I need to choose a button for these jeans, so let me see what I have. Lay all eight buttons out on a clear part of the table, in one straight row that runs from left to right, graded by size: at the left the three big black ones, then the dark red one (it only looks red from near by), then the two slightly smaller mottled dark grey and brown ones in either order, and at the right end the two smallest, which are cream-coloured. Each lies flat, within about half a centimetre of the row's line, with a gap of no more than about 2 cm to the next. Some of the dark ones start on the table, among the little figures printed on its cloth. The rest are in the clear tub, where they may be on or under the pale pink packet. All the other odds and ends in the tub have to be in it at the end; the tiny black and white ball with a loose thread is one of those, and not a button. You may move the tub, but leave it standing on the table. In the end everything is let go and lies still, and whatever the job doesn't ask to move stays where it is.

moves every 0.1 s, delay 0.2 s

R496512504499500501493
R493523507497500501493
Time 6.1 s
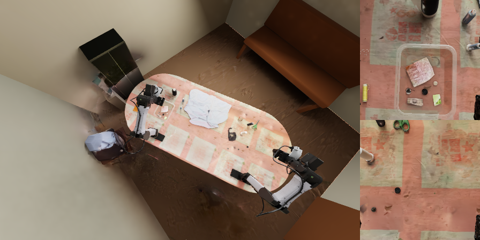C576 R686717240521587544590501456094 L457717350520587545590501457094

R489534511495500502483
R488533513496500501487
R491527513498501499493
R492527513498502499486
R492529514497502500486
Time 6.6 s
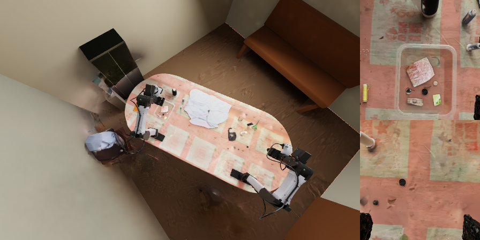C576 R681732243514593535591502459075 L457717350520587545590501457094

R491532515496502501493
R492536515494502502485
R493540515492502502485
R493541514492501502493
R493541513492501503486
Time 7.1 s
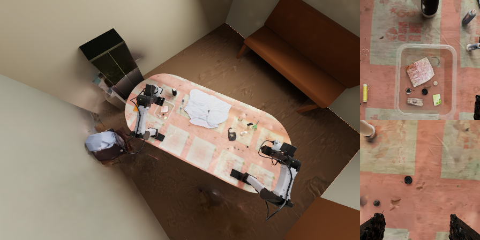C576 R677746248511596527592501460047 L457717350520587545590501457094

R493542512492501503486
R493542511492501503493
R493544508492501503500
R495544506492501503500
R496544504493500502500
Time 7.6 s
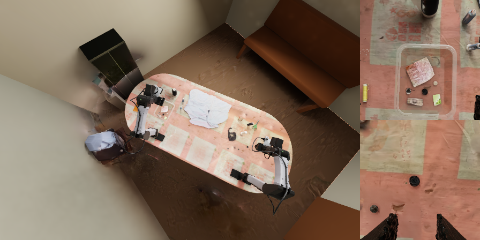C576 R673763252505599515592501462034 L457717350520587545590501457094

R497541503494500502500
R498536502495500502500
R499530502497500501500
R498525501497500501500
R497521499
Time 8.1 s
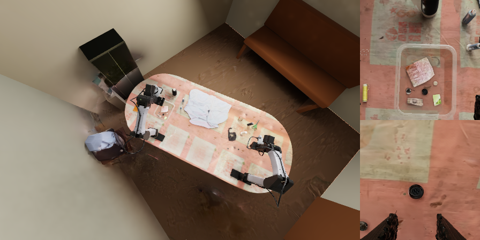C576 R673778253503600507592500462034 L457717350520587545590501457094

R497518499497500501500
R497515498497500501500
R496514497497500501500
R496514496497500501500
R496514495497500501500
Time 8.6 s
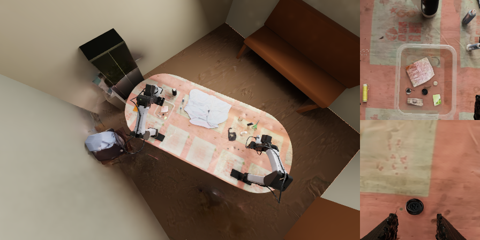C576 R674783254503600507592500462034 L457717350520587545590501457094

R496512496497500501500
R496511496497500501500
R496510496497500501500
R495509495497500502500
R495508494497500502500
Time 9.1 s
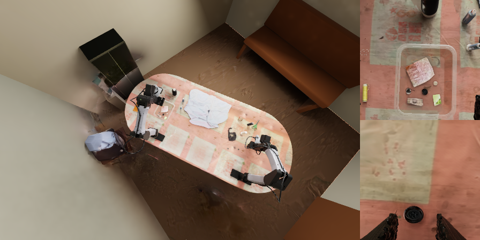C576 R674786254503600507592500462034 L457717350520587545590501457094

R495507494496500502500
R495507494496500501500
R495506494496500501500
R495505494497500501500
R495505494497500501500
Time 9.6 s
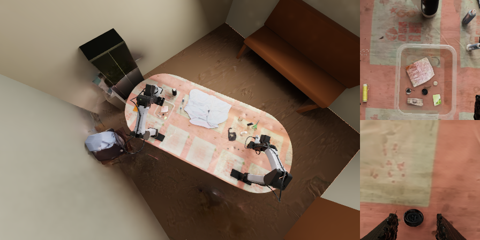C576 R674787254503600507592500462034 L457717350520587545590501457094

R497504495
R498502497
hold
hold
R498504497498500501500
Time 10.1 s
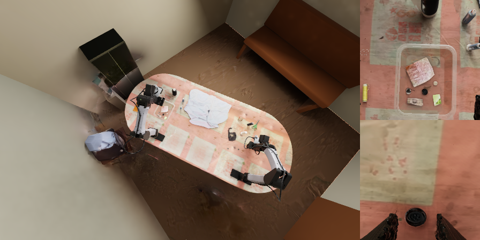C576 R673788253502600505592500462034 L457717350520587545590501457094

R498506496497500501500
R497509496496500502500
R497508495496500502500
R497508496496500502500
R497507496497500502500
R497508495497500502500
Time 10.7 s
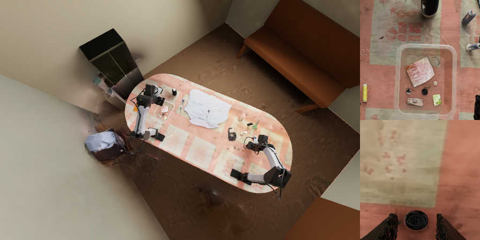C576 R672791252500600501592500462034 L457717350520587545590501457094

R498505496
R498504496
R499504496
R499504496
R499504496
R499504496
R499504496
R499504496
R499503497498500501494
R499502497499500500494
R499502497499500500489
R499502497498500501489
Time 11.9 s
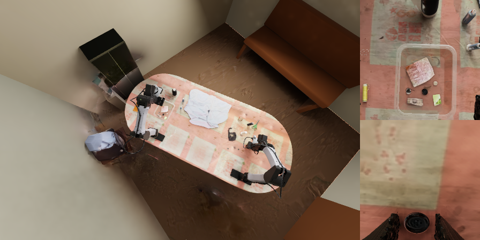C576 R672792252500600500592500462029 L457717350520587545590501457094

R499502497499500501489
R499502497499500501492
R499500498499500500490
R500498499500500500494
R501488502504500499494
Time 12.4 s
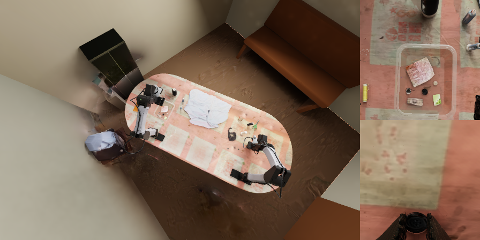C576 R672792252500600500592500462019 L457717350520587545590501457094

R502479505508500497494
R490465506508496498504
R477452507507493498500
R464457506505490499500
R459466505504490500500
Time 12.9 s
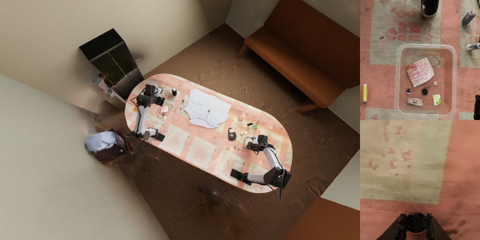C576 R669787252501600503594500465019 L457717350520587545590501457094

R458476503503491500500
R470480502503494500500
R470482503504494501500
R468483503505493501500
R460483504505491501500
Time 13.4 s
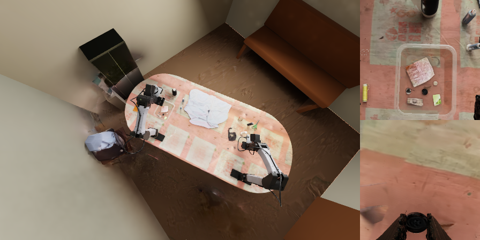C576 R653783254500600503598501479019 L457717350520587545590501457094

R467484503505492501500
R468485503504492501500
R466485505505492502500
R459485506505489502500
R467485507505491502500
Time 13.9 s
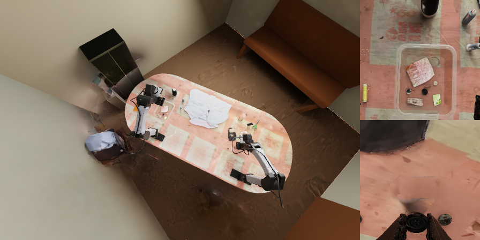C576 R638782253499600504600501494019 L457717350520587545590501457094

R467485510505491502500
R464486511505491503500
R456487511505488503500
R465490509504490503500
R464490510504490503500
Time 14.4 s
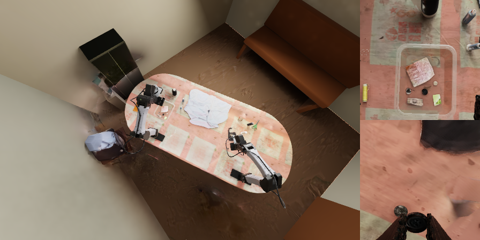C576 R623781253498600506599502511019 L457717350520587545590501457094

R461490512504489503500
R452489513505487504500
R461490511504489504500
R463490510504490504500
R459490512504489504500
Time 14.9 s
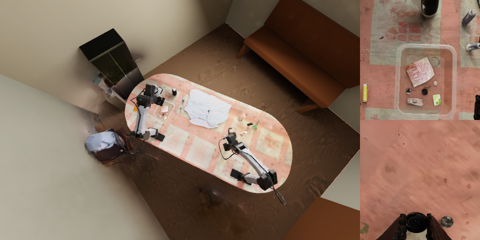C576 R608781254496600506596502527019 L457717350520587545590501457094

R451490512505485505500
R459490510504487504500
R461490509504487504500
R458490511504487504500
R451490510505484504500
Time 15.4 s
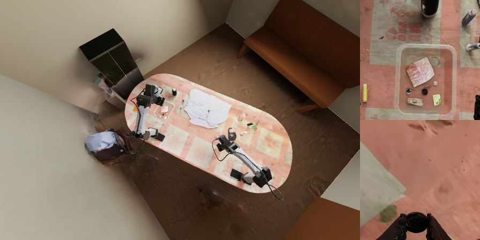C576 R594781255494600507592502540019 L457717350520587545590501457094

R460490507504486504500
R461491506503486504500
R459490508503486503500
R452490508504484503500
R461491504503486503500
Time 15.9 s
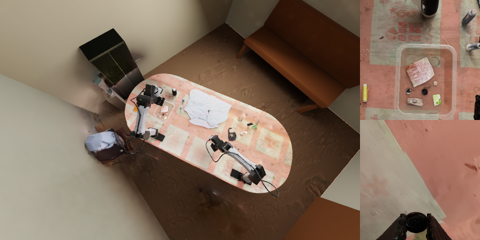C576 R579781257491599510584503554019 L457717350520587545590501457094

R464492503502487502500
R463492505502487502500
R455492506503485502500
R463493502502487501500
R464493501502487501500
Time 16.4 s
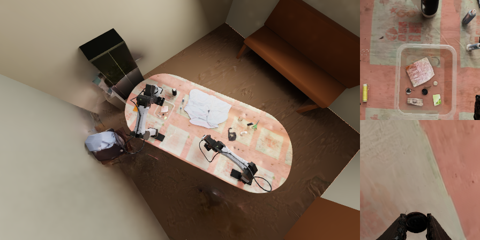C576 R562781259487598511574502567019 L457717350520587545590501457094

R464492502502488501500
R458492505502487501500
R466494502502489500500
R472499500502490500500
R479503499501492499500
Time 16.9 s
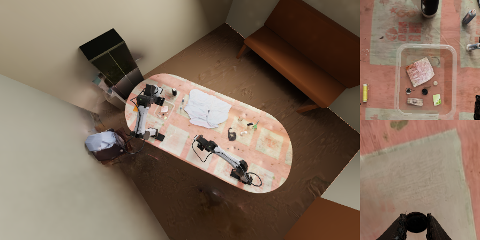C576 R545780260483598512565502576019 L457717350520587545590501457094

R478503502501492499500
R478503504501493500500
R482502502501493500500
R487500500501494500500
R490498500501495500500
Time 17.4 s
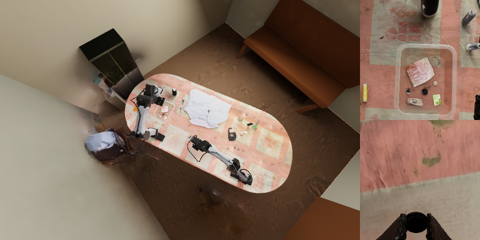C576 R536784259483598511559501581019 L457717350520587545590501457094

R494499501501496500500
R496501502501497500500
R498504502501497500500
R498506502501497501500
R498506502501497500500
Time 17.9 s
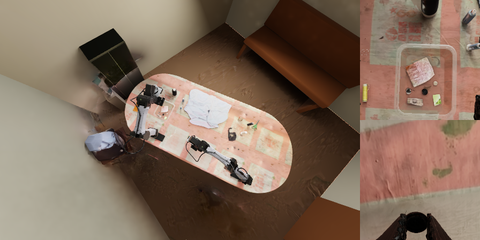C576 R534785259483598510558501582019 L457717350520587545590501457094

R498504502501497501500
R495498504502497502500
R495498504502497502500
R495497504502497502500
R495497504502497502500
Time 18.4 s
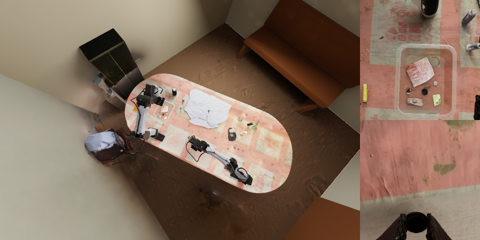C576 R536787258485598509558501582019 L457717350520587545590501457094

R495497504502498502500
R496498504502499502500
R497498503
R498498502
hold
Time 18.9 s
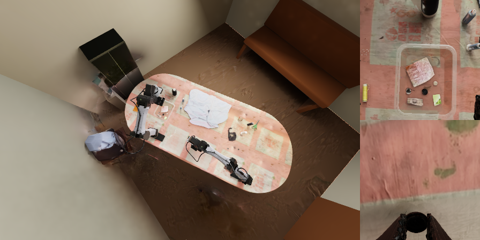C576 R534787259484598510556501583019 L457717350520587545590501457094

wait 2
R502503500499500499500
R502507499
R503510499499500498500
R503514499498500497500
R504513498498500497500
R503513498498500497500
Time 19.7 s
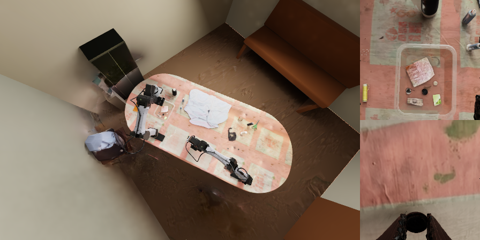C576 R534787259483598511556501583019 L457717350520587545590501457094

R503510499498500498514
R503508499499500498512
R503507499499500498507
R503507499
R503507499
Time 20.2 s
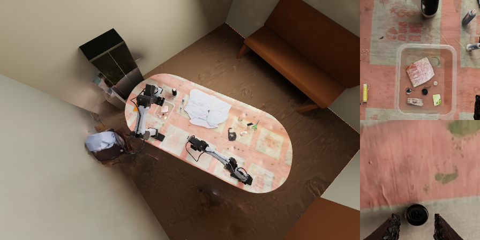C576 R534789259484598510555501583030 L457717350520587545590501457094

R502507499
R501497500500500500500
R499485501501500502500
R510470500501501502500
R522458499501502502500
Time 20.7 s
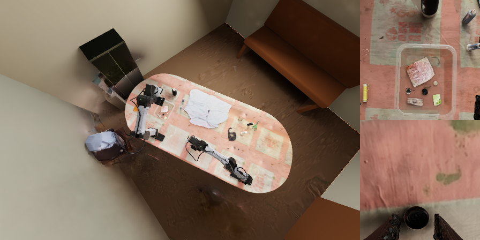C576 R535791259485598509555501583030 L457717350520587545590501457094

R536457498501503502500
R543454498502504503500
R544456504503505505500
R540462508504505506500
R539470507504504506500
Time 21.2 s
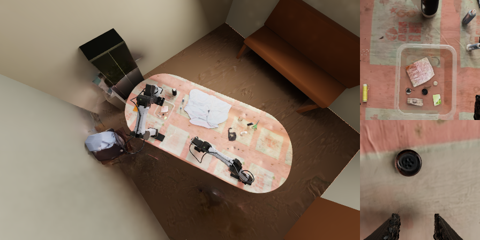C576 R549787254491599506557500582030 L457717350520587545590501457094

R539474504504504505500
R540475503504504505500
R539473504504505506500
R539473505504505506500
R540474505504505505500
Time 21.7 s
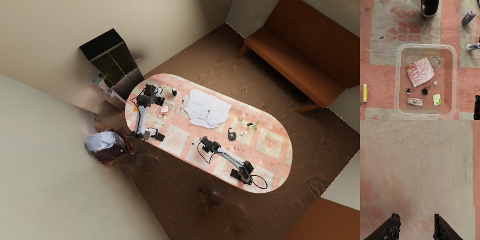C576 R567785253494600505562500579030 L457717350520587545590501457094

R540476503504504505500
R541478501503504504500
R542479500503504504500
R542479500503505504500
R542480499503505503500
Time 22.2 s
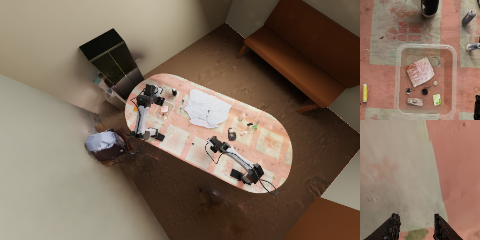C576 R585784253495600505567500574030 L457717350520587545590501457094

R542481498503504503500
R542482498503504503500
R544484497503504502500
R544484497503504502500
R544485497503503502500
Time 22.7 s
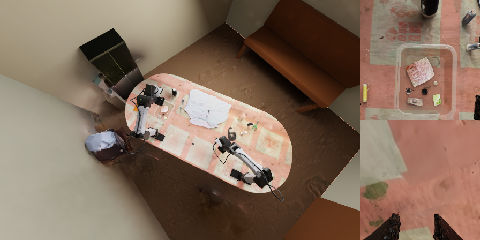C576 R603782251497600504572500569030 L457717350520587545590501457094

R544485497503503501500
R544486496503503501500
R545487495503502501500
R546487493502502500500
R546488492502502500500
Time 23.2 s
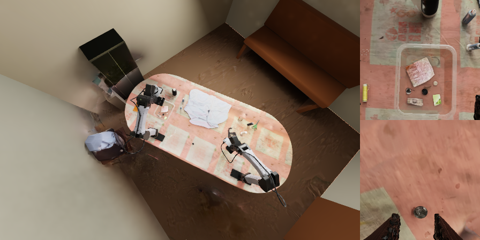C576 R621782251498600504577499564030 L457717350520587545590501457094

R545489491502501499500
R545491489501501499500
R531491490
R525497491
R520502491502499500500
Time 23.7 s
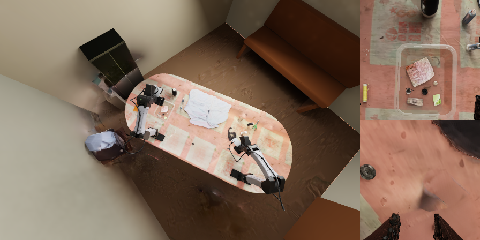C576 R639782250500600504580498560030 L457717350520587545590501457094

R520504492
R519503497504501500500
R515500501505500500500
R512498502505500500500
R509497501505500500500
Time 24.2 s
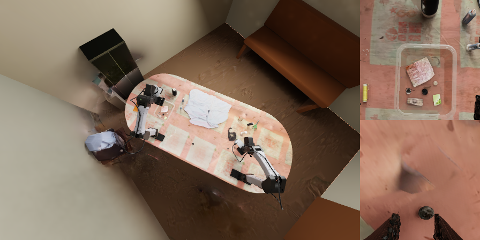C576 R646786247500600501580499560030 L457717350520587545590501457094

R506498500504501500500
R504500500503501500500
R503501500503501500500
R503503500503501500500
R503503499
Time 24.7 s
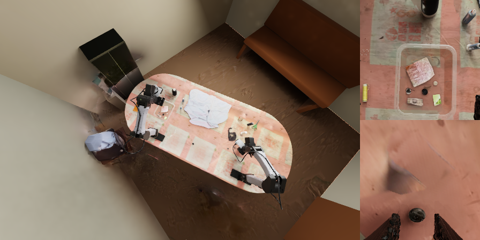C576 R647788247500600503579498561030 L457717350520587545590501457094

R503501499
R503499499
R503498498
R503498497
R503498497
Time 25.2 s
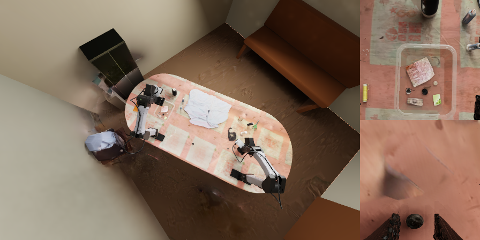C576 R647789248500600505579497561030 L457717350520587545590501457094

R503498498
R502497499
R500497500
R500496500
R500496501
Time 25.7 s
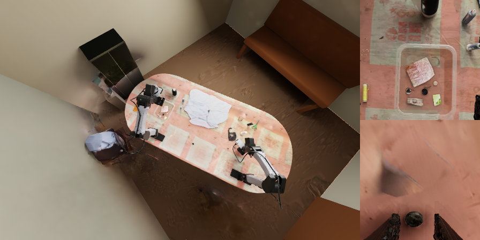C576 R648790247500600504580498560030 L457717350520587545590501457094

R500496501
R500498500
hold
hold
hold
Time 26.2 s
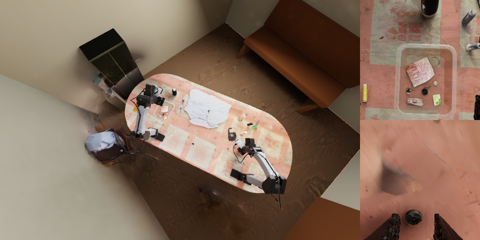C576 R648789247500600505580497560030 L457717350520587545590501457094

R500503498498500500500
R500506496497500500500
R500508495496500500500
R500509494495500500500
R500511494494500500500
R500513493493500500500
R500514493493500500500
R500512494494500500500
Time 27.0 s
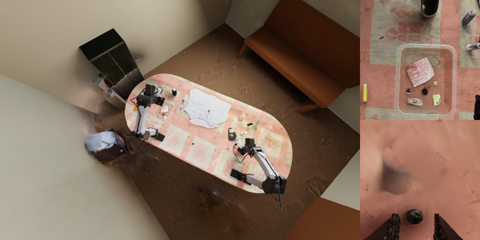C576 R648789247500600504580497560030 L457717350520587545590501457094

R500510495495500500500
R500509495495500500500
R500509495495500500500
R500509495495500500500
R500507496496500500500
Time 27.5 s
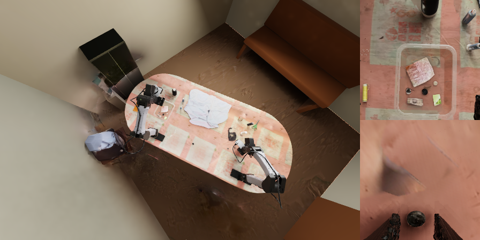C576 R648791246500600502580499560030 L457717350520587545590501457094

R500503498
R500503498
R500503498
R500502498498500500494
R500502499499500500494
R500502499499500500489
R500502499499500500489
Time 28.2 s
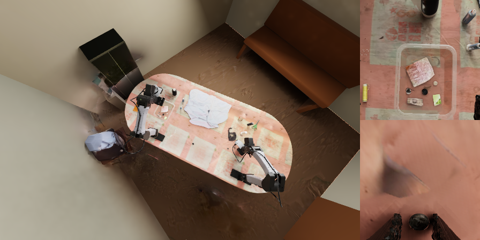C576 R648792245500600500580500560025 L457717350520587545590501457094

R500502499499500500489
R500502499499500500492
R500500500500500500492
R500498501501500500495
R501488506506500500495
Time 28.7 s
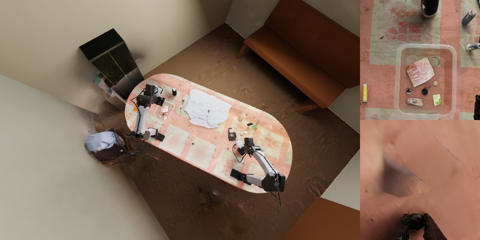C576 R648792245500600500580500560014 L457717350520587545590501457094

R501479510510500499504
R488465510510500500500
R474454510509500500500
R461461508505501500500
R454470508503502500500
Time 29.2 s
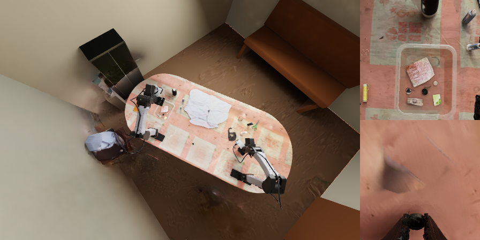C576 R646787246500600505579497561014 L457717350520587545590501457094

R454480503502504501500
R466486502501505501500
R466489504500506500500
R462491506500506500500
R454492506500505500500
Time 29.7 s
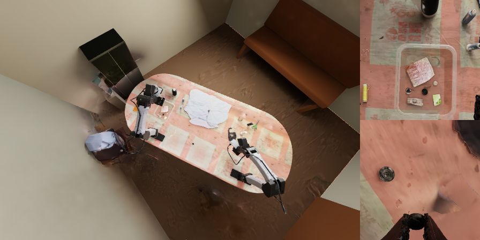C576 R630781248499600506578497563014 L457717350520587545590501457094

R463492505501505501500
R464492505501506501500
R462492506501506501500
R453492506501504501500
R462492505501504501500
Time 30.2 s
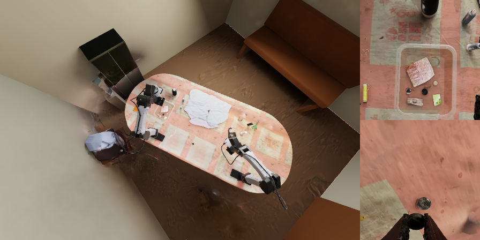C576 R615781249499600505578498562014 L457717350520587545590501457094

R462492504501504501500
R461492504500505501500
R452492504500504501500
R461493503500503501500
R462493502500504501500
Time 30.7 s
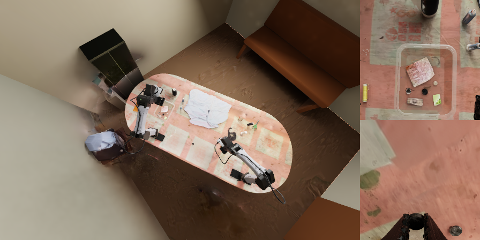C576 R599780251499600504578498562014 L457717350520587545590501457094

R461493501500504501500
R453493502500503501500
R460494500
R461494499499503500500
R461494499498504500500
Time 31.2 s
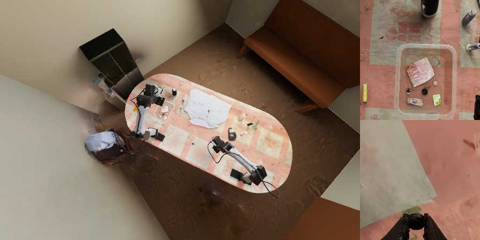C576 R584780252498600504578499562014 L457717350520587545590501457094

R453494500499503501500
R462495497499503501500
R463495495498503500500
R461495496498503500500
R453495498498503500500
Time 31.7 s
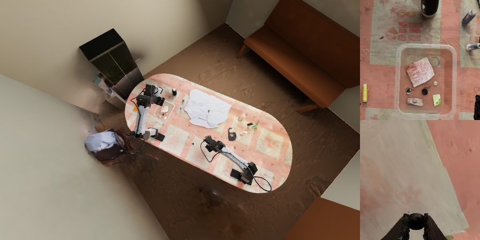C576 R570780254498600504579499561014 L457717350520587545590501457094

R463497494
R470502491498502499500
R477506491497503498500
R475507494498502499500
R476508494
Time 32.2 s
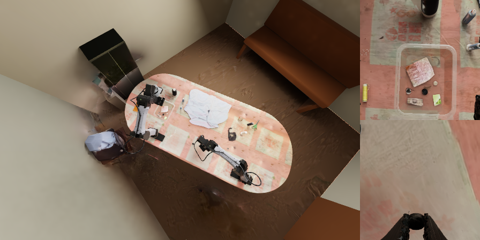C576 R556781255498600503580500561014 L457717350520587545590501457094

R480506492
R482503492
R485501493
R489502493
R493504493
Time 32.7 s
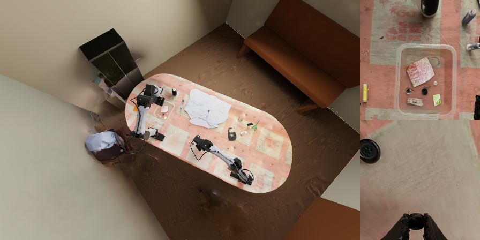C576 R549785256498600503580500560014 L457717350520587545590501457094

R493506493
R493509493
R493509493
R493509493
R493508494
R492507494
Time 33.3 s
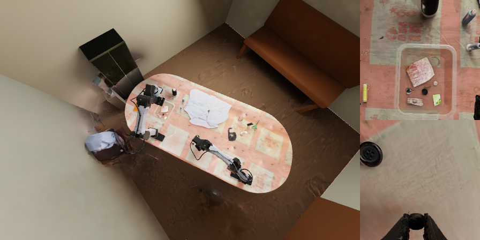C576 R549786255499600502580500560014 L457717350520587545590501457094

R494506494
R496504496
R498501499
hold
hold
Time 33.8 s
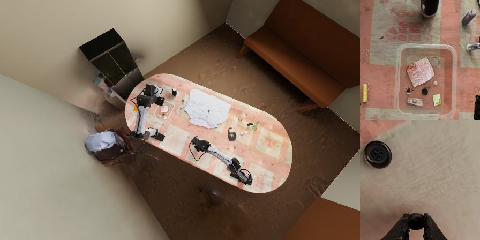C576 R547788254499600502580500560014 L457717350520587545590501457094

hold
R501503500499501500500
R501507500498501499500
R502510499
R502511499498500498500
R502507500
R501504500
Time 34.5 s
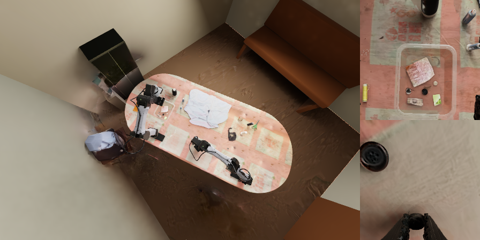C576 R548791253500600501581499559014 L457717350520587545590501457094

R501501500499500500514
R501500500499500500512
R500500500499500500507
hold
hold
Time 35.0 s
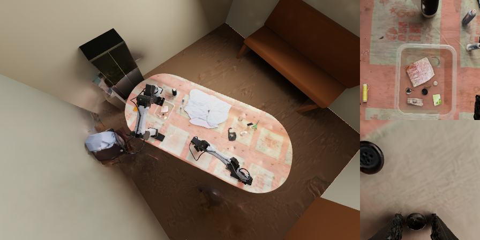C576 R548792253501600501581499559026 L457717350520587545590501457094

hold
R499491501500500502500
R497482502502500504500
R510468501502500503500
R522455501503500503500
R536455499503500503500
R545455501504500504500
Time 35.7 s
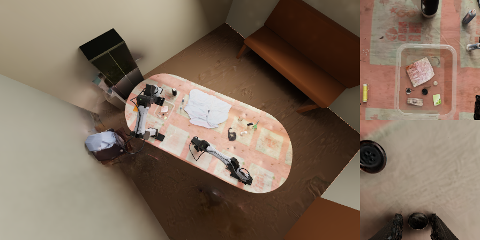C576 R549791252502600499581499559026 L457717350520587545590501457094

R545460505505499506500
R529468508506498507500
R527475507506498506500
R530479505506497506500
R539480502506497505500
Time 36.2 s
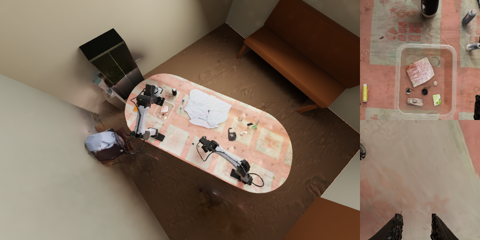C576 R566784251503600498582499557026 L457717350520587545590501457094

R530476506507498506500
R528475508508498507500
R530477507508497506500
R540480503506497505500
R531480505507497505500
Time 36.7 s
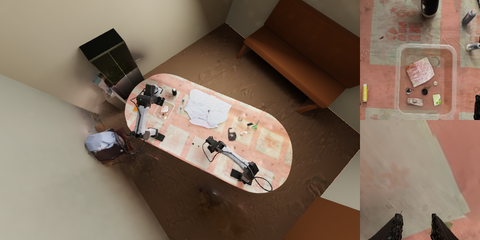C576 R581784250502600498583499556026 L457717350520587545590501457094

R531480505507497505500
R533482504507497505500
R541483502506497504500
R533483503507497504500
R531483503507496504500
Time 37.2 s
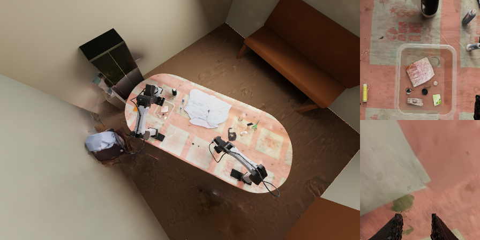C576 R596783249502600498583500555026 L457717350520587545590501457094

R533486502507496503500
R541487501506496503500
R534486503506497503500
R527492502507496503500
R521498501507495503500
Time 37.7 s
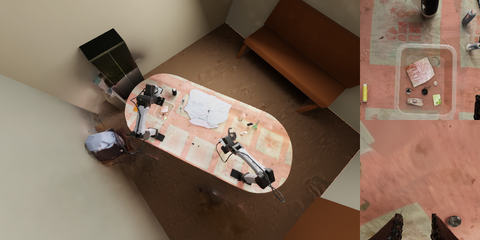C576 R611782249501600498584500554026 L457717350520587545590501457094

R521503500506496502500
R519501503507497502500
R514497506508497503500
R511495506508496503500
R509492506508497503500
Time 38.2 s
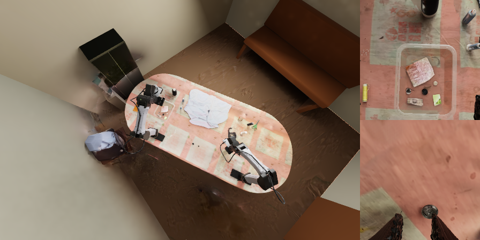C576 R619787247501600498584500555026 L457717350520587545590501457094

R505493505507497503500
R503495504507497502500
R501496504506498502500
R501498503506498502500
R501497503506498502500
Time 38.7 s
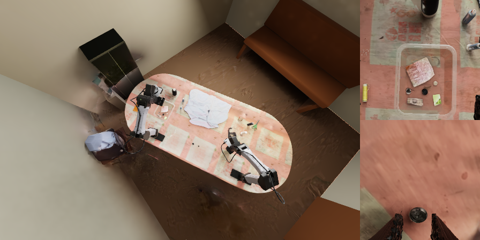C576 R621789248500600499583500556026 L457717350520587545590501457094

R502496502505498502500
R501494503505498502500
R501493503505498502500
R501493502504498502500
R502493501504498501500
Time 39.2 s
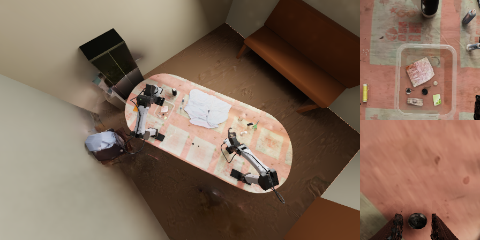C576 R621790248500600501583500556026 L457717350520587545590501457094

R502492502504499501500
R501492503504499501500
R500495503
hold
hold
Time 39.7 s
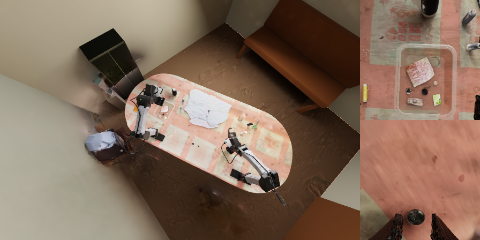C576 R621788249498600504582499558026 L457717350520587545590501457094

R501504498498501499500
R501506496497501499500
R501509495496501498500
R501510495496501498500
R502512494495501498500
R502514493494501497500
R502514494494501497500
R502513495494501498500
R501511495495500498500
R501510496496500498500
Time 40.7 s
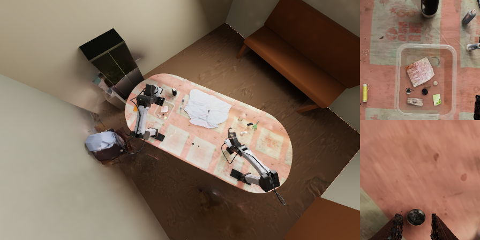C576 R622790248499600502582499558026 L457717350520587545590501457094

R501509496496501498500
R501509496496501498500
R501508497496501499500
R500504498
R500503499
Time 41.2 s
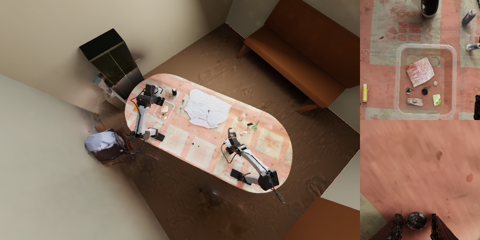C576 R622792247500600500582500558026 L457717350520587545590501457094

R500503499
R500502499499500499494
R500502499499500499494
R500502499499500499490
R500502499499500499493
R500502499499500499491
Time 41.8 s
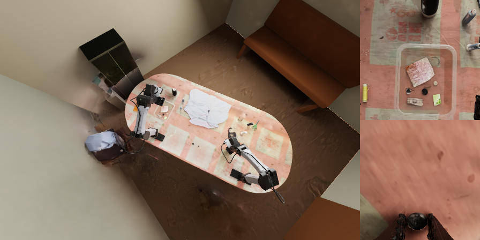C576 R622792247500600500582500558017 L457717350520587545590501457094

R500502499499500499493
R500500500500500500492
R500497501501500500495
R498488504505500501504
R497479508509500503500
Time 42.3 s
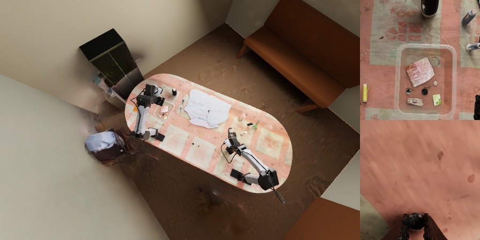C576 R622792247500600500582500558014 L457717350520587545590501457094

R486467508508500503500
R476455508508500503500
R464458507506500502500
R456466504504501501500
R458476499
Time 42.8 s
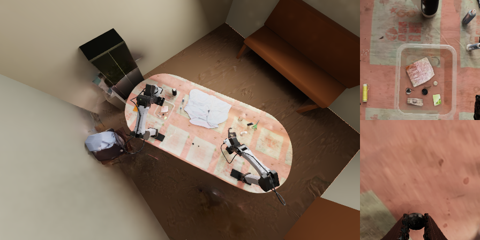C576 R616785250498600505581499559014 L457717350520587545590501457094

R459486498499503499500
R460492498498504498500
R460493499499504498500
R458492500500503499500
R457491500500503499500
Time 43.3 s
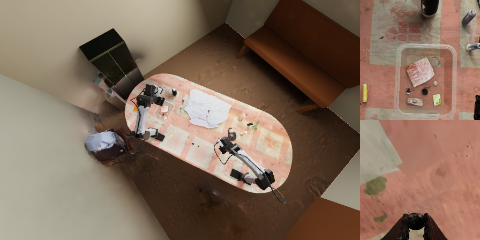C576 R598781250496600504580500560015 L457717350520587545590501457094

R458491501500503499500
R458492500499503499500
R458492499499503499500
R460492498499503498500
R459493497499503498500
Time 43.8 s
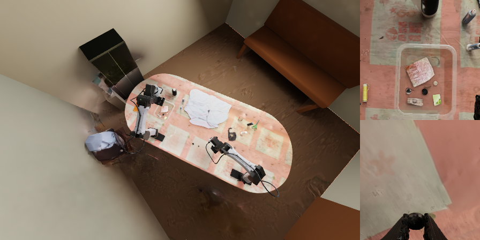C576 R579781251496600504580501560015 L457717350520587545590501457094

R459494496499502498500
R460494496499502498500
R475494495499502498500
R481499495499502497500
R485503495499502497500
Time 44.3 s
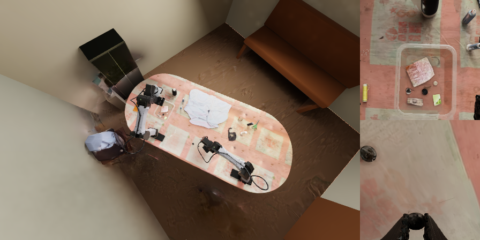C576 R562781252495600503579502561015 L457717350520587545590501457094

R482505497
R482506496
R485502496
R487499497
R491497497
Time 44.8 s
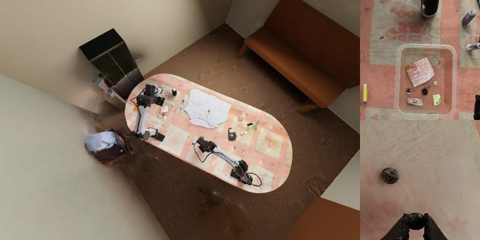C576 R556785252497600502580501560015 L457717350520587545590501457094

R494499497
R496501497
R497503497
R497505497
R497505497
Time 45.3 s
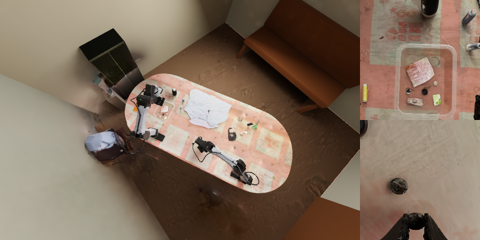C576 R554787252497600501580501559015 L457717350520587545590501457094

R497505497
R497504497
R497504497
R497503497
R497503497
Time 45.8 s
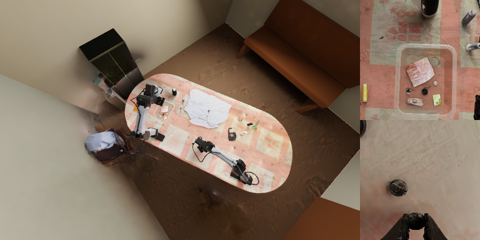C576 R554787252497600501580501559015 L457717350520587545590501457094

R498502497
R499501498
hold
hold
hold
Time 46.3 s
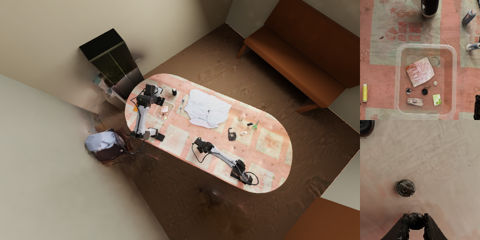C576 R553788251497600501580501559015 L457717350520587545590501457094

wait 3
R502502503499500500500
R504503504
R505505506499500499500
R504505504
R503503504
R503501505
R503499505
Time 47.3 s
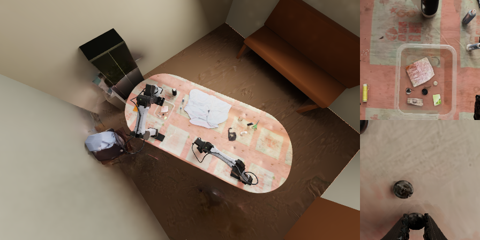C576 R554789250499600501581501559015 L457717350520587545590501457094

R503499505
R503499504
R502499504
R502499503
hold
hold
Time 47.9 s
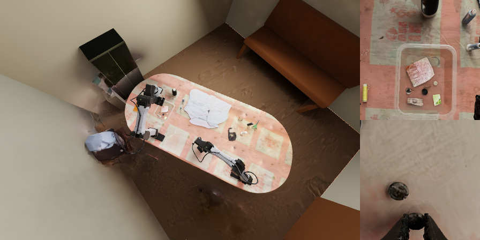C576 R554789251499600501581501559015 L457717350520587545590501457094

hold
hold
R500502499499500499500 L500512497499500501493
R500505499 L500524494497500501493
R500506499 L500536491495500502483
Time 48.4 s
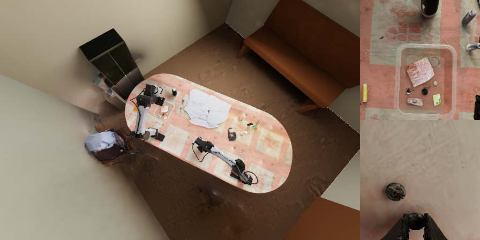C576 R555790252499600501580500559015 L457718350520587544590501457091

R500504499499500499500 L501537491496501503487
L502530494499501502493
R499501500499500500514 L501530496498500503485
R499500500500500500512 L500532496497500504485
R499500500500500500508 L499535496496500505493
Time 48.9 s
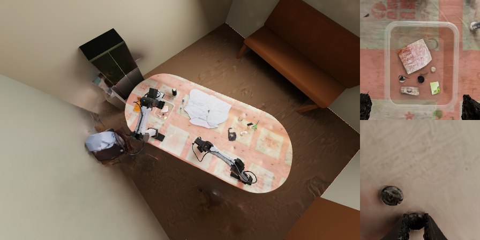C576 R555792251500600500580500560018 L457734345518593533590499455067

R497493500500500502500 L498538495495500505485
R496486501502500503500 L498538495495500506485
R495480502502500504500 L499537495495500506492
R498468501503501505500 L499538496495500506488
R501455501503501505500 L498541497494499506488
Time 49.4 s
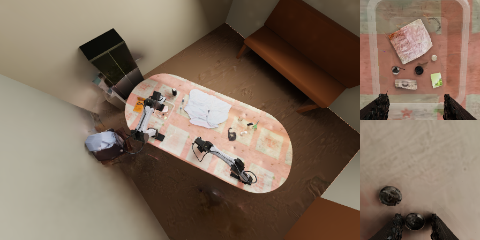C576 R555792252500600500580500560026 L457750341512597522589499453046

R503446500504502505500 L498542497493499506494
R513437498505502506505 L498544498492500506500
R522433497506503506505 L498544500493500506500
R531436495506504505500 L498544500493500506500
R540450491505504503500 L498545500495500505500
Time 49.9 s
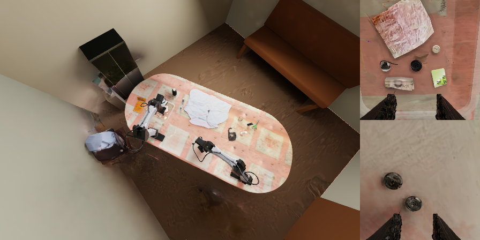C576 R557782252498600502581501559030 L457767339507599511588499453035

R545462489504504502500 L499545501497500504500
R547469489505503502500 L498545501498500504500
R544468493507503504506 L499533503499500503500
R540466495509503506506 L499522504
R538466497509503506500 L499514503
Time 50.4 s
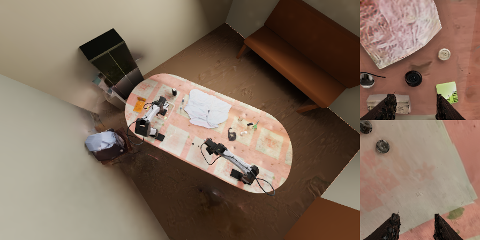C576 R574771247498600503584500554033 L457784338504600504588499452035

R538467497509502506500 L498512500
R539470496509502506500 L496512496499500503500
R540472494509502505500 L496511495498500503500
R540471494508502505500 L496509495498500503500
R539471494508502505500 L496507495497500504500
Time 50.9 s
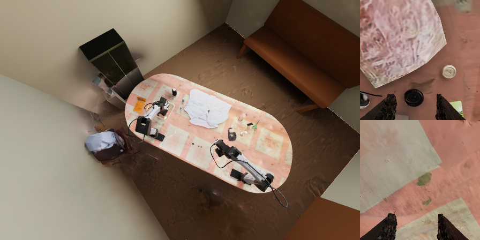C576 R591762244495600508587500550036 L457786340505600507588499452035

R539474493507501504500 L496507494497500504500
R529481492505500503500 L495506494497500504500
R525484490504499502500 L496505494498499503500
R522486489502498501500 L496504494498499503500
R522487488 L497504495
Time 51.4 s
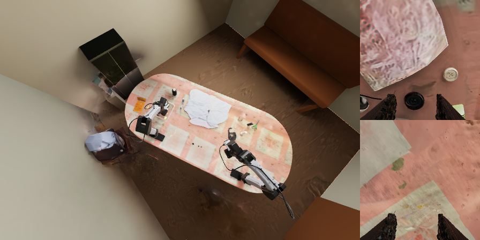C576 R603755244491598516588500547036 L457787340503600507588500452035

R520486489502499502500 L498502497
R517487488502499502500 L499501498
R515489489
R513490489
R512491489
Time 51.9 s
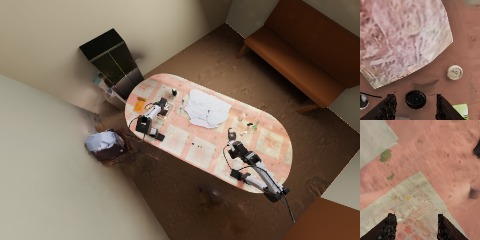C576 R610753244492598516588499547036 L457788339501600506588501453035

R511491489
R510490489502500503500
R507491490502500503500
R505492490502499503500
R502493491502499503500
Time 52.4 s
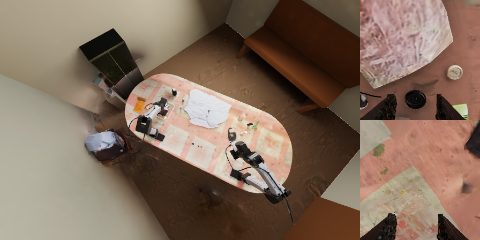C576 R614751243493598517588498547036 L457788339501600506588501453035

R502494491501499503500
R502494491501500503500
R502494491501500503500
R501494492501500503500
R500496495
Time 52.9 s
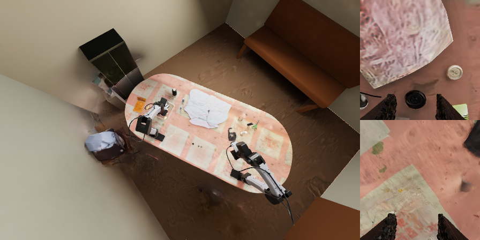C576 R615751242492598517588499547036 L457788339501600506588501453035

R499499498
hold
hold
hold
hold
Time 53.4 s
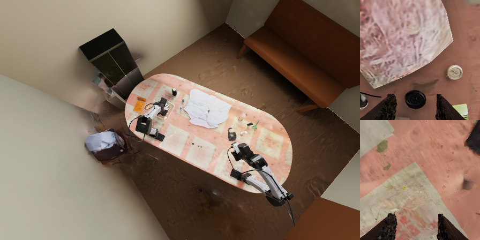C576 R615749240490598518588500548036 L457788339501600506588501453035

hold
L498504497498500500500
L497507496496500501500
L496510495495500501500
L496510495494500501500
L496510495494501501500
L497509495495501501500
L497509495495501501500
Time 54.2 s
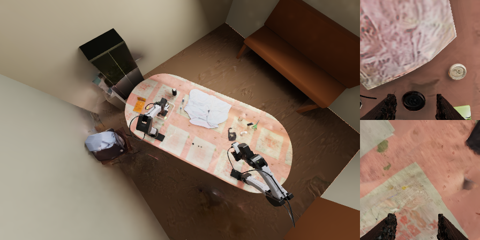C576 R615749240490598518588500548036 L456791337500600501588501453035

L497507496496501501500
L497507496496500501500
L497507496496500501500
L497507496496501500500
L497507496496501500500
L497507496496500500500
L497507496496501500500
L497507496496501500500
L497507496496501500500
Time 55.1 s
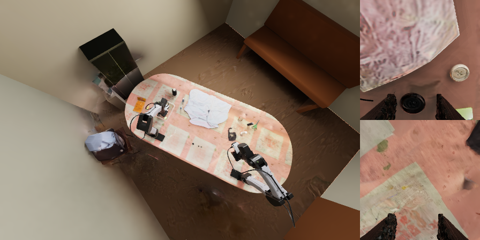C576 R615750241490598518588500548036 L456791337499600500588501453035

L498504497497501500494
L498502499498501500494
L498502499499500500489
L497502499499500500489
L497503499498500500489
L497503499498500500491
L498500500500500500490
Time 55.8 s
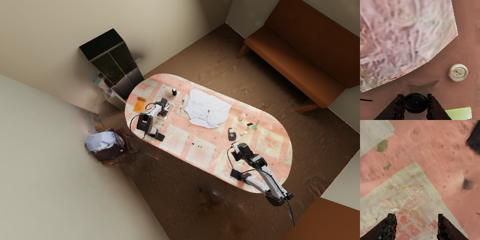C576 R615750241490598518588500548036 L456791337500600500588500453019

L498498501501500499494
L499489505506500498494
L501479509510500497494
L501460509510502497504
L501446508507503498500
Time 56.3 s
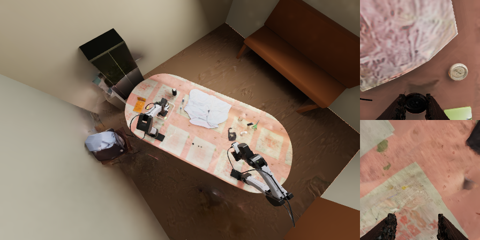C576 R615750241490598518588500548036 L456790337500600502588500453019

L510440495504507499500
L521440483502510500500
L527459468500512500500
L527475463498510501500
L525487464498507501500
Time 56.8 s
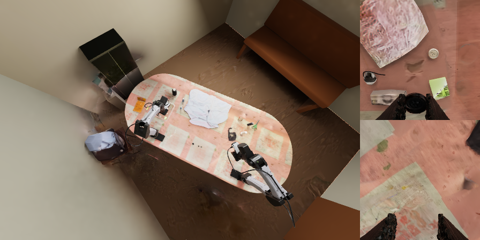C576 R615750241490598518588500548036 L463772335504600508582502443019

L516491477
L517492479501503500500
L520493477502504500500
L526494471502506500500
L528496469502507500500
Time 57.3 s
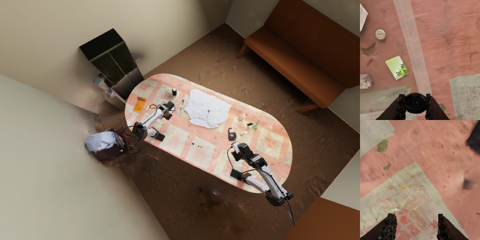C576 R615750241490598518588500548036 L472771323502600504574501433019

L526497470501506500500
L526498471501506500500
L527500472501506500500
L529501472501506500500
L532501473501507499500
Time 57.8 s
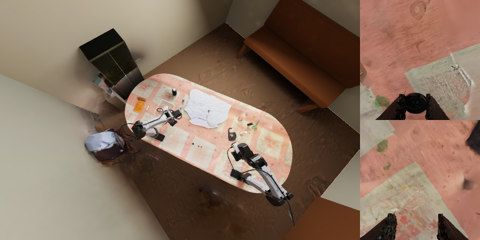C576 R615750241490598518588500548036 L483771308501600503562501422019

L527497485502503497500
L532495487502503495500
L537495484502505494500
L544497476502508494500
L536497483502506494500
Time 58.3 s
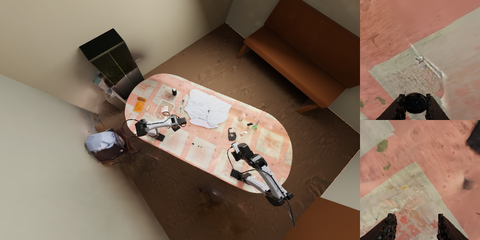C576 R615750241490598518588500548036 L490774297497600501553503415019

L537497483501505493500
L539496480501506493500
L545497473500508493500
L538497479500506493500
L537497480500505493500
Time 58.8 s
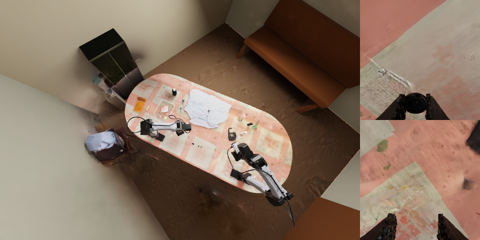C576 R615750241490598518588500548036 L500776287497600502540503409019

L538497477499505494500
L544498469499508494500
L537498476499506494500
L535499476498505494500
L537499474498505494500
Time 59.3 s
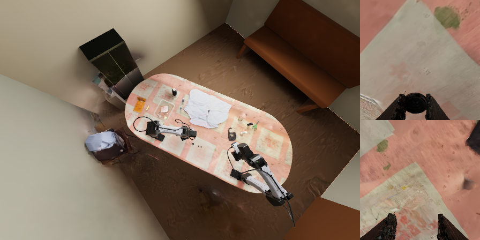C576 R615750241490598518588500548036 L510778277497600502530503405019

L543500467498506494500
L535499473498505494500
L530504478498503495500
L527507482497502495500
L528510481497502495500
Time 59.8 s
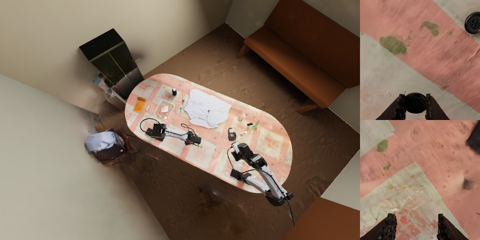C576 R615750241490598518588500548036 L519780268498600502522502403019

L527509480497503495500
L525506482497502495500
L525502484497502494500
L522500487497501494500
L518501490497500495500
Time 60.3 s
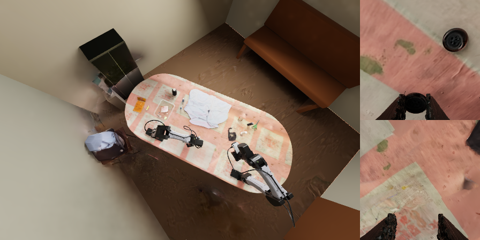C576 R615750241490598518588500548036 L523785264498600502519502402019

L516503491497500495500
L515505492497500495500
L514507492497500496500
L512507493497500496500
L509506494498500497500
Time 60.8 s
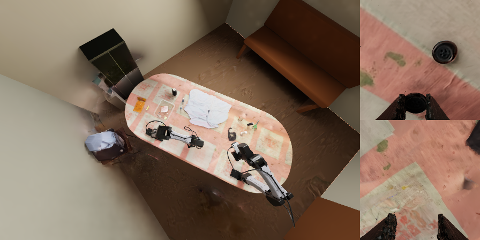C576 R615750241490598518588500548036 L525787263500600502518501402019

L508504494498500498500
L506504494
L506504494
L506503494
L505502495
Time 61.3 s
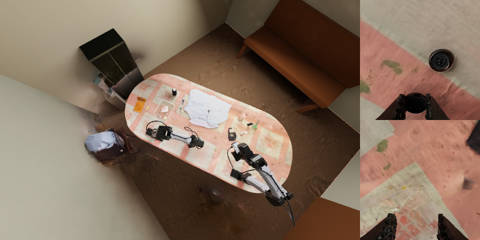C576 R615750241490598518588500548036 L526788263501600501518501402019

L505500496
L504499497
L503499498
L502499498
L502498499
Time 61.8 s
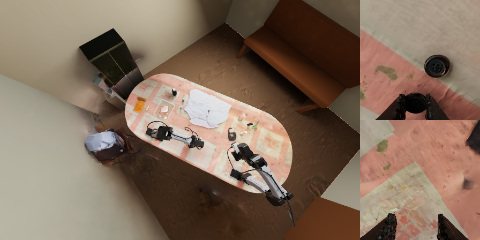C576 R615750241490598518588500548036 L527789262502600501518500402019

L502498499
L502498500
L502498500
hold
hold
hold
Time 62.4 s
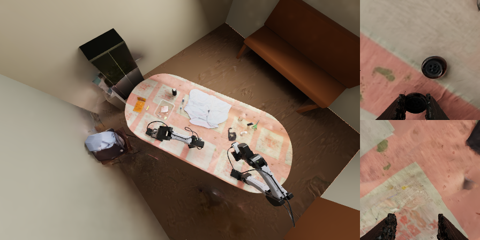C576 R615750241490598518588500548036 L528788261502600500518500402019

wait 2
L498503501
L497507501500500502500
L497510501501500503500
L496512501501500504500
L497509501
L498504501
L499501501500500500514
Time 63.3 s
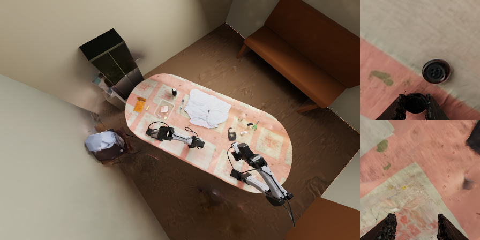C576 R615750241490598518588500548036 L527792262499600501518501402019

L499500501500500500512
L499500501500500500507
hold
hold
hold
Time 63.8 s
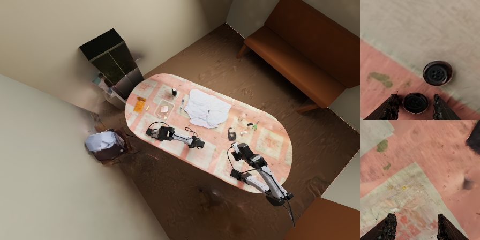C576 R615750241490598518588500548036 L527792262499600501518501402030

L501492500499500497500
L504483499499500494500
L497469508499497495500
L490455516499493495500
L480455527499490496500
L471464536500487499500
L463478542501486503500
L459488541501486505500
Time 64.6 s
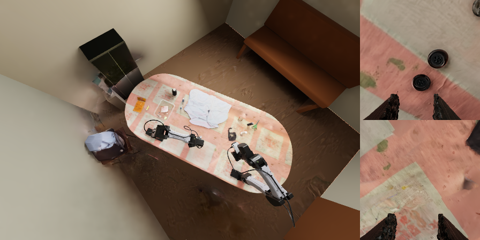C576 R615750241490598518588500548036 L526780266508600499525497403030

L459491540501486504500
L461489539500485503500
L472490527500490502500
L472490526500489501500
L469492528500488502500
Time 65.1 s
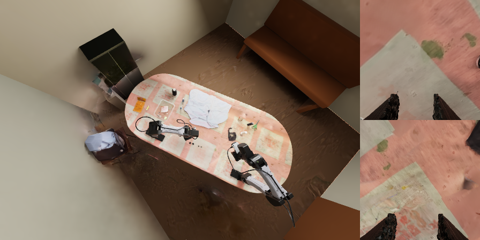C576 R615750241490598518588500548036 L515777282505600500542498409030

L462492535500485502500
L471491526501488502500
L471492524500489502500
L468493527500488502500
L462493534500485502500
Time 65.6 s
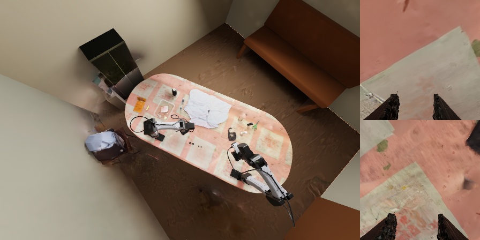C576 R615750241490598518588500548036 L508774292505600501554498416030

L459491537501484502500
L461491534501485502500
L460492532500486503500
L460493532500486503500
L459494531500487503500
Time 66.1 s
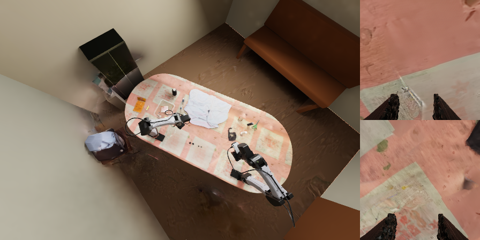C576 R615750241490598518588500548036 L497772307505600502573497432030

L460494530500487503500
L469496517499493503500
L470497517499493503500
L468496520499492502500
L463495528500489502500
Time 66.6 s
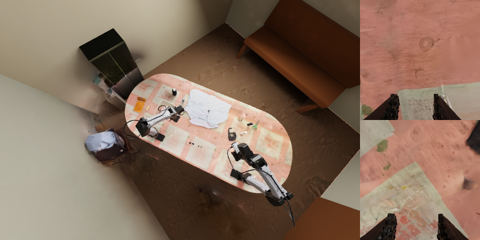C576 R615750241490598518588500548036 L487770319504600503584498446030

L471495518500493502500
L474495517500494502500
L472495521500494501500
L467495530500490501500
L476495522500494501500
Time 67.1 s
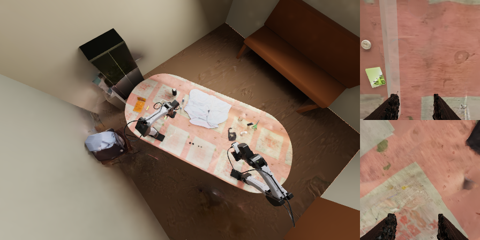C576 R615750241490598518588500548036 L477770330503600503592499460030

L480502521500495501500
L478510522500494501500
L476514527501492501500
L486522520502494500500
L496526510502497500500
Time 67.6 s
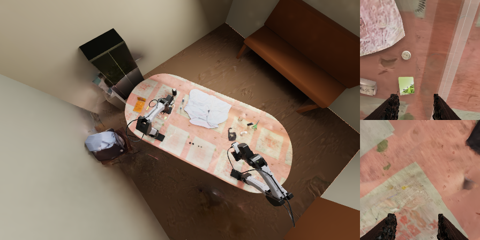C576 R615750241490598518588500548036 L467772339501600501597499474030

L501528502
L501526499501499500500
L501521501
L501517501502498500500
L502514501
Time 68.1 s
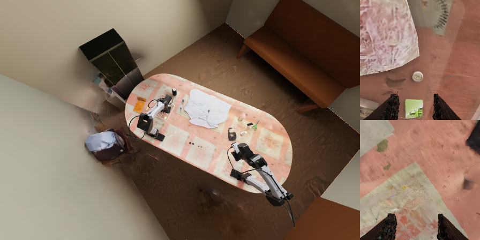C576 R615750241490598518588500548036 L466781341502600502597499476030

L501514499
L500513498
L499513498
L499514498
L498512497
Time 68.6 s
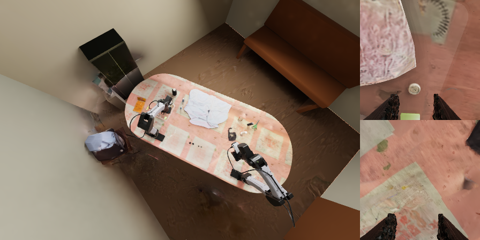C576 R615750241490598518588500548036 L467785342502600503597499478030

L498509497
L498506497
L498505497
L498505497
L497505496
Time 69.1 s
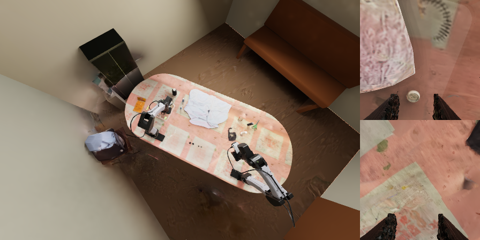C576 R615750241490598518588500548036 L467787342503600504597498478030

L498504497
L498502498
hold
hold
L498504499499499501500
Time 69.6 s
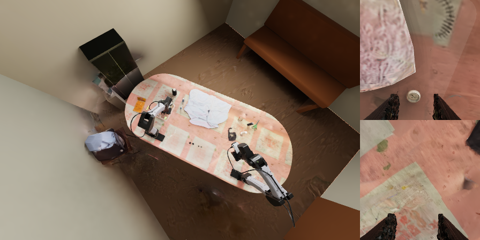C576 R615750241490598518588500548036 L467788341502600503598499478030

L497506498498499502500
L496509498496500502500
L497507498497500502500
L497506499497500502500
L497506499498500502500
L497506499498500502500
L497503500
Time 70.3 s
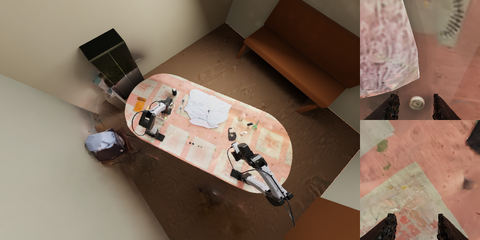C576 R615750241490598518588500548036 L466791340500600499598500479030

L497503500
L497503500
L497503500
L497503500
L497503500
L497503500
L497503500
L498502500499500501494
L498502500499500501494
L498502500499500501489
L498502499499500501489
L498503499498500501489
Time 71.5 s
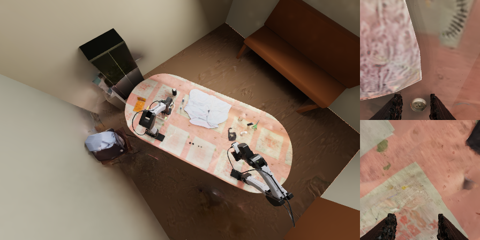C576 R615750241490598518588500548036 L466791340500600499598500479022

L498503499498500501491
L499500499499500500493
L499498500500500500494
L501488503504500498495
L502479507508500496495
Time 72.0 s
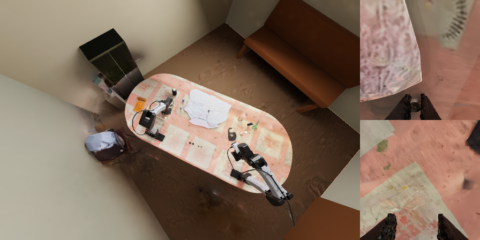C576 R615750241490598518588500548036 L466791340499600499598500479010

L502460507508501496504
L501442507507503496500
L510432496505508497500
L519430484503514497500
L525451468500516498500
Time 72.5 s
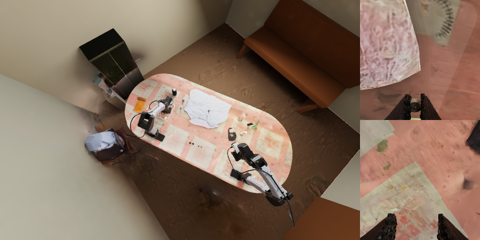C576 R615750241490598518588500548036 L468781343503600505597499478010

L527469460498517499500
L527482459498515499500
L519485471499509498500
L520486474500508497500
L523487472500508496500
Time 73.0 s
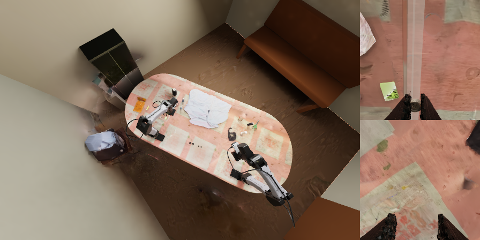C576 R615750241490598518588500548036 L480772332503600504590499456010

L529488467500511496500
L521488474500508496500
L521489475500508496500
L524491474500510496500
L531492468500513495500
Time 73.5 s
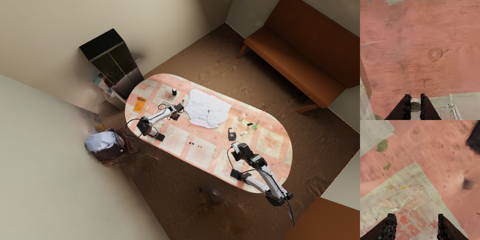C576 R615750241490598518588500548036 L488772322504600503583499444011

L524491477500510495500
L526493480500509495500
L531493479500510494500
L538493474500513493500
L543491472501515492500
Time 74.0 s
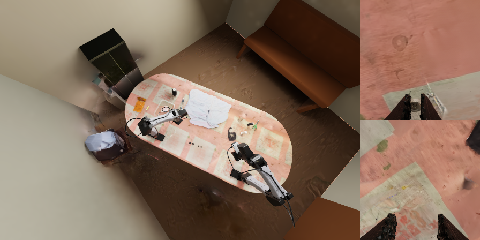C576 R615750241490598518588500548036 L495773311502600501572499431011

L544490473501515491500
L543490473501515491500
L543490472500515491500
L543490472500516492500
L542490472500516492500
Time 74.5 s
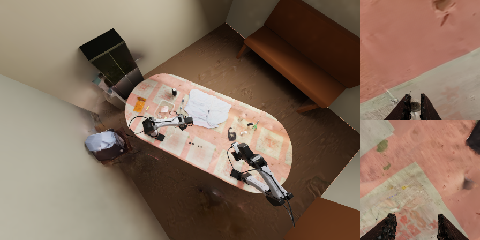C576 R615750241490598518588500548036 L508775299505600501555498417011

L542490471500517491500
L542491470500518491500
L542490470499518492500
L544490469499518492500
L543490469499518492500
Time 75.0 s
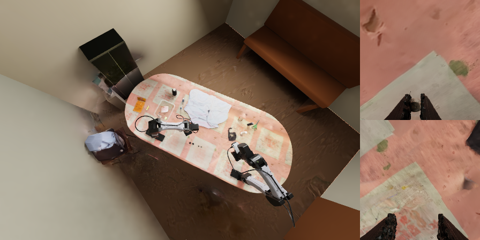C576 R615750241490598518588500548036 L521777287508600501537498407011

L543490468500519492500
L542490467500519492500
L543491466500519492500
L542491466499518492500
L532490476499514493500
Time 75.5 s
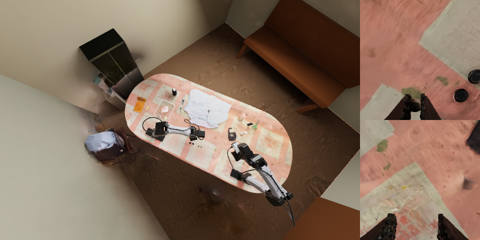C576 R615750241490598518588500548036 L534778275511599499516497401011

L531489476499513494500
L533489473499514494500
L539490467500516494500
L526491473500513496500
L523493474500513497500
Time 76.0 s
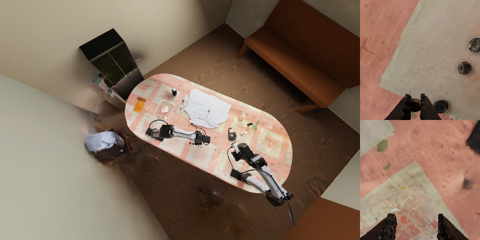C576 R615750241490598518588500548036 L548779265517599497499497400011

L524493475501513498500
L531493471501514497500
L522493476500512498500
L515498480501510499500
L512500484501508500500
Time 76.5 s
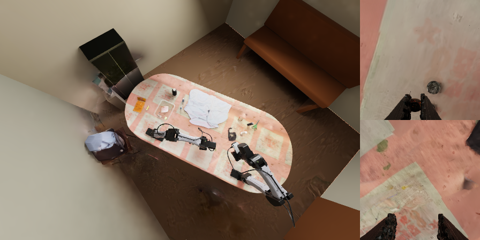C576 R615750241490598518588500548036 L560781254520598495485498401011

L515501484501508499500
L513501484500508499500
L510499486501507499500
L509496489500506498500
L507494491500505498500
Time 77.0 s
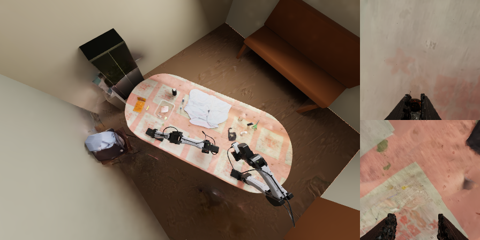C576 R615750241490598518588500548036 L565785248519598495478499402010

L504495494500504499500
L503497496500503499500
L502499497500503499500
L502501497500503498500
L501502497500503499500
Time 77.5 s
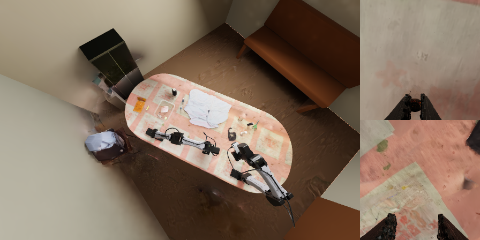C576 R615750241490598518588500548036 L566787247519598495476500403010

L501501497500503499500
L503496496500503498500
L504496496500503497500
L504496496499503497500
L503496497499502498500
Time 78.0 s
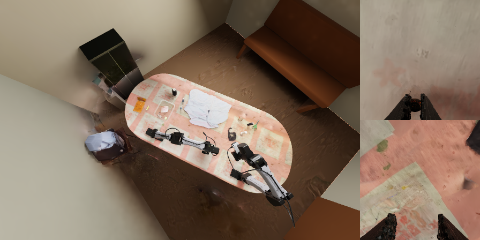C576 R615750241490598518588500548036 L565788247518598495476500403010

L502496498
L502495499
L502495499
L502495499
L502495499
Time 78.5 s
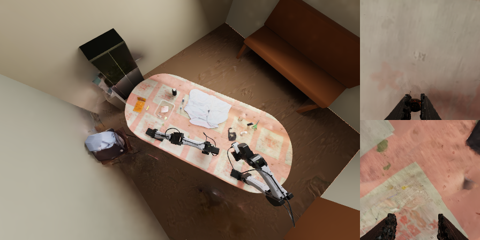C576 R615750241490598518588500548036 L566788247519598495474500403010

L502495499
L502495499
L502496499
L502496499
L501496500
L500498500
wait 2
L499503500
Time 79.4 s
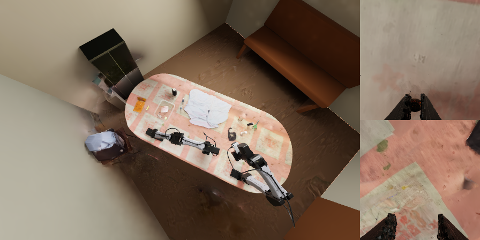C576 R615750241490598518588500548036 L566788246520598495474500403010

L498507501501500501500
L498509501501500502500
L497512501
L497513501501500503500
L497514501501500503500
L497513501501500503514
L497513501501500503512
L497513501501500503507
L497513501501500503500
L497512501
L497509501
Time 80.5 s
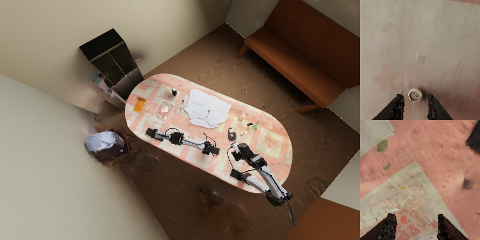C576 R615750241490598518588500548036 L566789246519598495474500403022

L500495500500500499500
L502483499499500496500
L493470508499499497505
L484457517500499498505
L475455527500498498510
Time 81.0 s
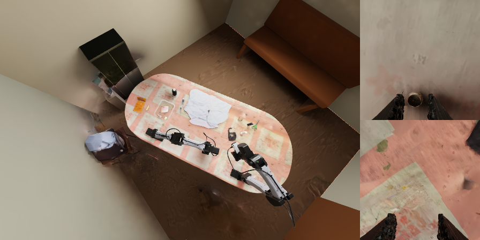C576 R615750241490598518588500548036 L565791247517598495474500403024

L471453533499498496507
L469461540499497497500
L481471532499498496500
L484477528499498495507
L480481527499499496507
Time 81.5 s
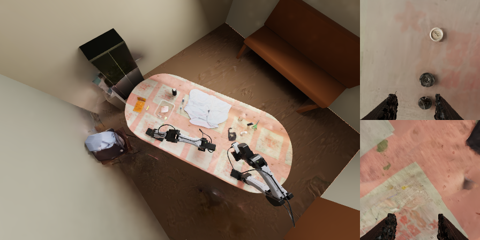C576 R615750241490598518588500548036 L553782257514599497476501403033

L472481532499499497500
L482477527499499495500
L483476528499498494507
L480478528499499495507
L471481532499498497500
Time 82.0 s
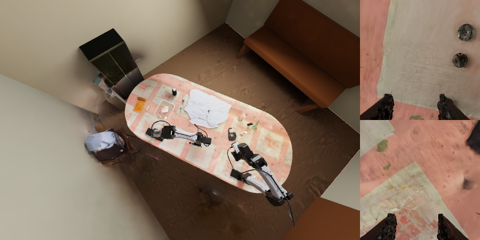C576 R615750241490598518588500548036 L545780267513599498478501402042

L478481526499499496500
L478481526499499496508
L476482527499499496508
L469484532499498497500
L476484526499498497500
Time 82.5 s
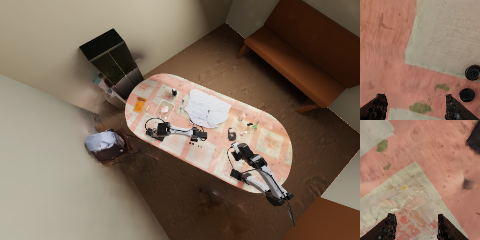C576 R615750241490598518588500548036 L535778277511599499480501402053

L476484525499499497507
L473486525500500497507
L465487530500499499500
L472487525
L473486524500499498507
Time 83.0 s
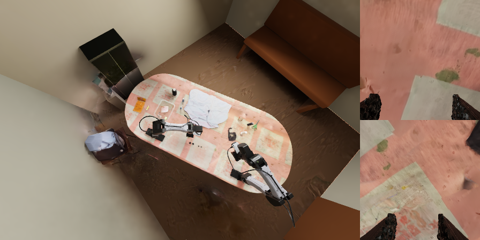C576 R615750241490598518588500548036 L524776289510599500484501401059

L469488525500500499507
L462489529500499500500
L468489523
L466489521500500501507
L464491522499500502507
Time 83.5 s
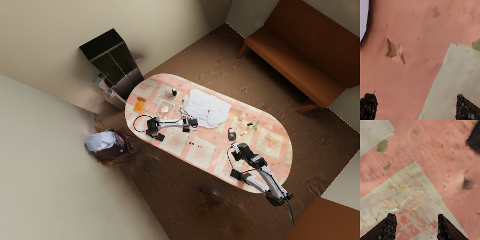C576 R615750241490598518588500548036 L516774301512599502488503401066

L457492527499499503500
L463492520
L463491517499500502507
L462492518499501502507
L456492524499499503500
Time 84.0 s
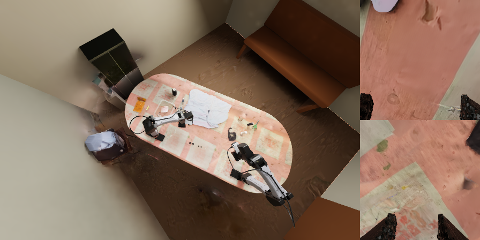C576 R615750241490598518588500548036 L507772311510599503490504401076

L463493517
L464493515499501502505
L462494516500502502505
L456493522500500503500
L464493514
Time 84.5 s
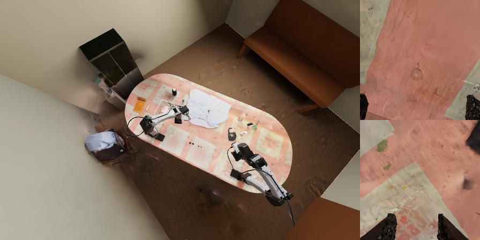C576 R615750241490598518588500548036 L497771322508600504493504400083

L465494513
L463494516500501502500
L457493523500500502500
L466493515
L468494513500502502500
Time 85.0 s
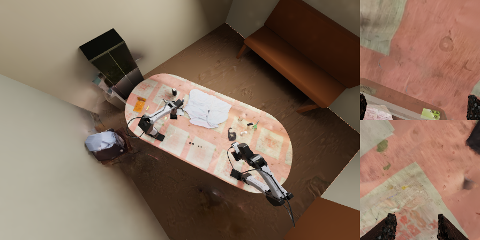C576 R615750241490598518588500548036 L485770334506600504497505400083

L467494515500502502500
L461495522501500502500
L468495517
L471500516
L470505518500502502500
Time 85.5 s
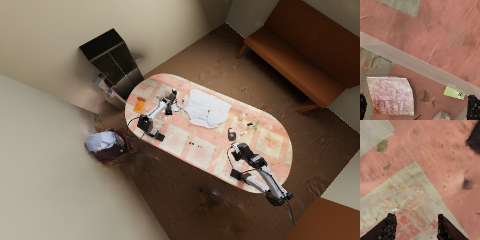C576 R615750241490598518588500548036 L473770343504600505500505400083

L464510523500500503500
L473507519
L483512516503502501500
L490515514504502500500
L489520514503501501500
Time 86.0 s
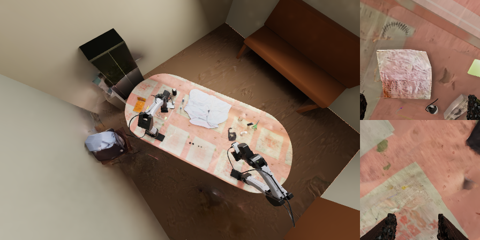C576 R615750241490598518588500548036 L464774349503600503500503400083

L488523509
L489521506
L489516505
L490512503
L490511501
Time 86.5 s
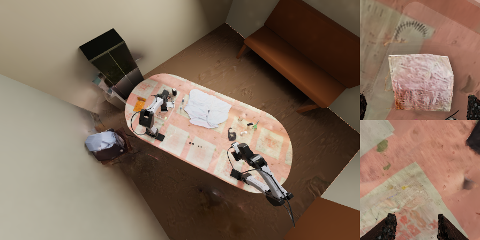C576 R615750241490598518588500548036 L463781354503600505499505400083

L491512497
L491513496
L491513495
L491511496
L491508496
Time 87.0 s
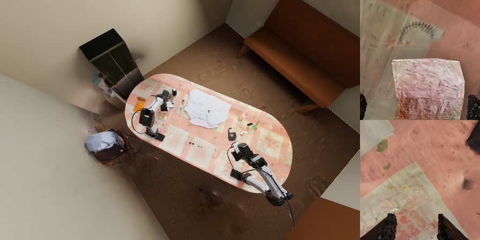C576 R615750241490598518588500548036 L462784355504600506498506400083

L491506496
L491504495
L491504495
L490504494
L490504494
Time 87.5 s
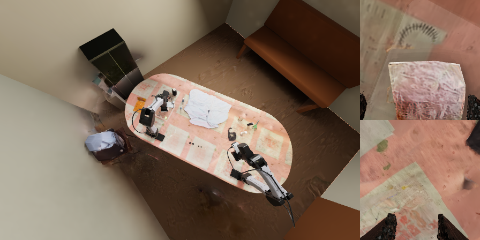C576 R615750241490598518588500548036 L463785356504600506498506400083

L492503495
L495500498
L498498500
L499497500
L499497500
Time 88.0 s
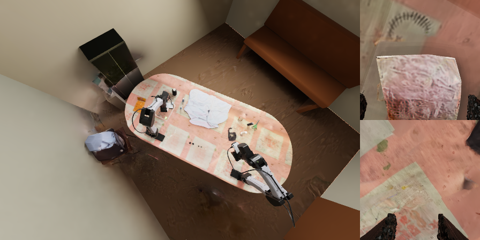C576 R615750241490598518588500548036 L460787354502600505499505400083

L500497500
L500497500
L500497500
L500497500
L500498500
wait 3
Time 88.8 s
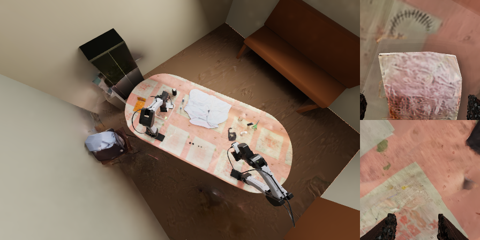C576 R615750241490598518588500548036 L460786354502600506499506400083

L500505499498500500500
L499509499497500501500
L499511498495500501500
L499514498495500501500
L499516497494500502500
L500517496493500502500
L500517496493500502500
L500515497494500501500
L501511498496500501500
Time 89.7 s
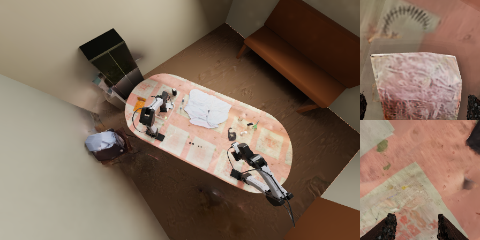C576 R615750241490598518588500548036 L459789353500600502499502400083

L501508499497500501500
L501508499497500501500
L501508499497500501500
L501508499497500501500
L501506500
L501503501
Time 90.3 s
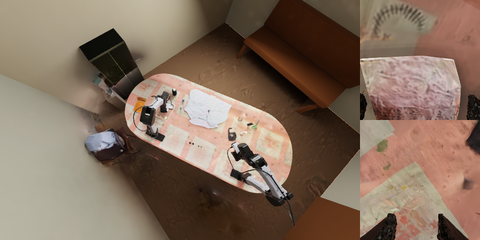C576 R615750241490598518588500548036 L459791353500600499499499400083

L501502501
L501502501499500500495
L501501501500500500495
L501502501499500500490
L501502499499500500490
L501501498499500500490
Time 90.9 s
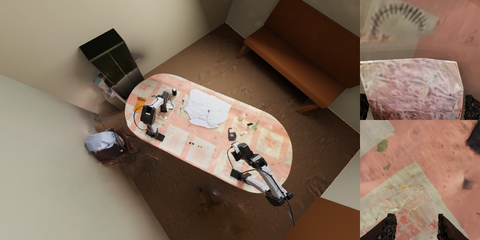C576 R615750241490598518588500548036 L459791354499600499499499400076

L501501496498500500490
L501499496499500499490
L500497497500500499490
L501488500504500498495
L503479503507500497495
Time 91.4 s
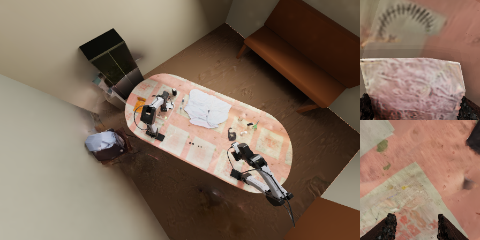C576 R615750241490598518588500548036 L459791354499600500499500400068

L504470496507503497495
L505462488506505497505
L504466481504511498500
L505476474502517499500
L504486472500521500500
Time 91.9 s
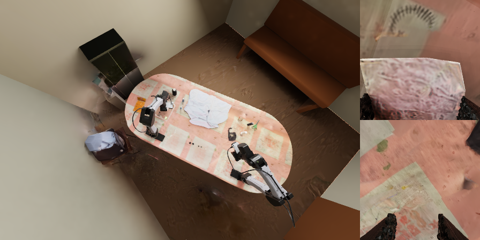C576 R615750241490598518588500548036 L460785354501600505497505400068

L503491471499524501500
L504491474500525500500
L505491475501525500500
L504496476501520499500
L504499478501515499500
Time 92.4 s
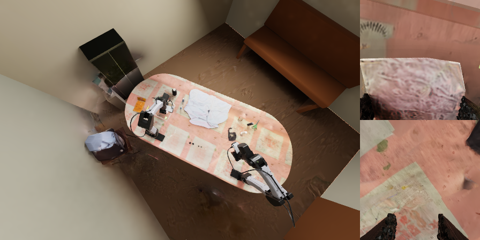C576 R615750241490598518588500548036 L461783346500600503471503404068

L503502481501510499500
L504500487503507498500
L505498492504506497500
L506497495505505497500
L506495498505504497500
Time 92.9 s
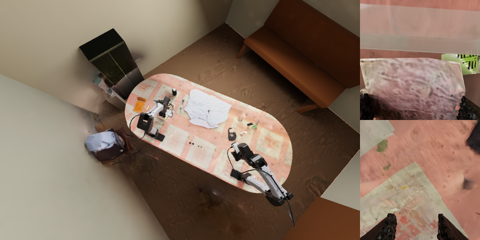C576 R615750241490598518588500548036 L461787338498600499460499408068

L506497499505503497500
L505498501505502497500
L504498501505502497500
L504497502505502497500
L504496502505502497500
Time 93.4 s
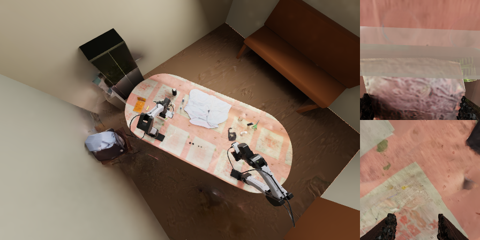C576 R615750241490598518588500548036 L461789337499600500458499409068

L504495502505502497500
L504494501504502497500
L504494501504502497500
L504494501504502497500
L503494501504502498500
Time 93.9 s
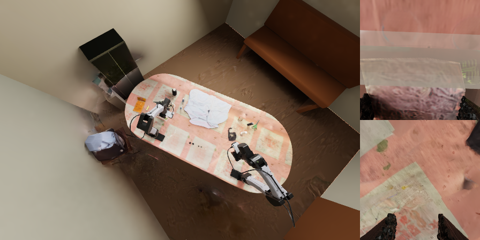C576 R615750241490598518588500548036 L462789337499600501458500409068

L503495501503501498500
L502498500
hold
hold
hold
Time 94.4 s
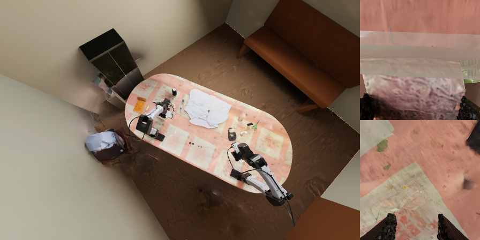C576 R615750241490598518588500548036 L462788337501600504457504410068

hold
L500503499498500500500
L500506497496500501500
L499509496495500502500
L499511495494500502500
L499511495494500502500
L499509496495500502500
L499507497496500501514
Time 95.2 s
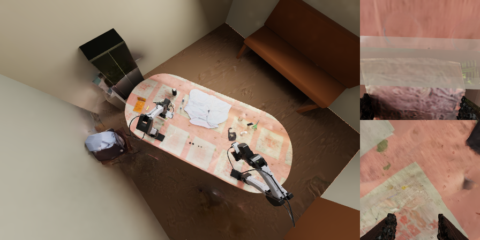C576 R615750241490598518588500548036 L462789337500600502457502410068

L499507497496500501510
L500507497496500501505
L500506497496500501500
L500506497496500501500
L500504498
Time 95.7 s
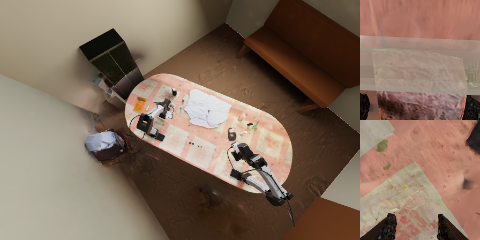C576 R615750241490598518588500548036 L462790337499600501457501410078

hold
L502490504504500498500
L503481508508500496500
L502470515508497496495
L500462522507494497495
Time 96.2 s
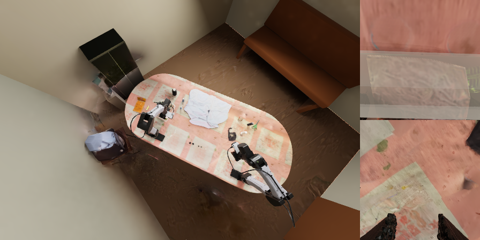C576 R615750241490598518588500548036 L462791336499600500457499410078

L498468526503487498490
L493477526500480499490
L490490520496475500490
L489497517495473501490
L491498518496471500490
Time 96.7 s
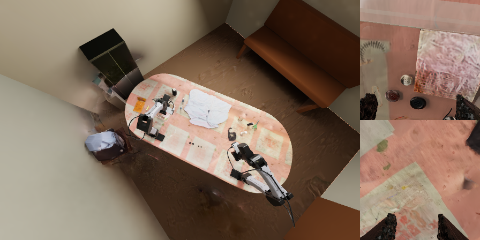C576 R615750241490598518588500548036 L463781347503600507468508406062

L491497521497470500490
L491501522498475500490
L492505520498480500490
L492507516498485500490
L494506516500488500490
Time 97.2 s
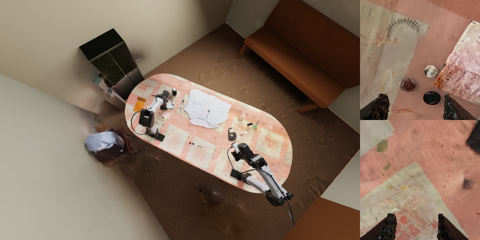C576 R615750241490598518588500548036 L461783354501600503495503400043

L495503516501490500493
L497500515503492500500
L497501514503493500500
L497502512503494499500
L497505511503495500500
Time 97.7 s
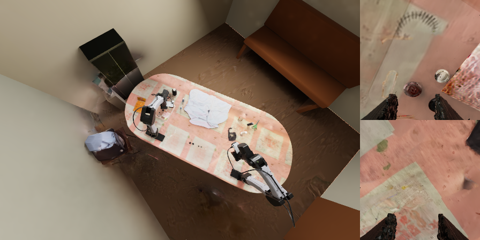C576 R615750241490598518588500548036 L461786356500600500502500400033

L496503510503495500500
L496504509503495500500
L496505507502496500500
L495505505501496500500
L495505504501496500500
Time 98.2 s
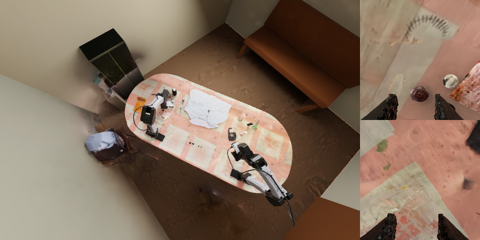C576 R615750241490598518588500548036 L461787358501600502503502400033

L494504503501496500500
L494504502500496500500
L494504501500496501500
L494504501500496501500
L495503500500496501500
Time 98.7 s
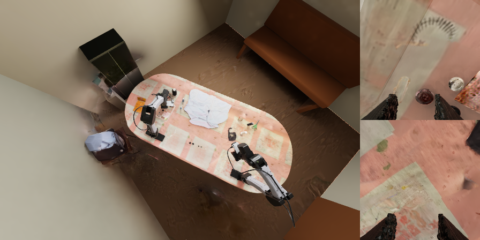C576 R615750241490598518588500548036 L461787358501600503503503400033

L496502500
L498501501
hold
hold
hold
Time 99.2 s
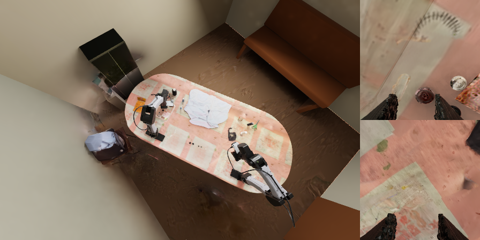C576 R615750241490598518588500548036 L460788358501600503507503400033

hold
L498503499499501501500
L497506498498501501500
L497508496497501501500
L497508496497501501500
L498507496497501501500
L498508497497501501500
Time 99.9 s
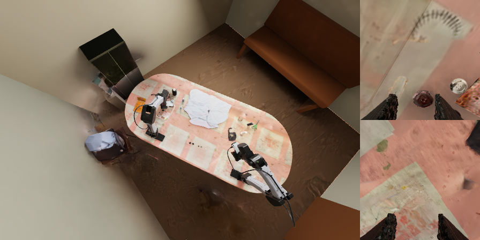C576 R615750241490598518588500548036 L460790358500600500507500400033

L498507497497501501500
L498504498
L498503498
L498503498
L498503498
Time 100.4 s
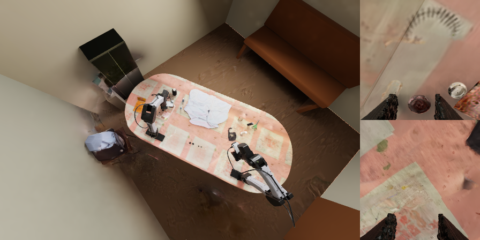C576 R615750241490598518588500548036 L459791357500600499507499400033

L498503498
L498503498
L499503498
L499503498
L499503498499501501494
L499502498499501501494
L499502497498501501489
L499503496498501500489
L499503495497501500489
L499503495497501501491
L499500496498501501492
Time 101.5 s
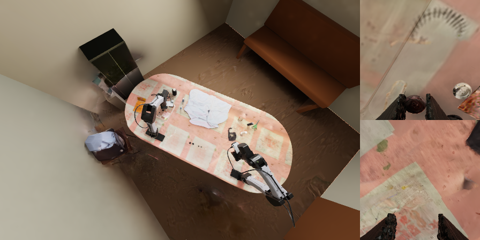C576 R615750241490598518588500548036 L459791358500600500508500400016

L499498497499501500495
L500489500503501499495
L501479503506501498504
L502461501506501498500
L503442499506501499500
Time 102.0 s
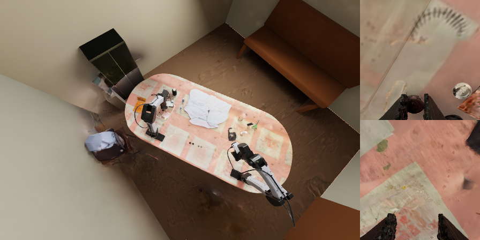C576 R615750241490598518588500548036 L459791358500600500507500400016

L515433486506501498500
L527431475506500498500
L533448462503500499500
L533463458
L529473461501497499500
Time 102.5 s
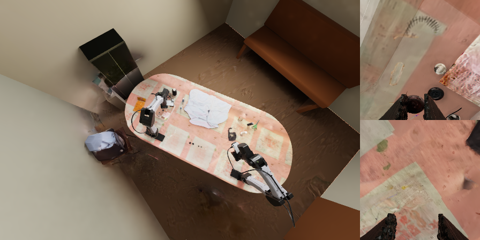C576 R615750241490598518588500548036 L465776352501600503504503400016

L519478473502496498500
L518482471503495498500
L520485468502495498500
L526486462502497498500
L520485472503497498500
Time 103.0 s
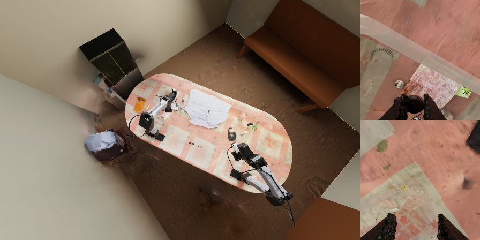C576 R615750241490598518588500548036 L475773340500600501505501400016

L518486472503496498500
L520487470503495498500
L524489464503496498500
L518488472503496497500
L517489474503495497500
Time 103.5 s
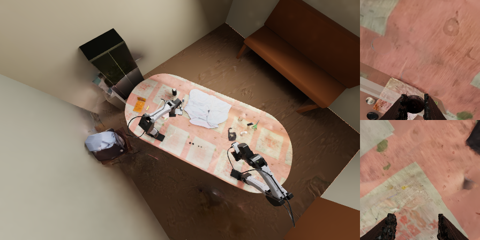C576 R615750241490598518588500548036 L485773328499600500503500400016

L519489472503495497500
L526490465503496497500
L519490473503497497500
L519492476503495497500
L521493475503495496500
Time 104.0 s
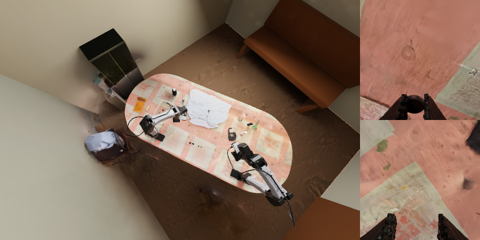C576 R615750241490598518588500548036 L494773316499600500502500400016

L528494468502496496500
L523494477502497496500
L526494479502495496500
L532492477503495494500
L540491470503497493500
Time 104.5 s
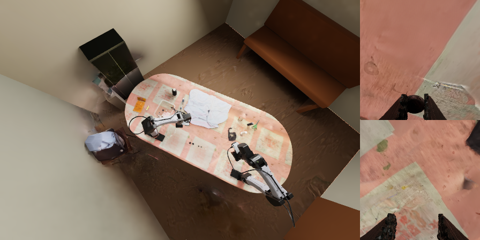C576 R615750241490598518588500548036 L498775305496600499505499400016

L534490478503497492500
L534489480502496492500
L536489477502495492500
L542490469502497492500
L534490474501498492500
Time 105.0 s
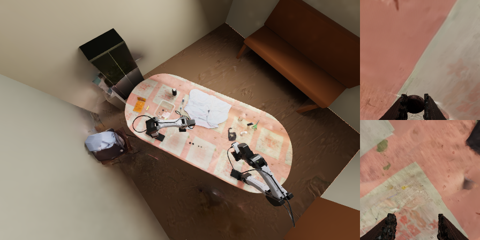C576 R615750241490598518588500548036 L507777295495600500506500400016

L533490475501497492500
L535489473501496492500
L541490467500497492500
L532490472500498492500
L531490473500497493500
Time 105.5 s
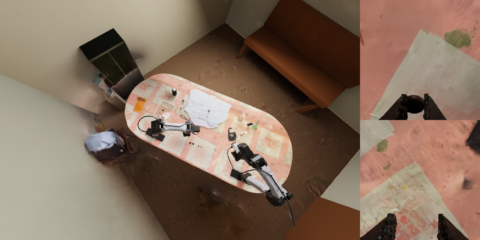C576 R615750241490598518588500548036 L517778284495600501505501400016

L533489470499496493500
L539490464499497493500
L528490469499498494500
L525490470499498495500
L527490468499497495500
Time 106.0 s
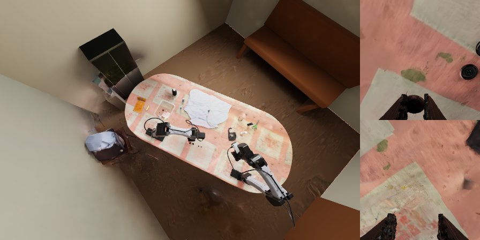C576 R615750241490598518588500548036 L528780273498600501506501400016

L533491463498498495500
L524491468499499496500
L518495473499498497500
L514497478499498498500
L516499478498498497500
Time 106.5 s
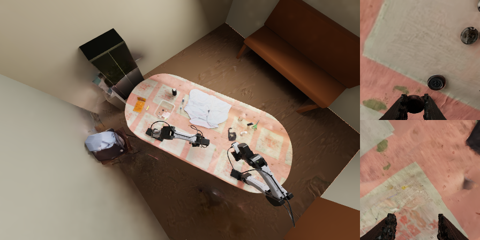C576 R615750241490598518588500548036 L536783263500600501506501400016

L515499478498499497500
L514497479498499496500
L515494481498499495500
L513491483498499495500
L512491486498499495500
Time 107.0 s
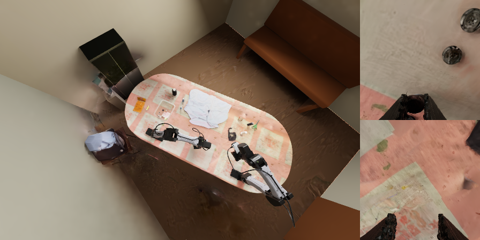C576 R615750241490598518588500548036 L539788259497600501508502400016

L511493487498500495500
L510495488498500495500
L510497488498500494500
L511496488498500494500
L509495489498500494500
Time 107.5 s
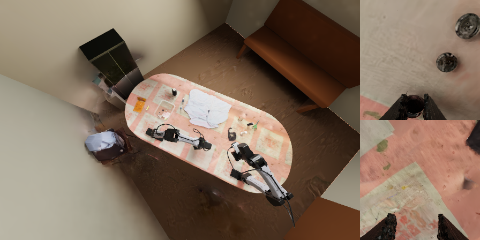C576 R615750241490598518588500548036 L540789258497600501508502400016

L507495490498500496500
L506495490498500496500
L505494490498500496500
L505494490498500496500
L504494491498500497500
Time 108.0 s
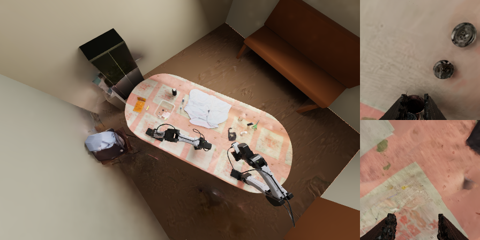C576 R615750241490598518588500548036 L541790258499600501508501400016

L503494493
L503494497
L503494499
L503494499
L503495499
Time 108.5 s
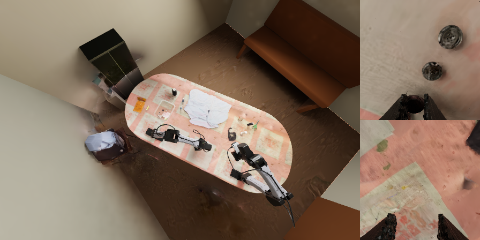C576 R615750241490598518588500548036 L542790256500600500508500400016

L503495499
L503495499
L503495500
L503495500
L503495500
L502495500
L502496500
L501497500
L501497500
L500497501
L500497500
L500498501
L500498500
hold
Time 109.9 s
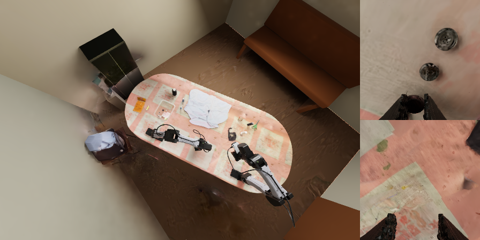C576 R615750241490598518588500548036 L542789256501600500508500400016

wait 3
L499504501
L498508501501500502500
L497510501
L496513501501500503500
L496513501501500504500
L496514502501500504500
L496514501501500504514
L496514501501500504512
L496514501501500504507
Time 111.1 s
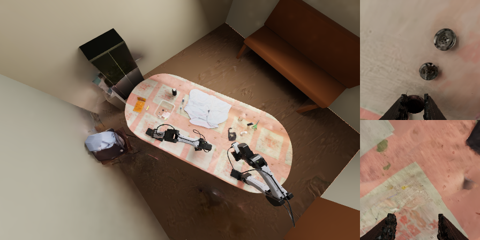C576 R615750241490598518588500548036 L542788256502600500508499400019

L496514501501500504500
L496514501501500504500
L496513501501500504500
L499502500501500501500
L502488499500500497500
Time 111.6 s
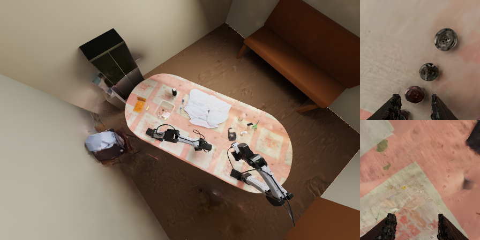C576 R615750241490598518588500548036 L542790256500600500508500400027

L495470508500502496500
L486456518500503496500
L476454527500504496500
L467458536500505498500
L462471540501506500500
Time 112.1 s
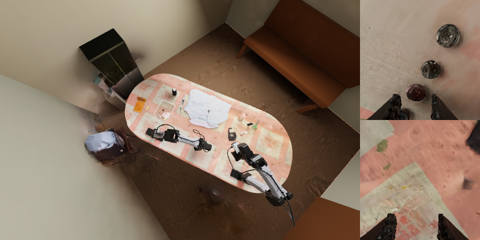C576 R615750241490598518588500548036 L540785257502600500507499400027

L469484531502506501500
L468489528502507501500
L468488529501508500500
L465485535501508499500
L476484530501506497500
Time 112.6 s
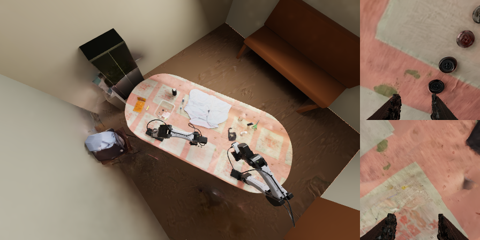C576 R615750241490598518588500548036 L528780269499600500502500400027

L476485529501507496500
L473488529501509497500
L467489534501509498500
L476488528501508497500
L475488527502509497500
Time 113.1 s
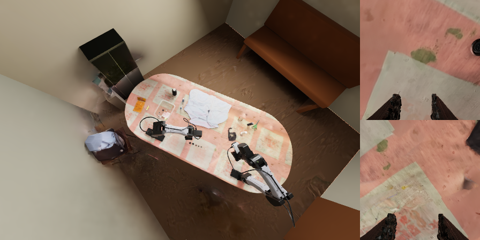C576 R615750241490598518588500548036 L518777282499600500497500400027

L471490528502510498500
L465491533502510498500
L472490527502508498500
L472490526502509498505
L469492527502510499505
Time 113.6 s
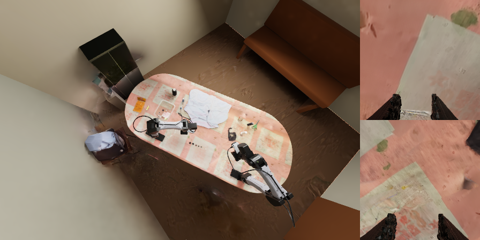C576 R615750241490598518588500548036 L509774294501600500492500400027

L461493533502510501500
L467493526502509501500
L467492523502511501500
L464493524502512502500
L458493529502511502500
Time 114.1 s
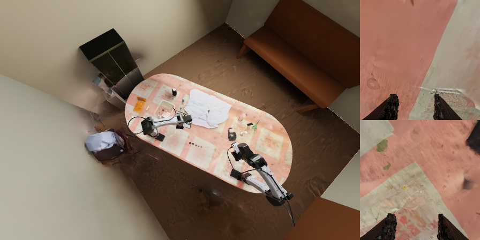C576 R615750241490598518588500548036 L501772304503600501485501401031

L463494522501510502500
L463495520501511502500
L462496521501512503500
L458496526501511503500
L465496519501510503500
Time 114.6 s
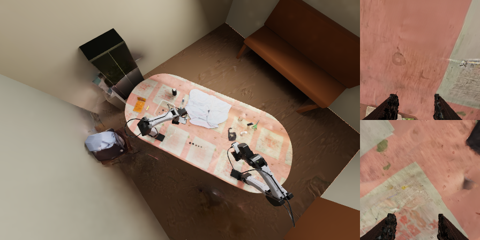C576 R615750241490598518588500548036 L491770317503600502478503402031

L465497517501511503500
L464498519501512503500
L458498524501511503500
L465498517501510502500
L467499516501511502500
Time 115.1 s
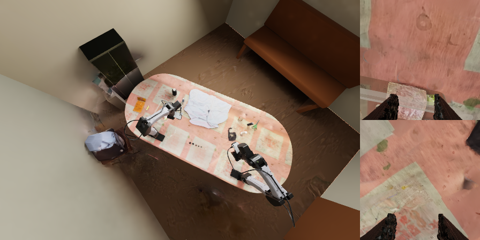C576 R615750241490598518588500548036 L479770329502600502473503404031

L467500518501512502500
L463501524501511502500
L472501519501510502500
L476506521501510502500
L477509526502510501500
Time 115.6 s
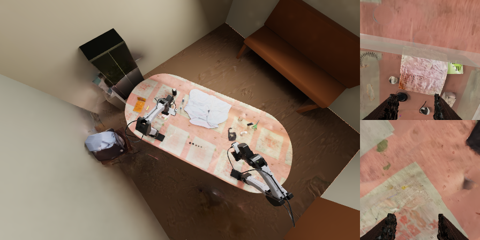C576 R615750241490598518588500548036 L467770338501600502467502406031

L472512533503509501500
L479508527504508500500
L486513521504508500500
L490517517504508500500
L489522514503506500500
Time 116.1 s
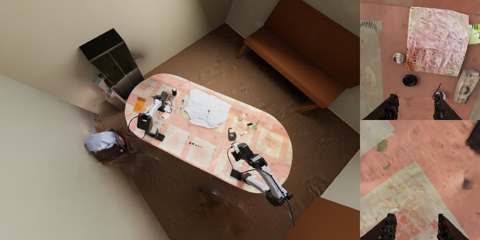C576 R615750241490598518588500548036 L459775346500600501461501408031

L488523509502505501500
L489521504501504501500
L491518503501503501500
L491515502
L492514499
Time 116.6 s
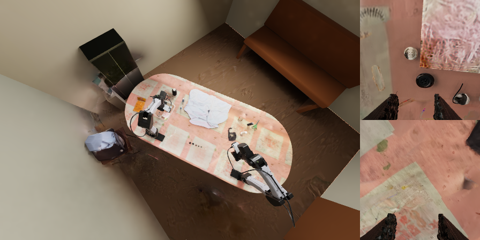C576 R615750241490598518588500548036 L456782351501600503457504410031

L493514497
L494514496
L494514495
L494512495
L494509495
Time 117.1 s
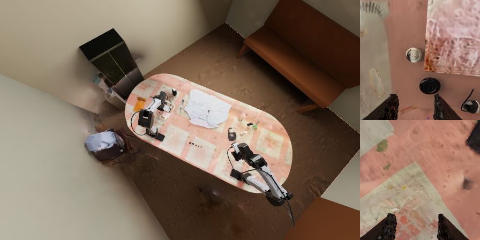C576 R615750241490598518588500548036 L456786352502600504457504410031

L494507495
L494506495
L494506494
L493505493
L493505493
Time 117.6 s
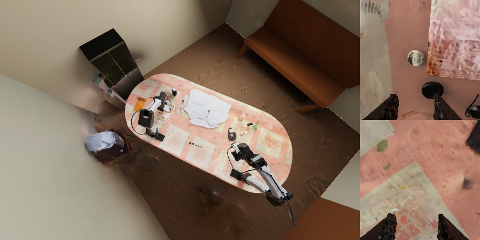C576 R615750241490598518588500548036 L456787353502600505457505410031

L494504494
L496501498
hold
hold
hold
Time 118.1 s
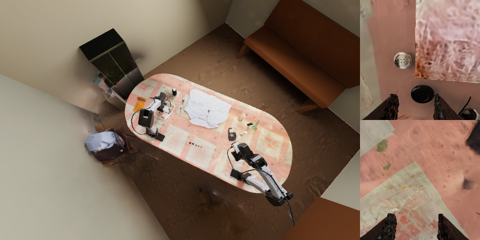C576 R615750241490598518588500548036 L455788351501600503456503410031

L499502499499500501500
L498505498498500501500
L498508498497500501500
L498508497497500501500
L498510496496500501500
L498511495495500501500
L499510496495500501500
L499508497496500501500
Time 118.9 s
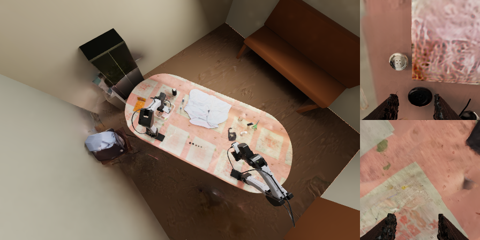C576 R615750241490598518588500548036 L454790350501600500456501410031

L500504498
L500503499
L500503499
L500503499
L500503499
L500503499
L500503499
L500502499499500501494
L500502499499500501494
L500502498499500501489
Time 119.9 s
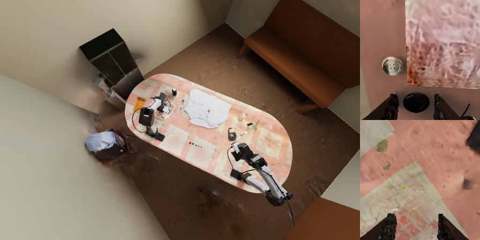C576 R615750241490598518588500548036 L454791350500600499456499410030

L499502497498500501492
L499502496498500501489
L499502495497500501493
L499500496498500501491
L499498497500500501494
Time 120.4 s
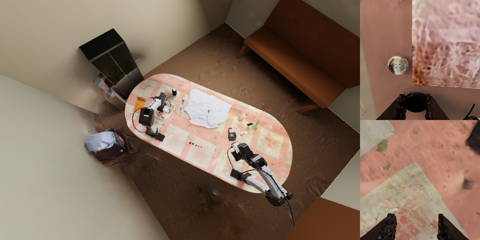C576 R615750241490598518588500548036 L454791351500600500456500410018

L500488501503500500494
L501479504507500499504
L502460502507500499500
L504442501507500499500
L514433487505500499500
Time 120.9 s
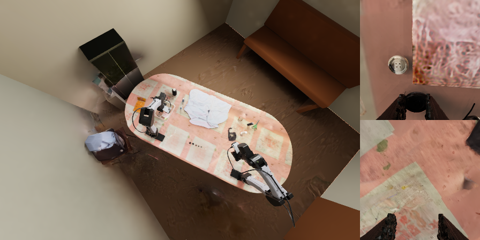C576 R615750241490598518588500548036 L454790351501600501456501410018

L523435473503500499500
L528456457
L527473452497498500500
L524485454498495500500
L515491465498494500500
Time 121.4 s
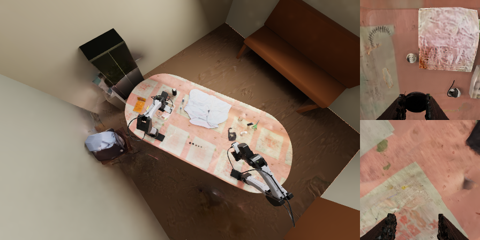C576 R615750241490598518588500548036 L463772344502600506452506413018

L514493465499494500500
L517493465500494500500
L523493459500495499500
L516492467500495499500
L514493469500494499500
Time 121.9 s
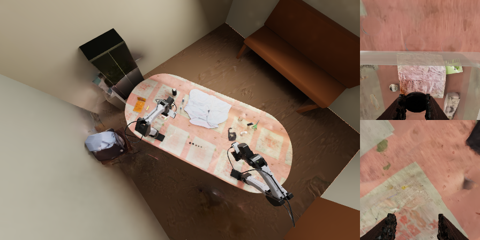C576 R615750241490598518588500548036 L473771331501600503451504413018

L516495466500494499500
L522496459500495499500
L515495468500495499500
L514495471500493498500
L515497469500493498500
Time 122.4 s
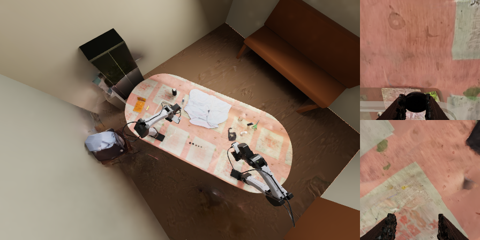C576 R615750241490598518588500548036 L482771318501600502450502413018

L521498462500495498500
L516498470500495498500
L516499472500493498500
L519501471500493498500
L526503465500495498500
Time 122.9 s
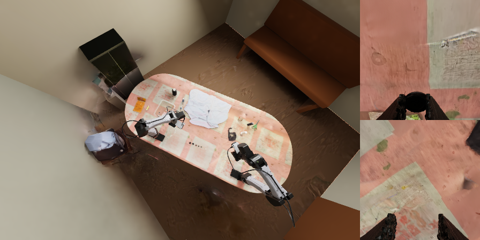C576 R615750241490598518588500548036 L488772308501600502453502412018

L522502474500495497500
L525500476500494496500
L530498474501494494500
L536498467500495494500
L532495475500495492500
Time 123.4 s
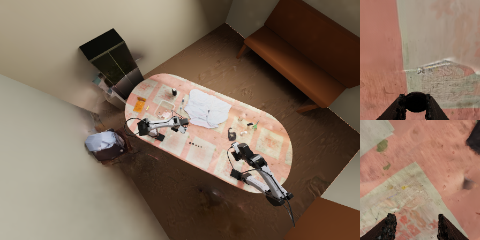C576 R615750241490598518588500548036 L493775296496600500453498412018

L533495475500494492500
L534495471500495492500
L540497464499496493500
L533495472499496493500
L532496473499495493500
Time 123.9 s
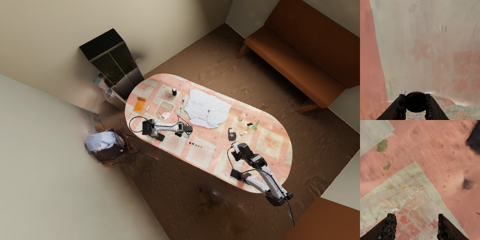C576 R615750241490598518588500548036 L502778284496600501453499412018

L533496469498495493500
L537498462498496493500
L531496469498497493500
L527501474498496493500
L524503477498496493500
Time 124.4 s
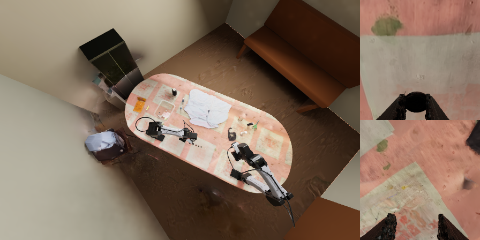C576 R615750241490598518588500548036 L511781273497600501454500411018

L525506477497497493500
L524505478497497493500
L523502480497497493500
L522499481497498493500
L520496483497498493500
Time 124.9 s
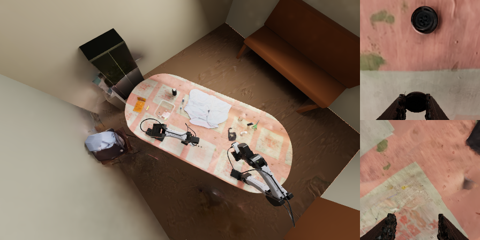C576 R615750241490598518588500548036 L515786269497600502456500410018

L517497486497498493500
L515498489497498494500
L513500489498499494500
L511502490498499495500
L510501490498499495500
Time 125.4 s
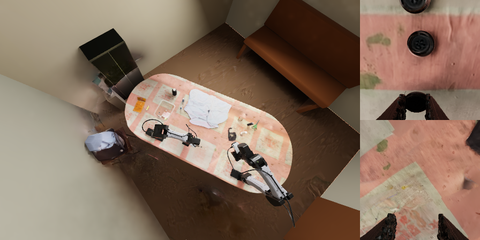C576 R615750241490598518588500548036 L518788267499600501457500410018

L508500491498499496500
L506499491498499496500
L505498492498499497500
L504498492498500497500
L503498492498500497500
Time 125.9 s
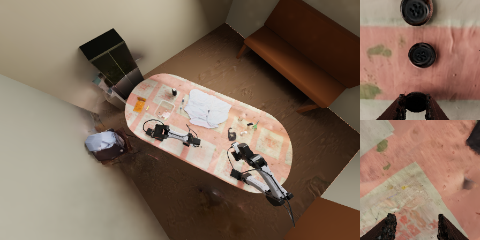C576 R615750241490598518588500548036 L519789266500600501457501410018

L503498492498500497500
L502498493
L502498495
L501497497
L501497498
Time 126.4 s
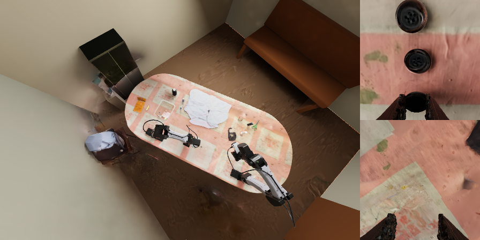C576 R615750240490598518588500548036 L520789265502600500457501410018

L500497499
L500497499
L500497499
L500497499
L501497499
L501497499
L501497499
L501497500
L501498500
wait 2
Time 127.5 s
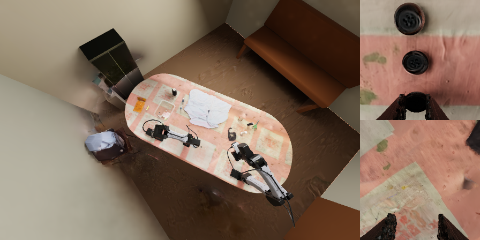C576 R615750240490598518588500548036 L520789265503600500457501410018

hold
L499503500500500501500
L498506501501500502500
L497509501501500503500
L497511501501500504500
L496512501501500504500
L496512501501500504500
L496512501501500504514
L496512501501500504512
L496512501501500504507
L496511501501500504500
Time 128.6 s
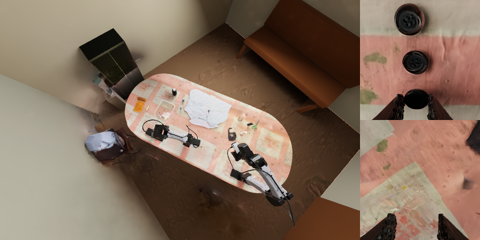C576 R615750240490598518588500548036 L520789265503600500457501410030

L497508501501500503500
L499504501
L502492500500500498500
L505482499499500494500
L499468509499495494500
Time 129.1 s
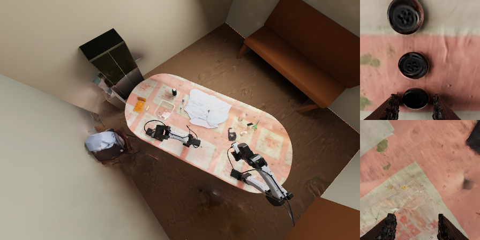C576 R615750240490598518588500548036 L519792265500600500457500410030

L492453518499490495500
L484453530499486496500
L476462539500483499500
L470474543500481501500
L473484531500486503500
L474486530500486502500
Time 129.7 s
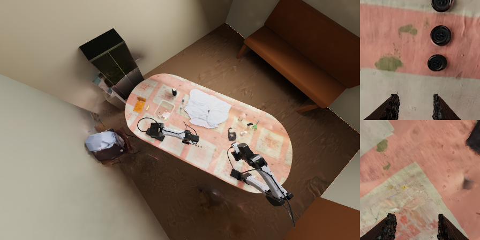C576 R615750240490598518588500548036 L516780274505600500471501404030

L474485532500485501500
L472484536500483500500
L471482538500481500500
L471483537500480500500
L473485532500482500500
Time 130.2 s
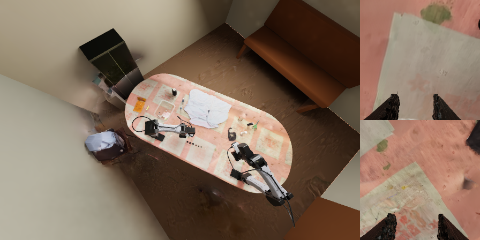C576 R615750240490598518588500548036 L507778287503600500490501401030

L472486532500481501500
L471486533500480500500
L473486529500482500500
L471486530500482500500
L471486531500481501500
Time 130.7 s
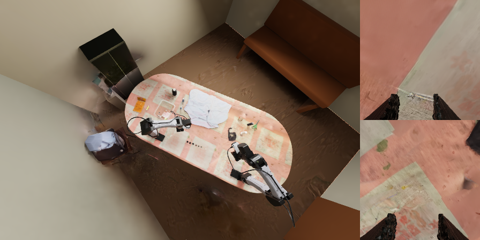C576 R615750240490598518588500548036 L499775301503600501515501401030

L474488527500483501500
L472488528500482501500
L471487529500481500500
L474487526500483500500
L473487527500483500500
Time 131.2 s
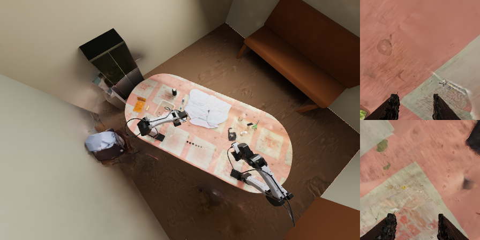C576 R615750240490598518588500548036 L491773313502600501538501407030

L474487529500482500500
L476486528501483499500
L477486530502483499500
L478485533502483499500
L479485533502484499500
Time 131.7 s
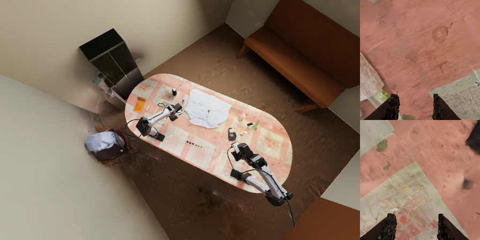C576 R615750240490598518588500548036 L481773324500600501558500419030

L478487535502484499500
L477490535501484500500
L476491536501484500500
L476495537501485500500
L476500537502485499500
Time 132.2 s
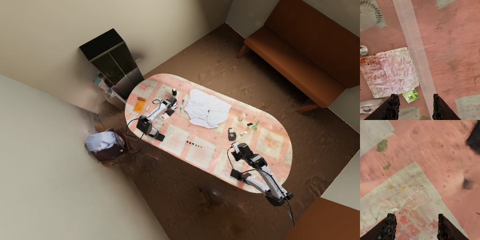C576 R615750240490598518588500548036 L473772338501600502576500436030

L476504539502485499500
L484512532504488499500
L493516525505492498500
L499517518505495498500
L497518512504495499500
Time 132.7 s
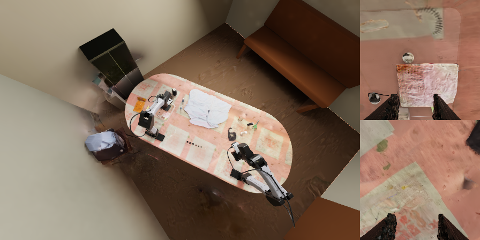C576 R615750240490598518588500548036 L465777348500600500586500450030

L496517510503494499500
L496513509503494499500
L496509509503495499500
L497507508503496500500
L496507507502496500500
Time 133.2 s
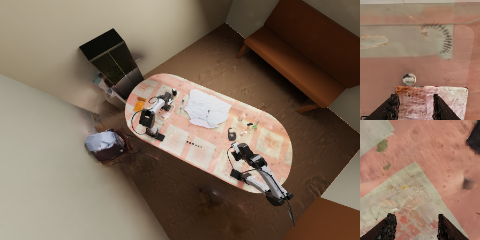C576 R615750240490598518588500548036 L465784349501600501588500452030

L496508506502497500500
L496508505502497500500
L495506505502497500500
L496503506502497500500
L496500506502498500500
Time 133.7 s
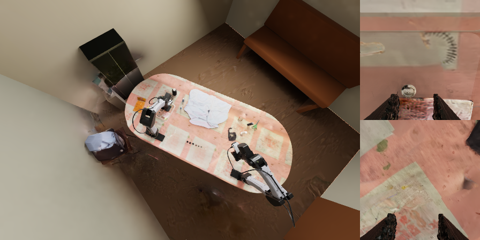C576 R615750240490598518588500548036 L465788349501600502588500453030

L495499505
L495499504
L495499504
L496499503
L497499502
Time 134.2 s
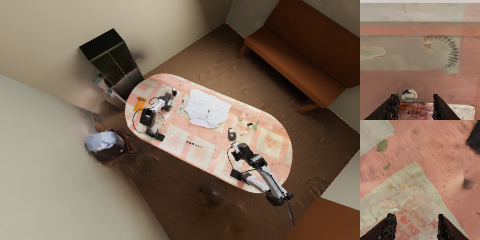C576 R615750240490598518588500548036 L465788350501600503589500454030

L498499501
hold
L498503500499499501500
L498506500498499501500
L497508500497500501500
L497508500497500501500
L498507499497500501500
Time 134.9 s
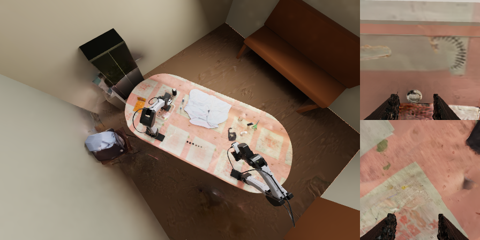C576 R615750240490598518588500548036 L464789350501600502589500455030

L499507499497501501500
L500506499497501501500
L500504500
L500503500
L500503500
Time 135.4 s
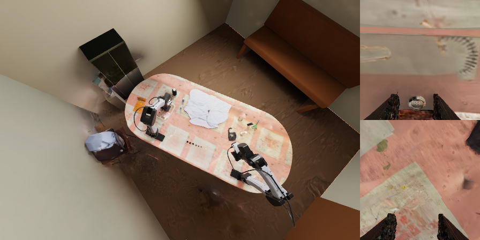C576 R615750240490598518588500548036 L463791350500600499590500456030

L500503500
L500503500
L500503500
L500503500
L500503500
L500502500499501501494
L501502500499501501494
L501502500499501500489
L501502500499501500489
L501502500499501500489
L501502499499501501492
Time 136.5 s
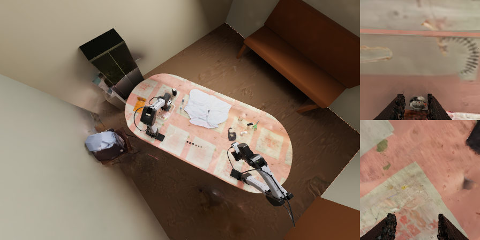C576 R615750240490598518588500548036 L463791350499600499590500456016

L501500500499501500493
L501498501500501500494
L503488504504501498495
L503479507508501497495
L504460507507502497504
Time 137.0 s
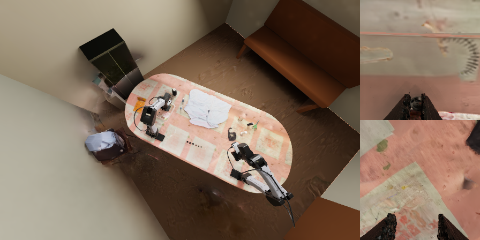C576 R615750240490598518588500548036 L463791350499600499590500456011

L503442506507503497500
L513432495505508498500
L521431480503512499500
L527451464500514500500
L529470455498514501500
L527483455497512501500
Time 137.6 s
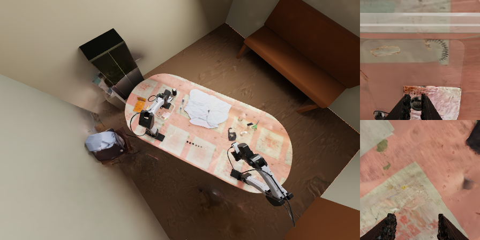C576 R615750240490598518588500548036 L469773350503600507586501449011

L517488468498507500500
L517491468499507500500
L519492465499508499500
L526492459500510499500
L519491468500507499500
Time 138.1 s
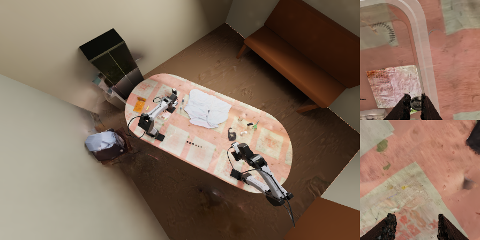C576 R615750240490598518588500548036 L479771339502600504577501436011

L518492470500507499500
L519494468500508499500
L525494462500511499500
L518494469500508499500
L518494472500507498500
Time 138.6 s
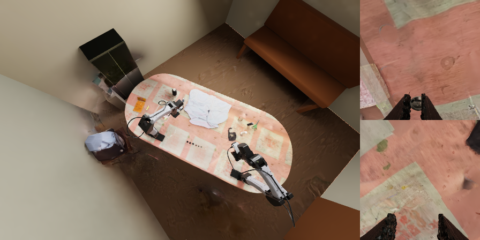C576 R615750240490598518588500548036 L490771327503600503566500425011

L520496471500508498500
L527497465500511498500
L521497472500509498500
L523498475500508498500
L527498474500509497500
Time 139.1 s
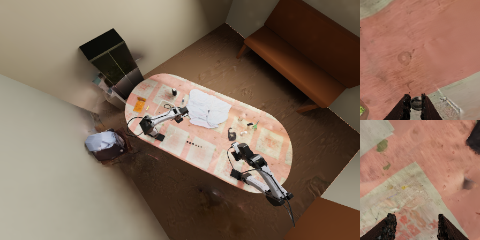C576 R615750240490598518588500548036 L498771315503600502554500416011

L535498469500512496500
L531494477501510495500
L533492478501509494500
L534493475501510494500
L539494468500512495500
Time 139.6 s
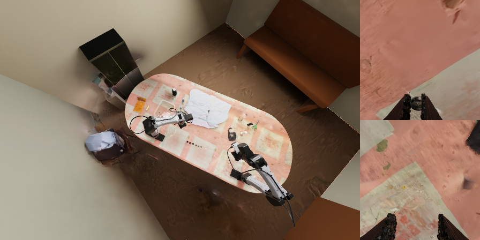C576 R615750240490598518588500548036 L505774306502600501543500410011

L531494475500510495500
L531494476500509495500
L532493473500510494500
L538494467500513495500
L530494472500510495500
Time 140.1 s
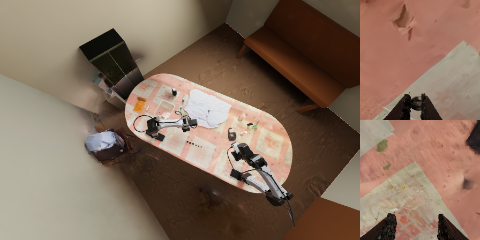C576 R615750240490598518588500548036 L515775296503600501529500404011

L530494474500510495500
L531494472500511495500
L537495467500513495500
L529495471500511496500
L527495472500512496500
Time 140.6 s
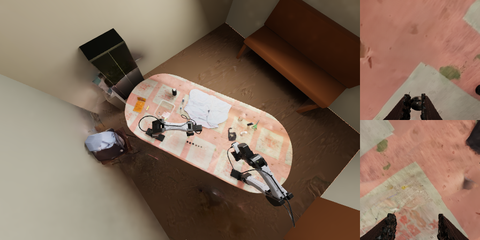C576 R615750240490598518588500548036 L526776285506600501516500401011

L529494471500512496500
L535494466500514495500
L526494471500512497500
L523495471500512498500
L524495470500512498500
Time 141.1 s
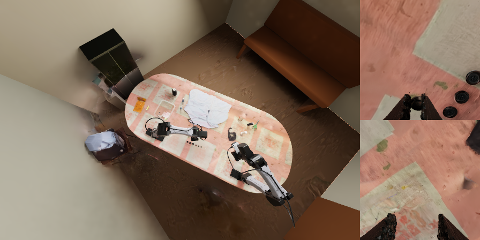C576 R615750240490598518588500548036 L538778274509600500502499400011

L529496465500514498500
L519497470500512499500
L517497470500511500500
L518497470500511501500
L526497465500512500500
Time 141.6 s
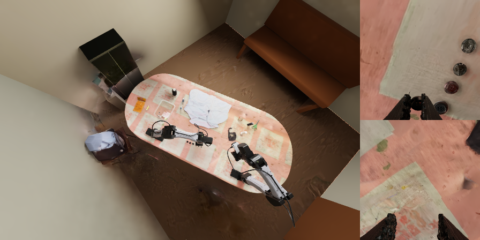C576 R615750240490598518588500548036 L547779265511599499491500400011

L516498470500510500500
L509503474501509502500
L506505478501508502500
L511506479500508501500
L508507479500507501500
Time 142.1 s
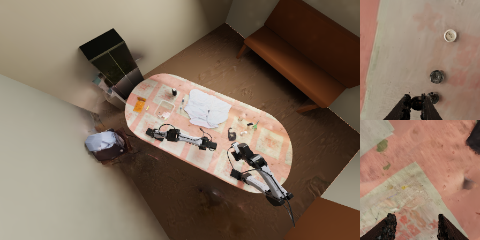C576 R615750240490598518588500548036 L557781256513599498482500402011

L505505481501507501500
L504502483500506501500
L502499485500505500500
L500500489500505500500
L497502491500504501500
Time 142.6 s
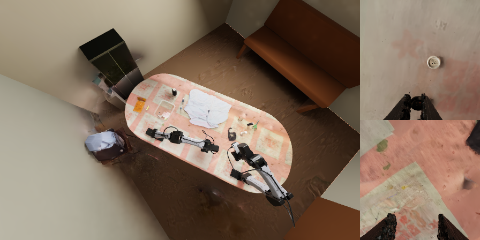C576 R615750240490598518588500548036 L561785251512599498477500403011

L497504491500504501500
L497507491500503501500
L497508491500503501500
L496508491500503501500
L497507491500503501500
L498505491500503500500
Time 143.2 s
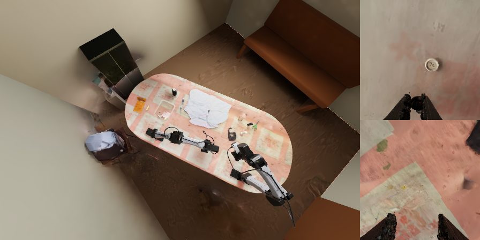C576 R615750240490598518588500548036 L561786251511599498477500403011

L499503491500503500500
L499503491500503500500
L499503491500503500500
L499502492500503500500
L500502495
L501500498
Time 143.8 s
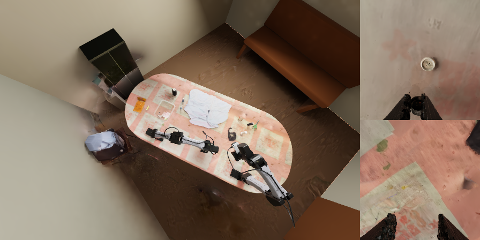C576 R615750240490598518588500548036 L560787250511599498475501403011

hold
hold
L501498500
L501498500
L501498500
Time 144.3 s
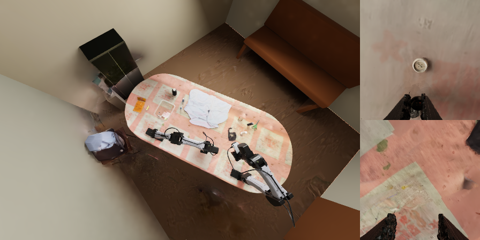C576 R615750240490598518588500548036 L560788249510599498474501403011

L502502501
L502506501500500501500
L501509501
L500511501500500502500
L500506501
L501503501
L501501501500500500514
L500501500500500500512
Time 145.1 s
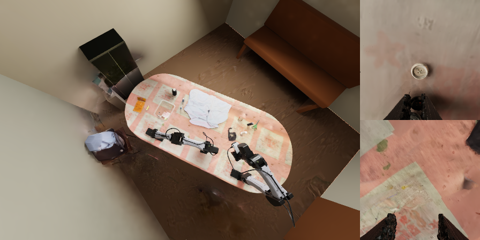C576 R615750240490598518588500548036 L560791249509600498474501404011

L500501500500500501507
hold
hold
hold
L502489500499500498500
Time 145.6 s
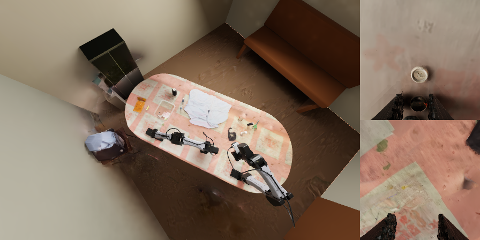C576 R615750240490598518588500548036 L560792249509600498473501404023

L503479499499500496500
L500463500499500495500
L496446501499500495500
L482433505498500495505
L468423509498500495505
L469435508499500495505
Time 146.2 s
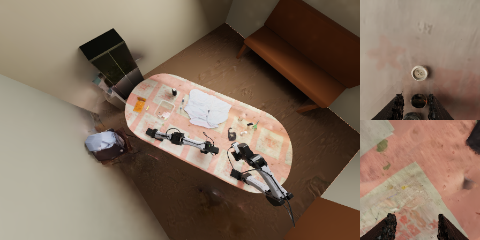C576 R615750240490598518588500548036 L560787249510600498473501404025

L465449509499500496500
L462467510
L457478512
L460472511499500496500
L463465510498499493500
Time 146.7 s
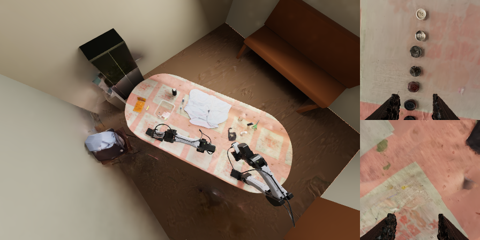C576 R615750240490598518588500548036 L545772253509600498473501404029

L466464510498499491500
L466465510498499491506
L463470511498499493506
L463473511498499494500
L462473511498500494500
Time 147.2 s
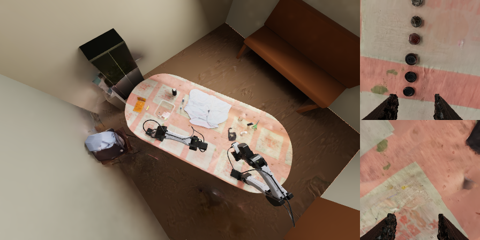C576 R615750240490598518588500548036 L530764257512599497473500404034

L461473511498499494500
L462476511499499495500
L471481509499499497500
L473485508
L473489508
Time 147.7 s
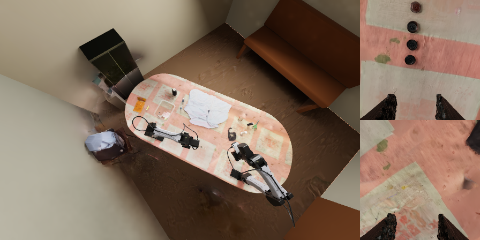C576 R615750240490598518588500548036 L519755260519598495473500404034

L470490509
L471489509
L474489508
L477491507
L478493507
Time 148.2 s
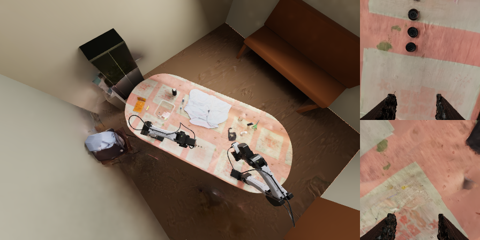C576 R615750240490598518588500548036 L513753262519598495473501404034

L479493507
L478493507
L480493506
L482494506
L485495505
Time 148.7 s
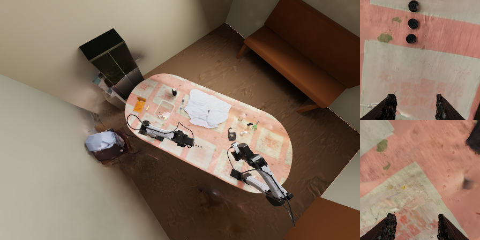C576 R615750240490598518588500548036 L510751263519598495473501404034

L486496505
L487497504
L487497504
L487496504
L490496504
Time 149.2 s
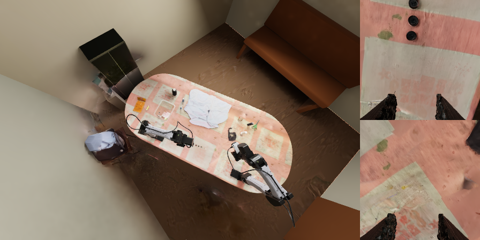C576 R615750240490598518588500548036 L508751263518598496473501404034

L494497502
L497501502
L499502501
hold
hold
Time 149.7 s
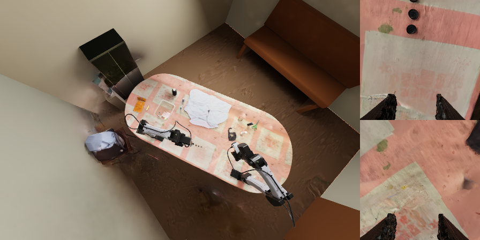C576 R615750240490598518588500548036 L505750264518598495473500404034

hold
hold
hold
hold
hold
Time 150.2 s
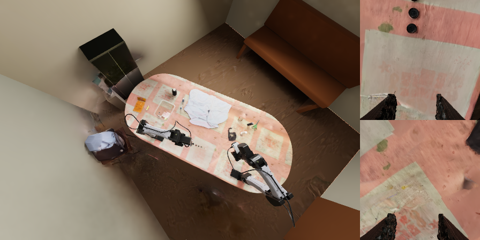C576 R615750240490598518588500548036 L505750264518598495473500404034

hold
hold
hold
hold
hold
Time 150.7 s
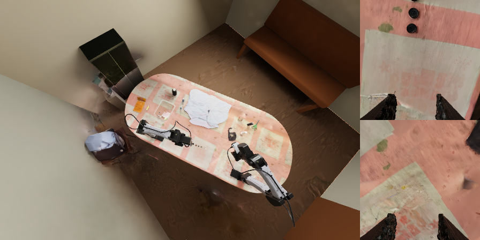C576 R615750240490598518588500548036 L505750264518598495473500404034

hold
hold
hold
hold
hold
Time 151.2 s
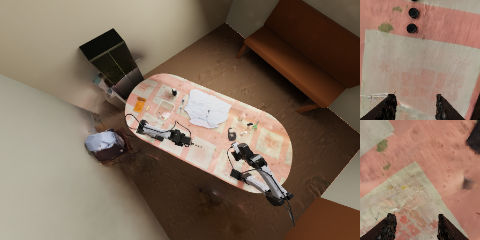C576 R615750240490598518588500548036 L505750264518598495473500404034

done
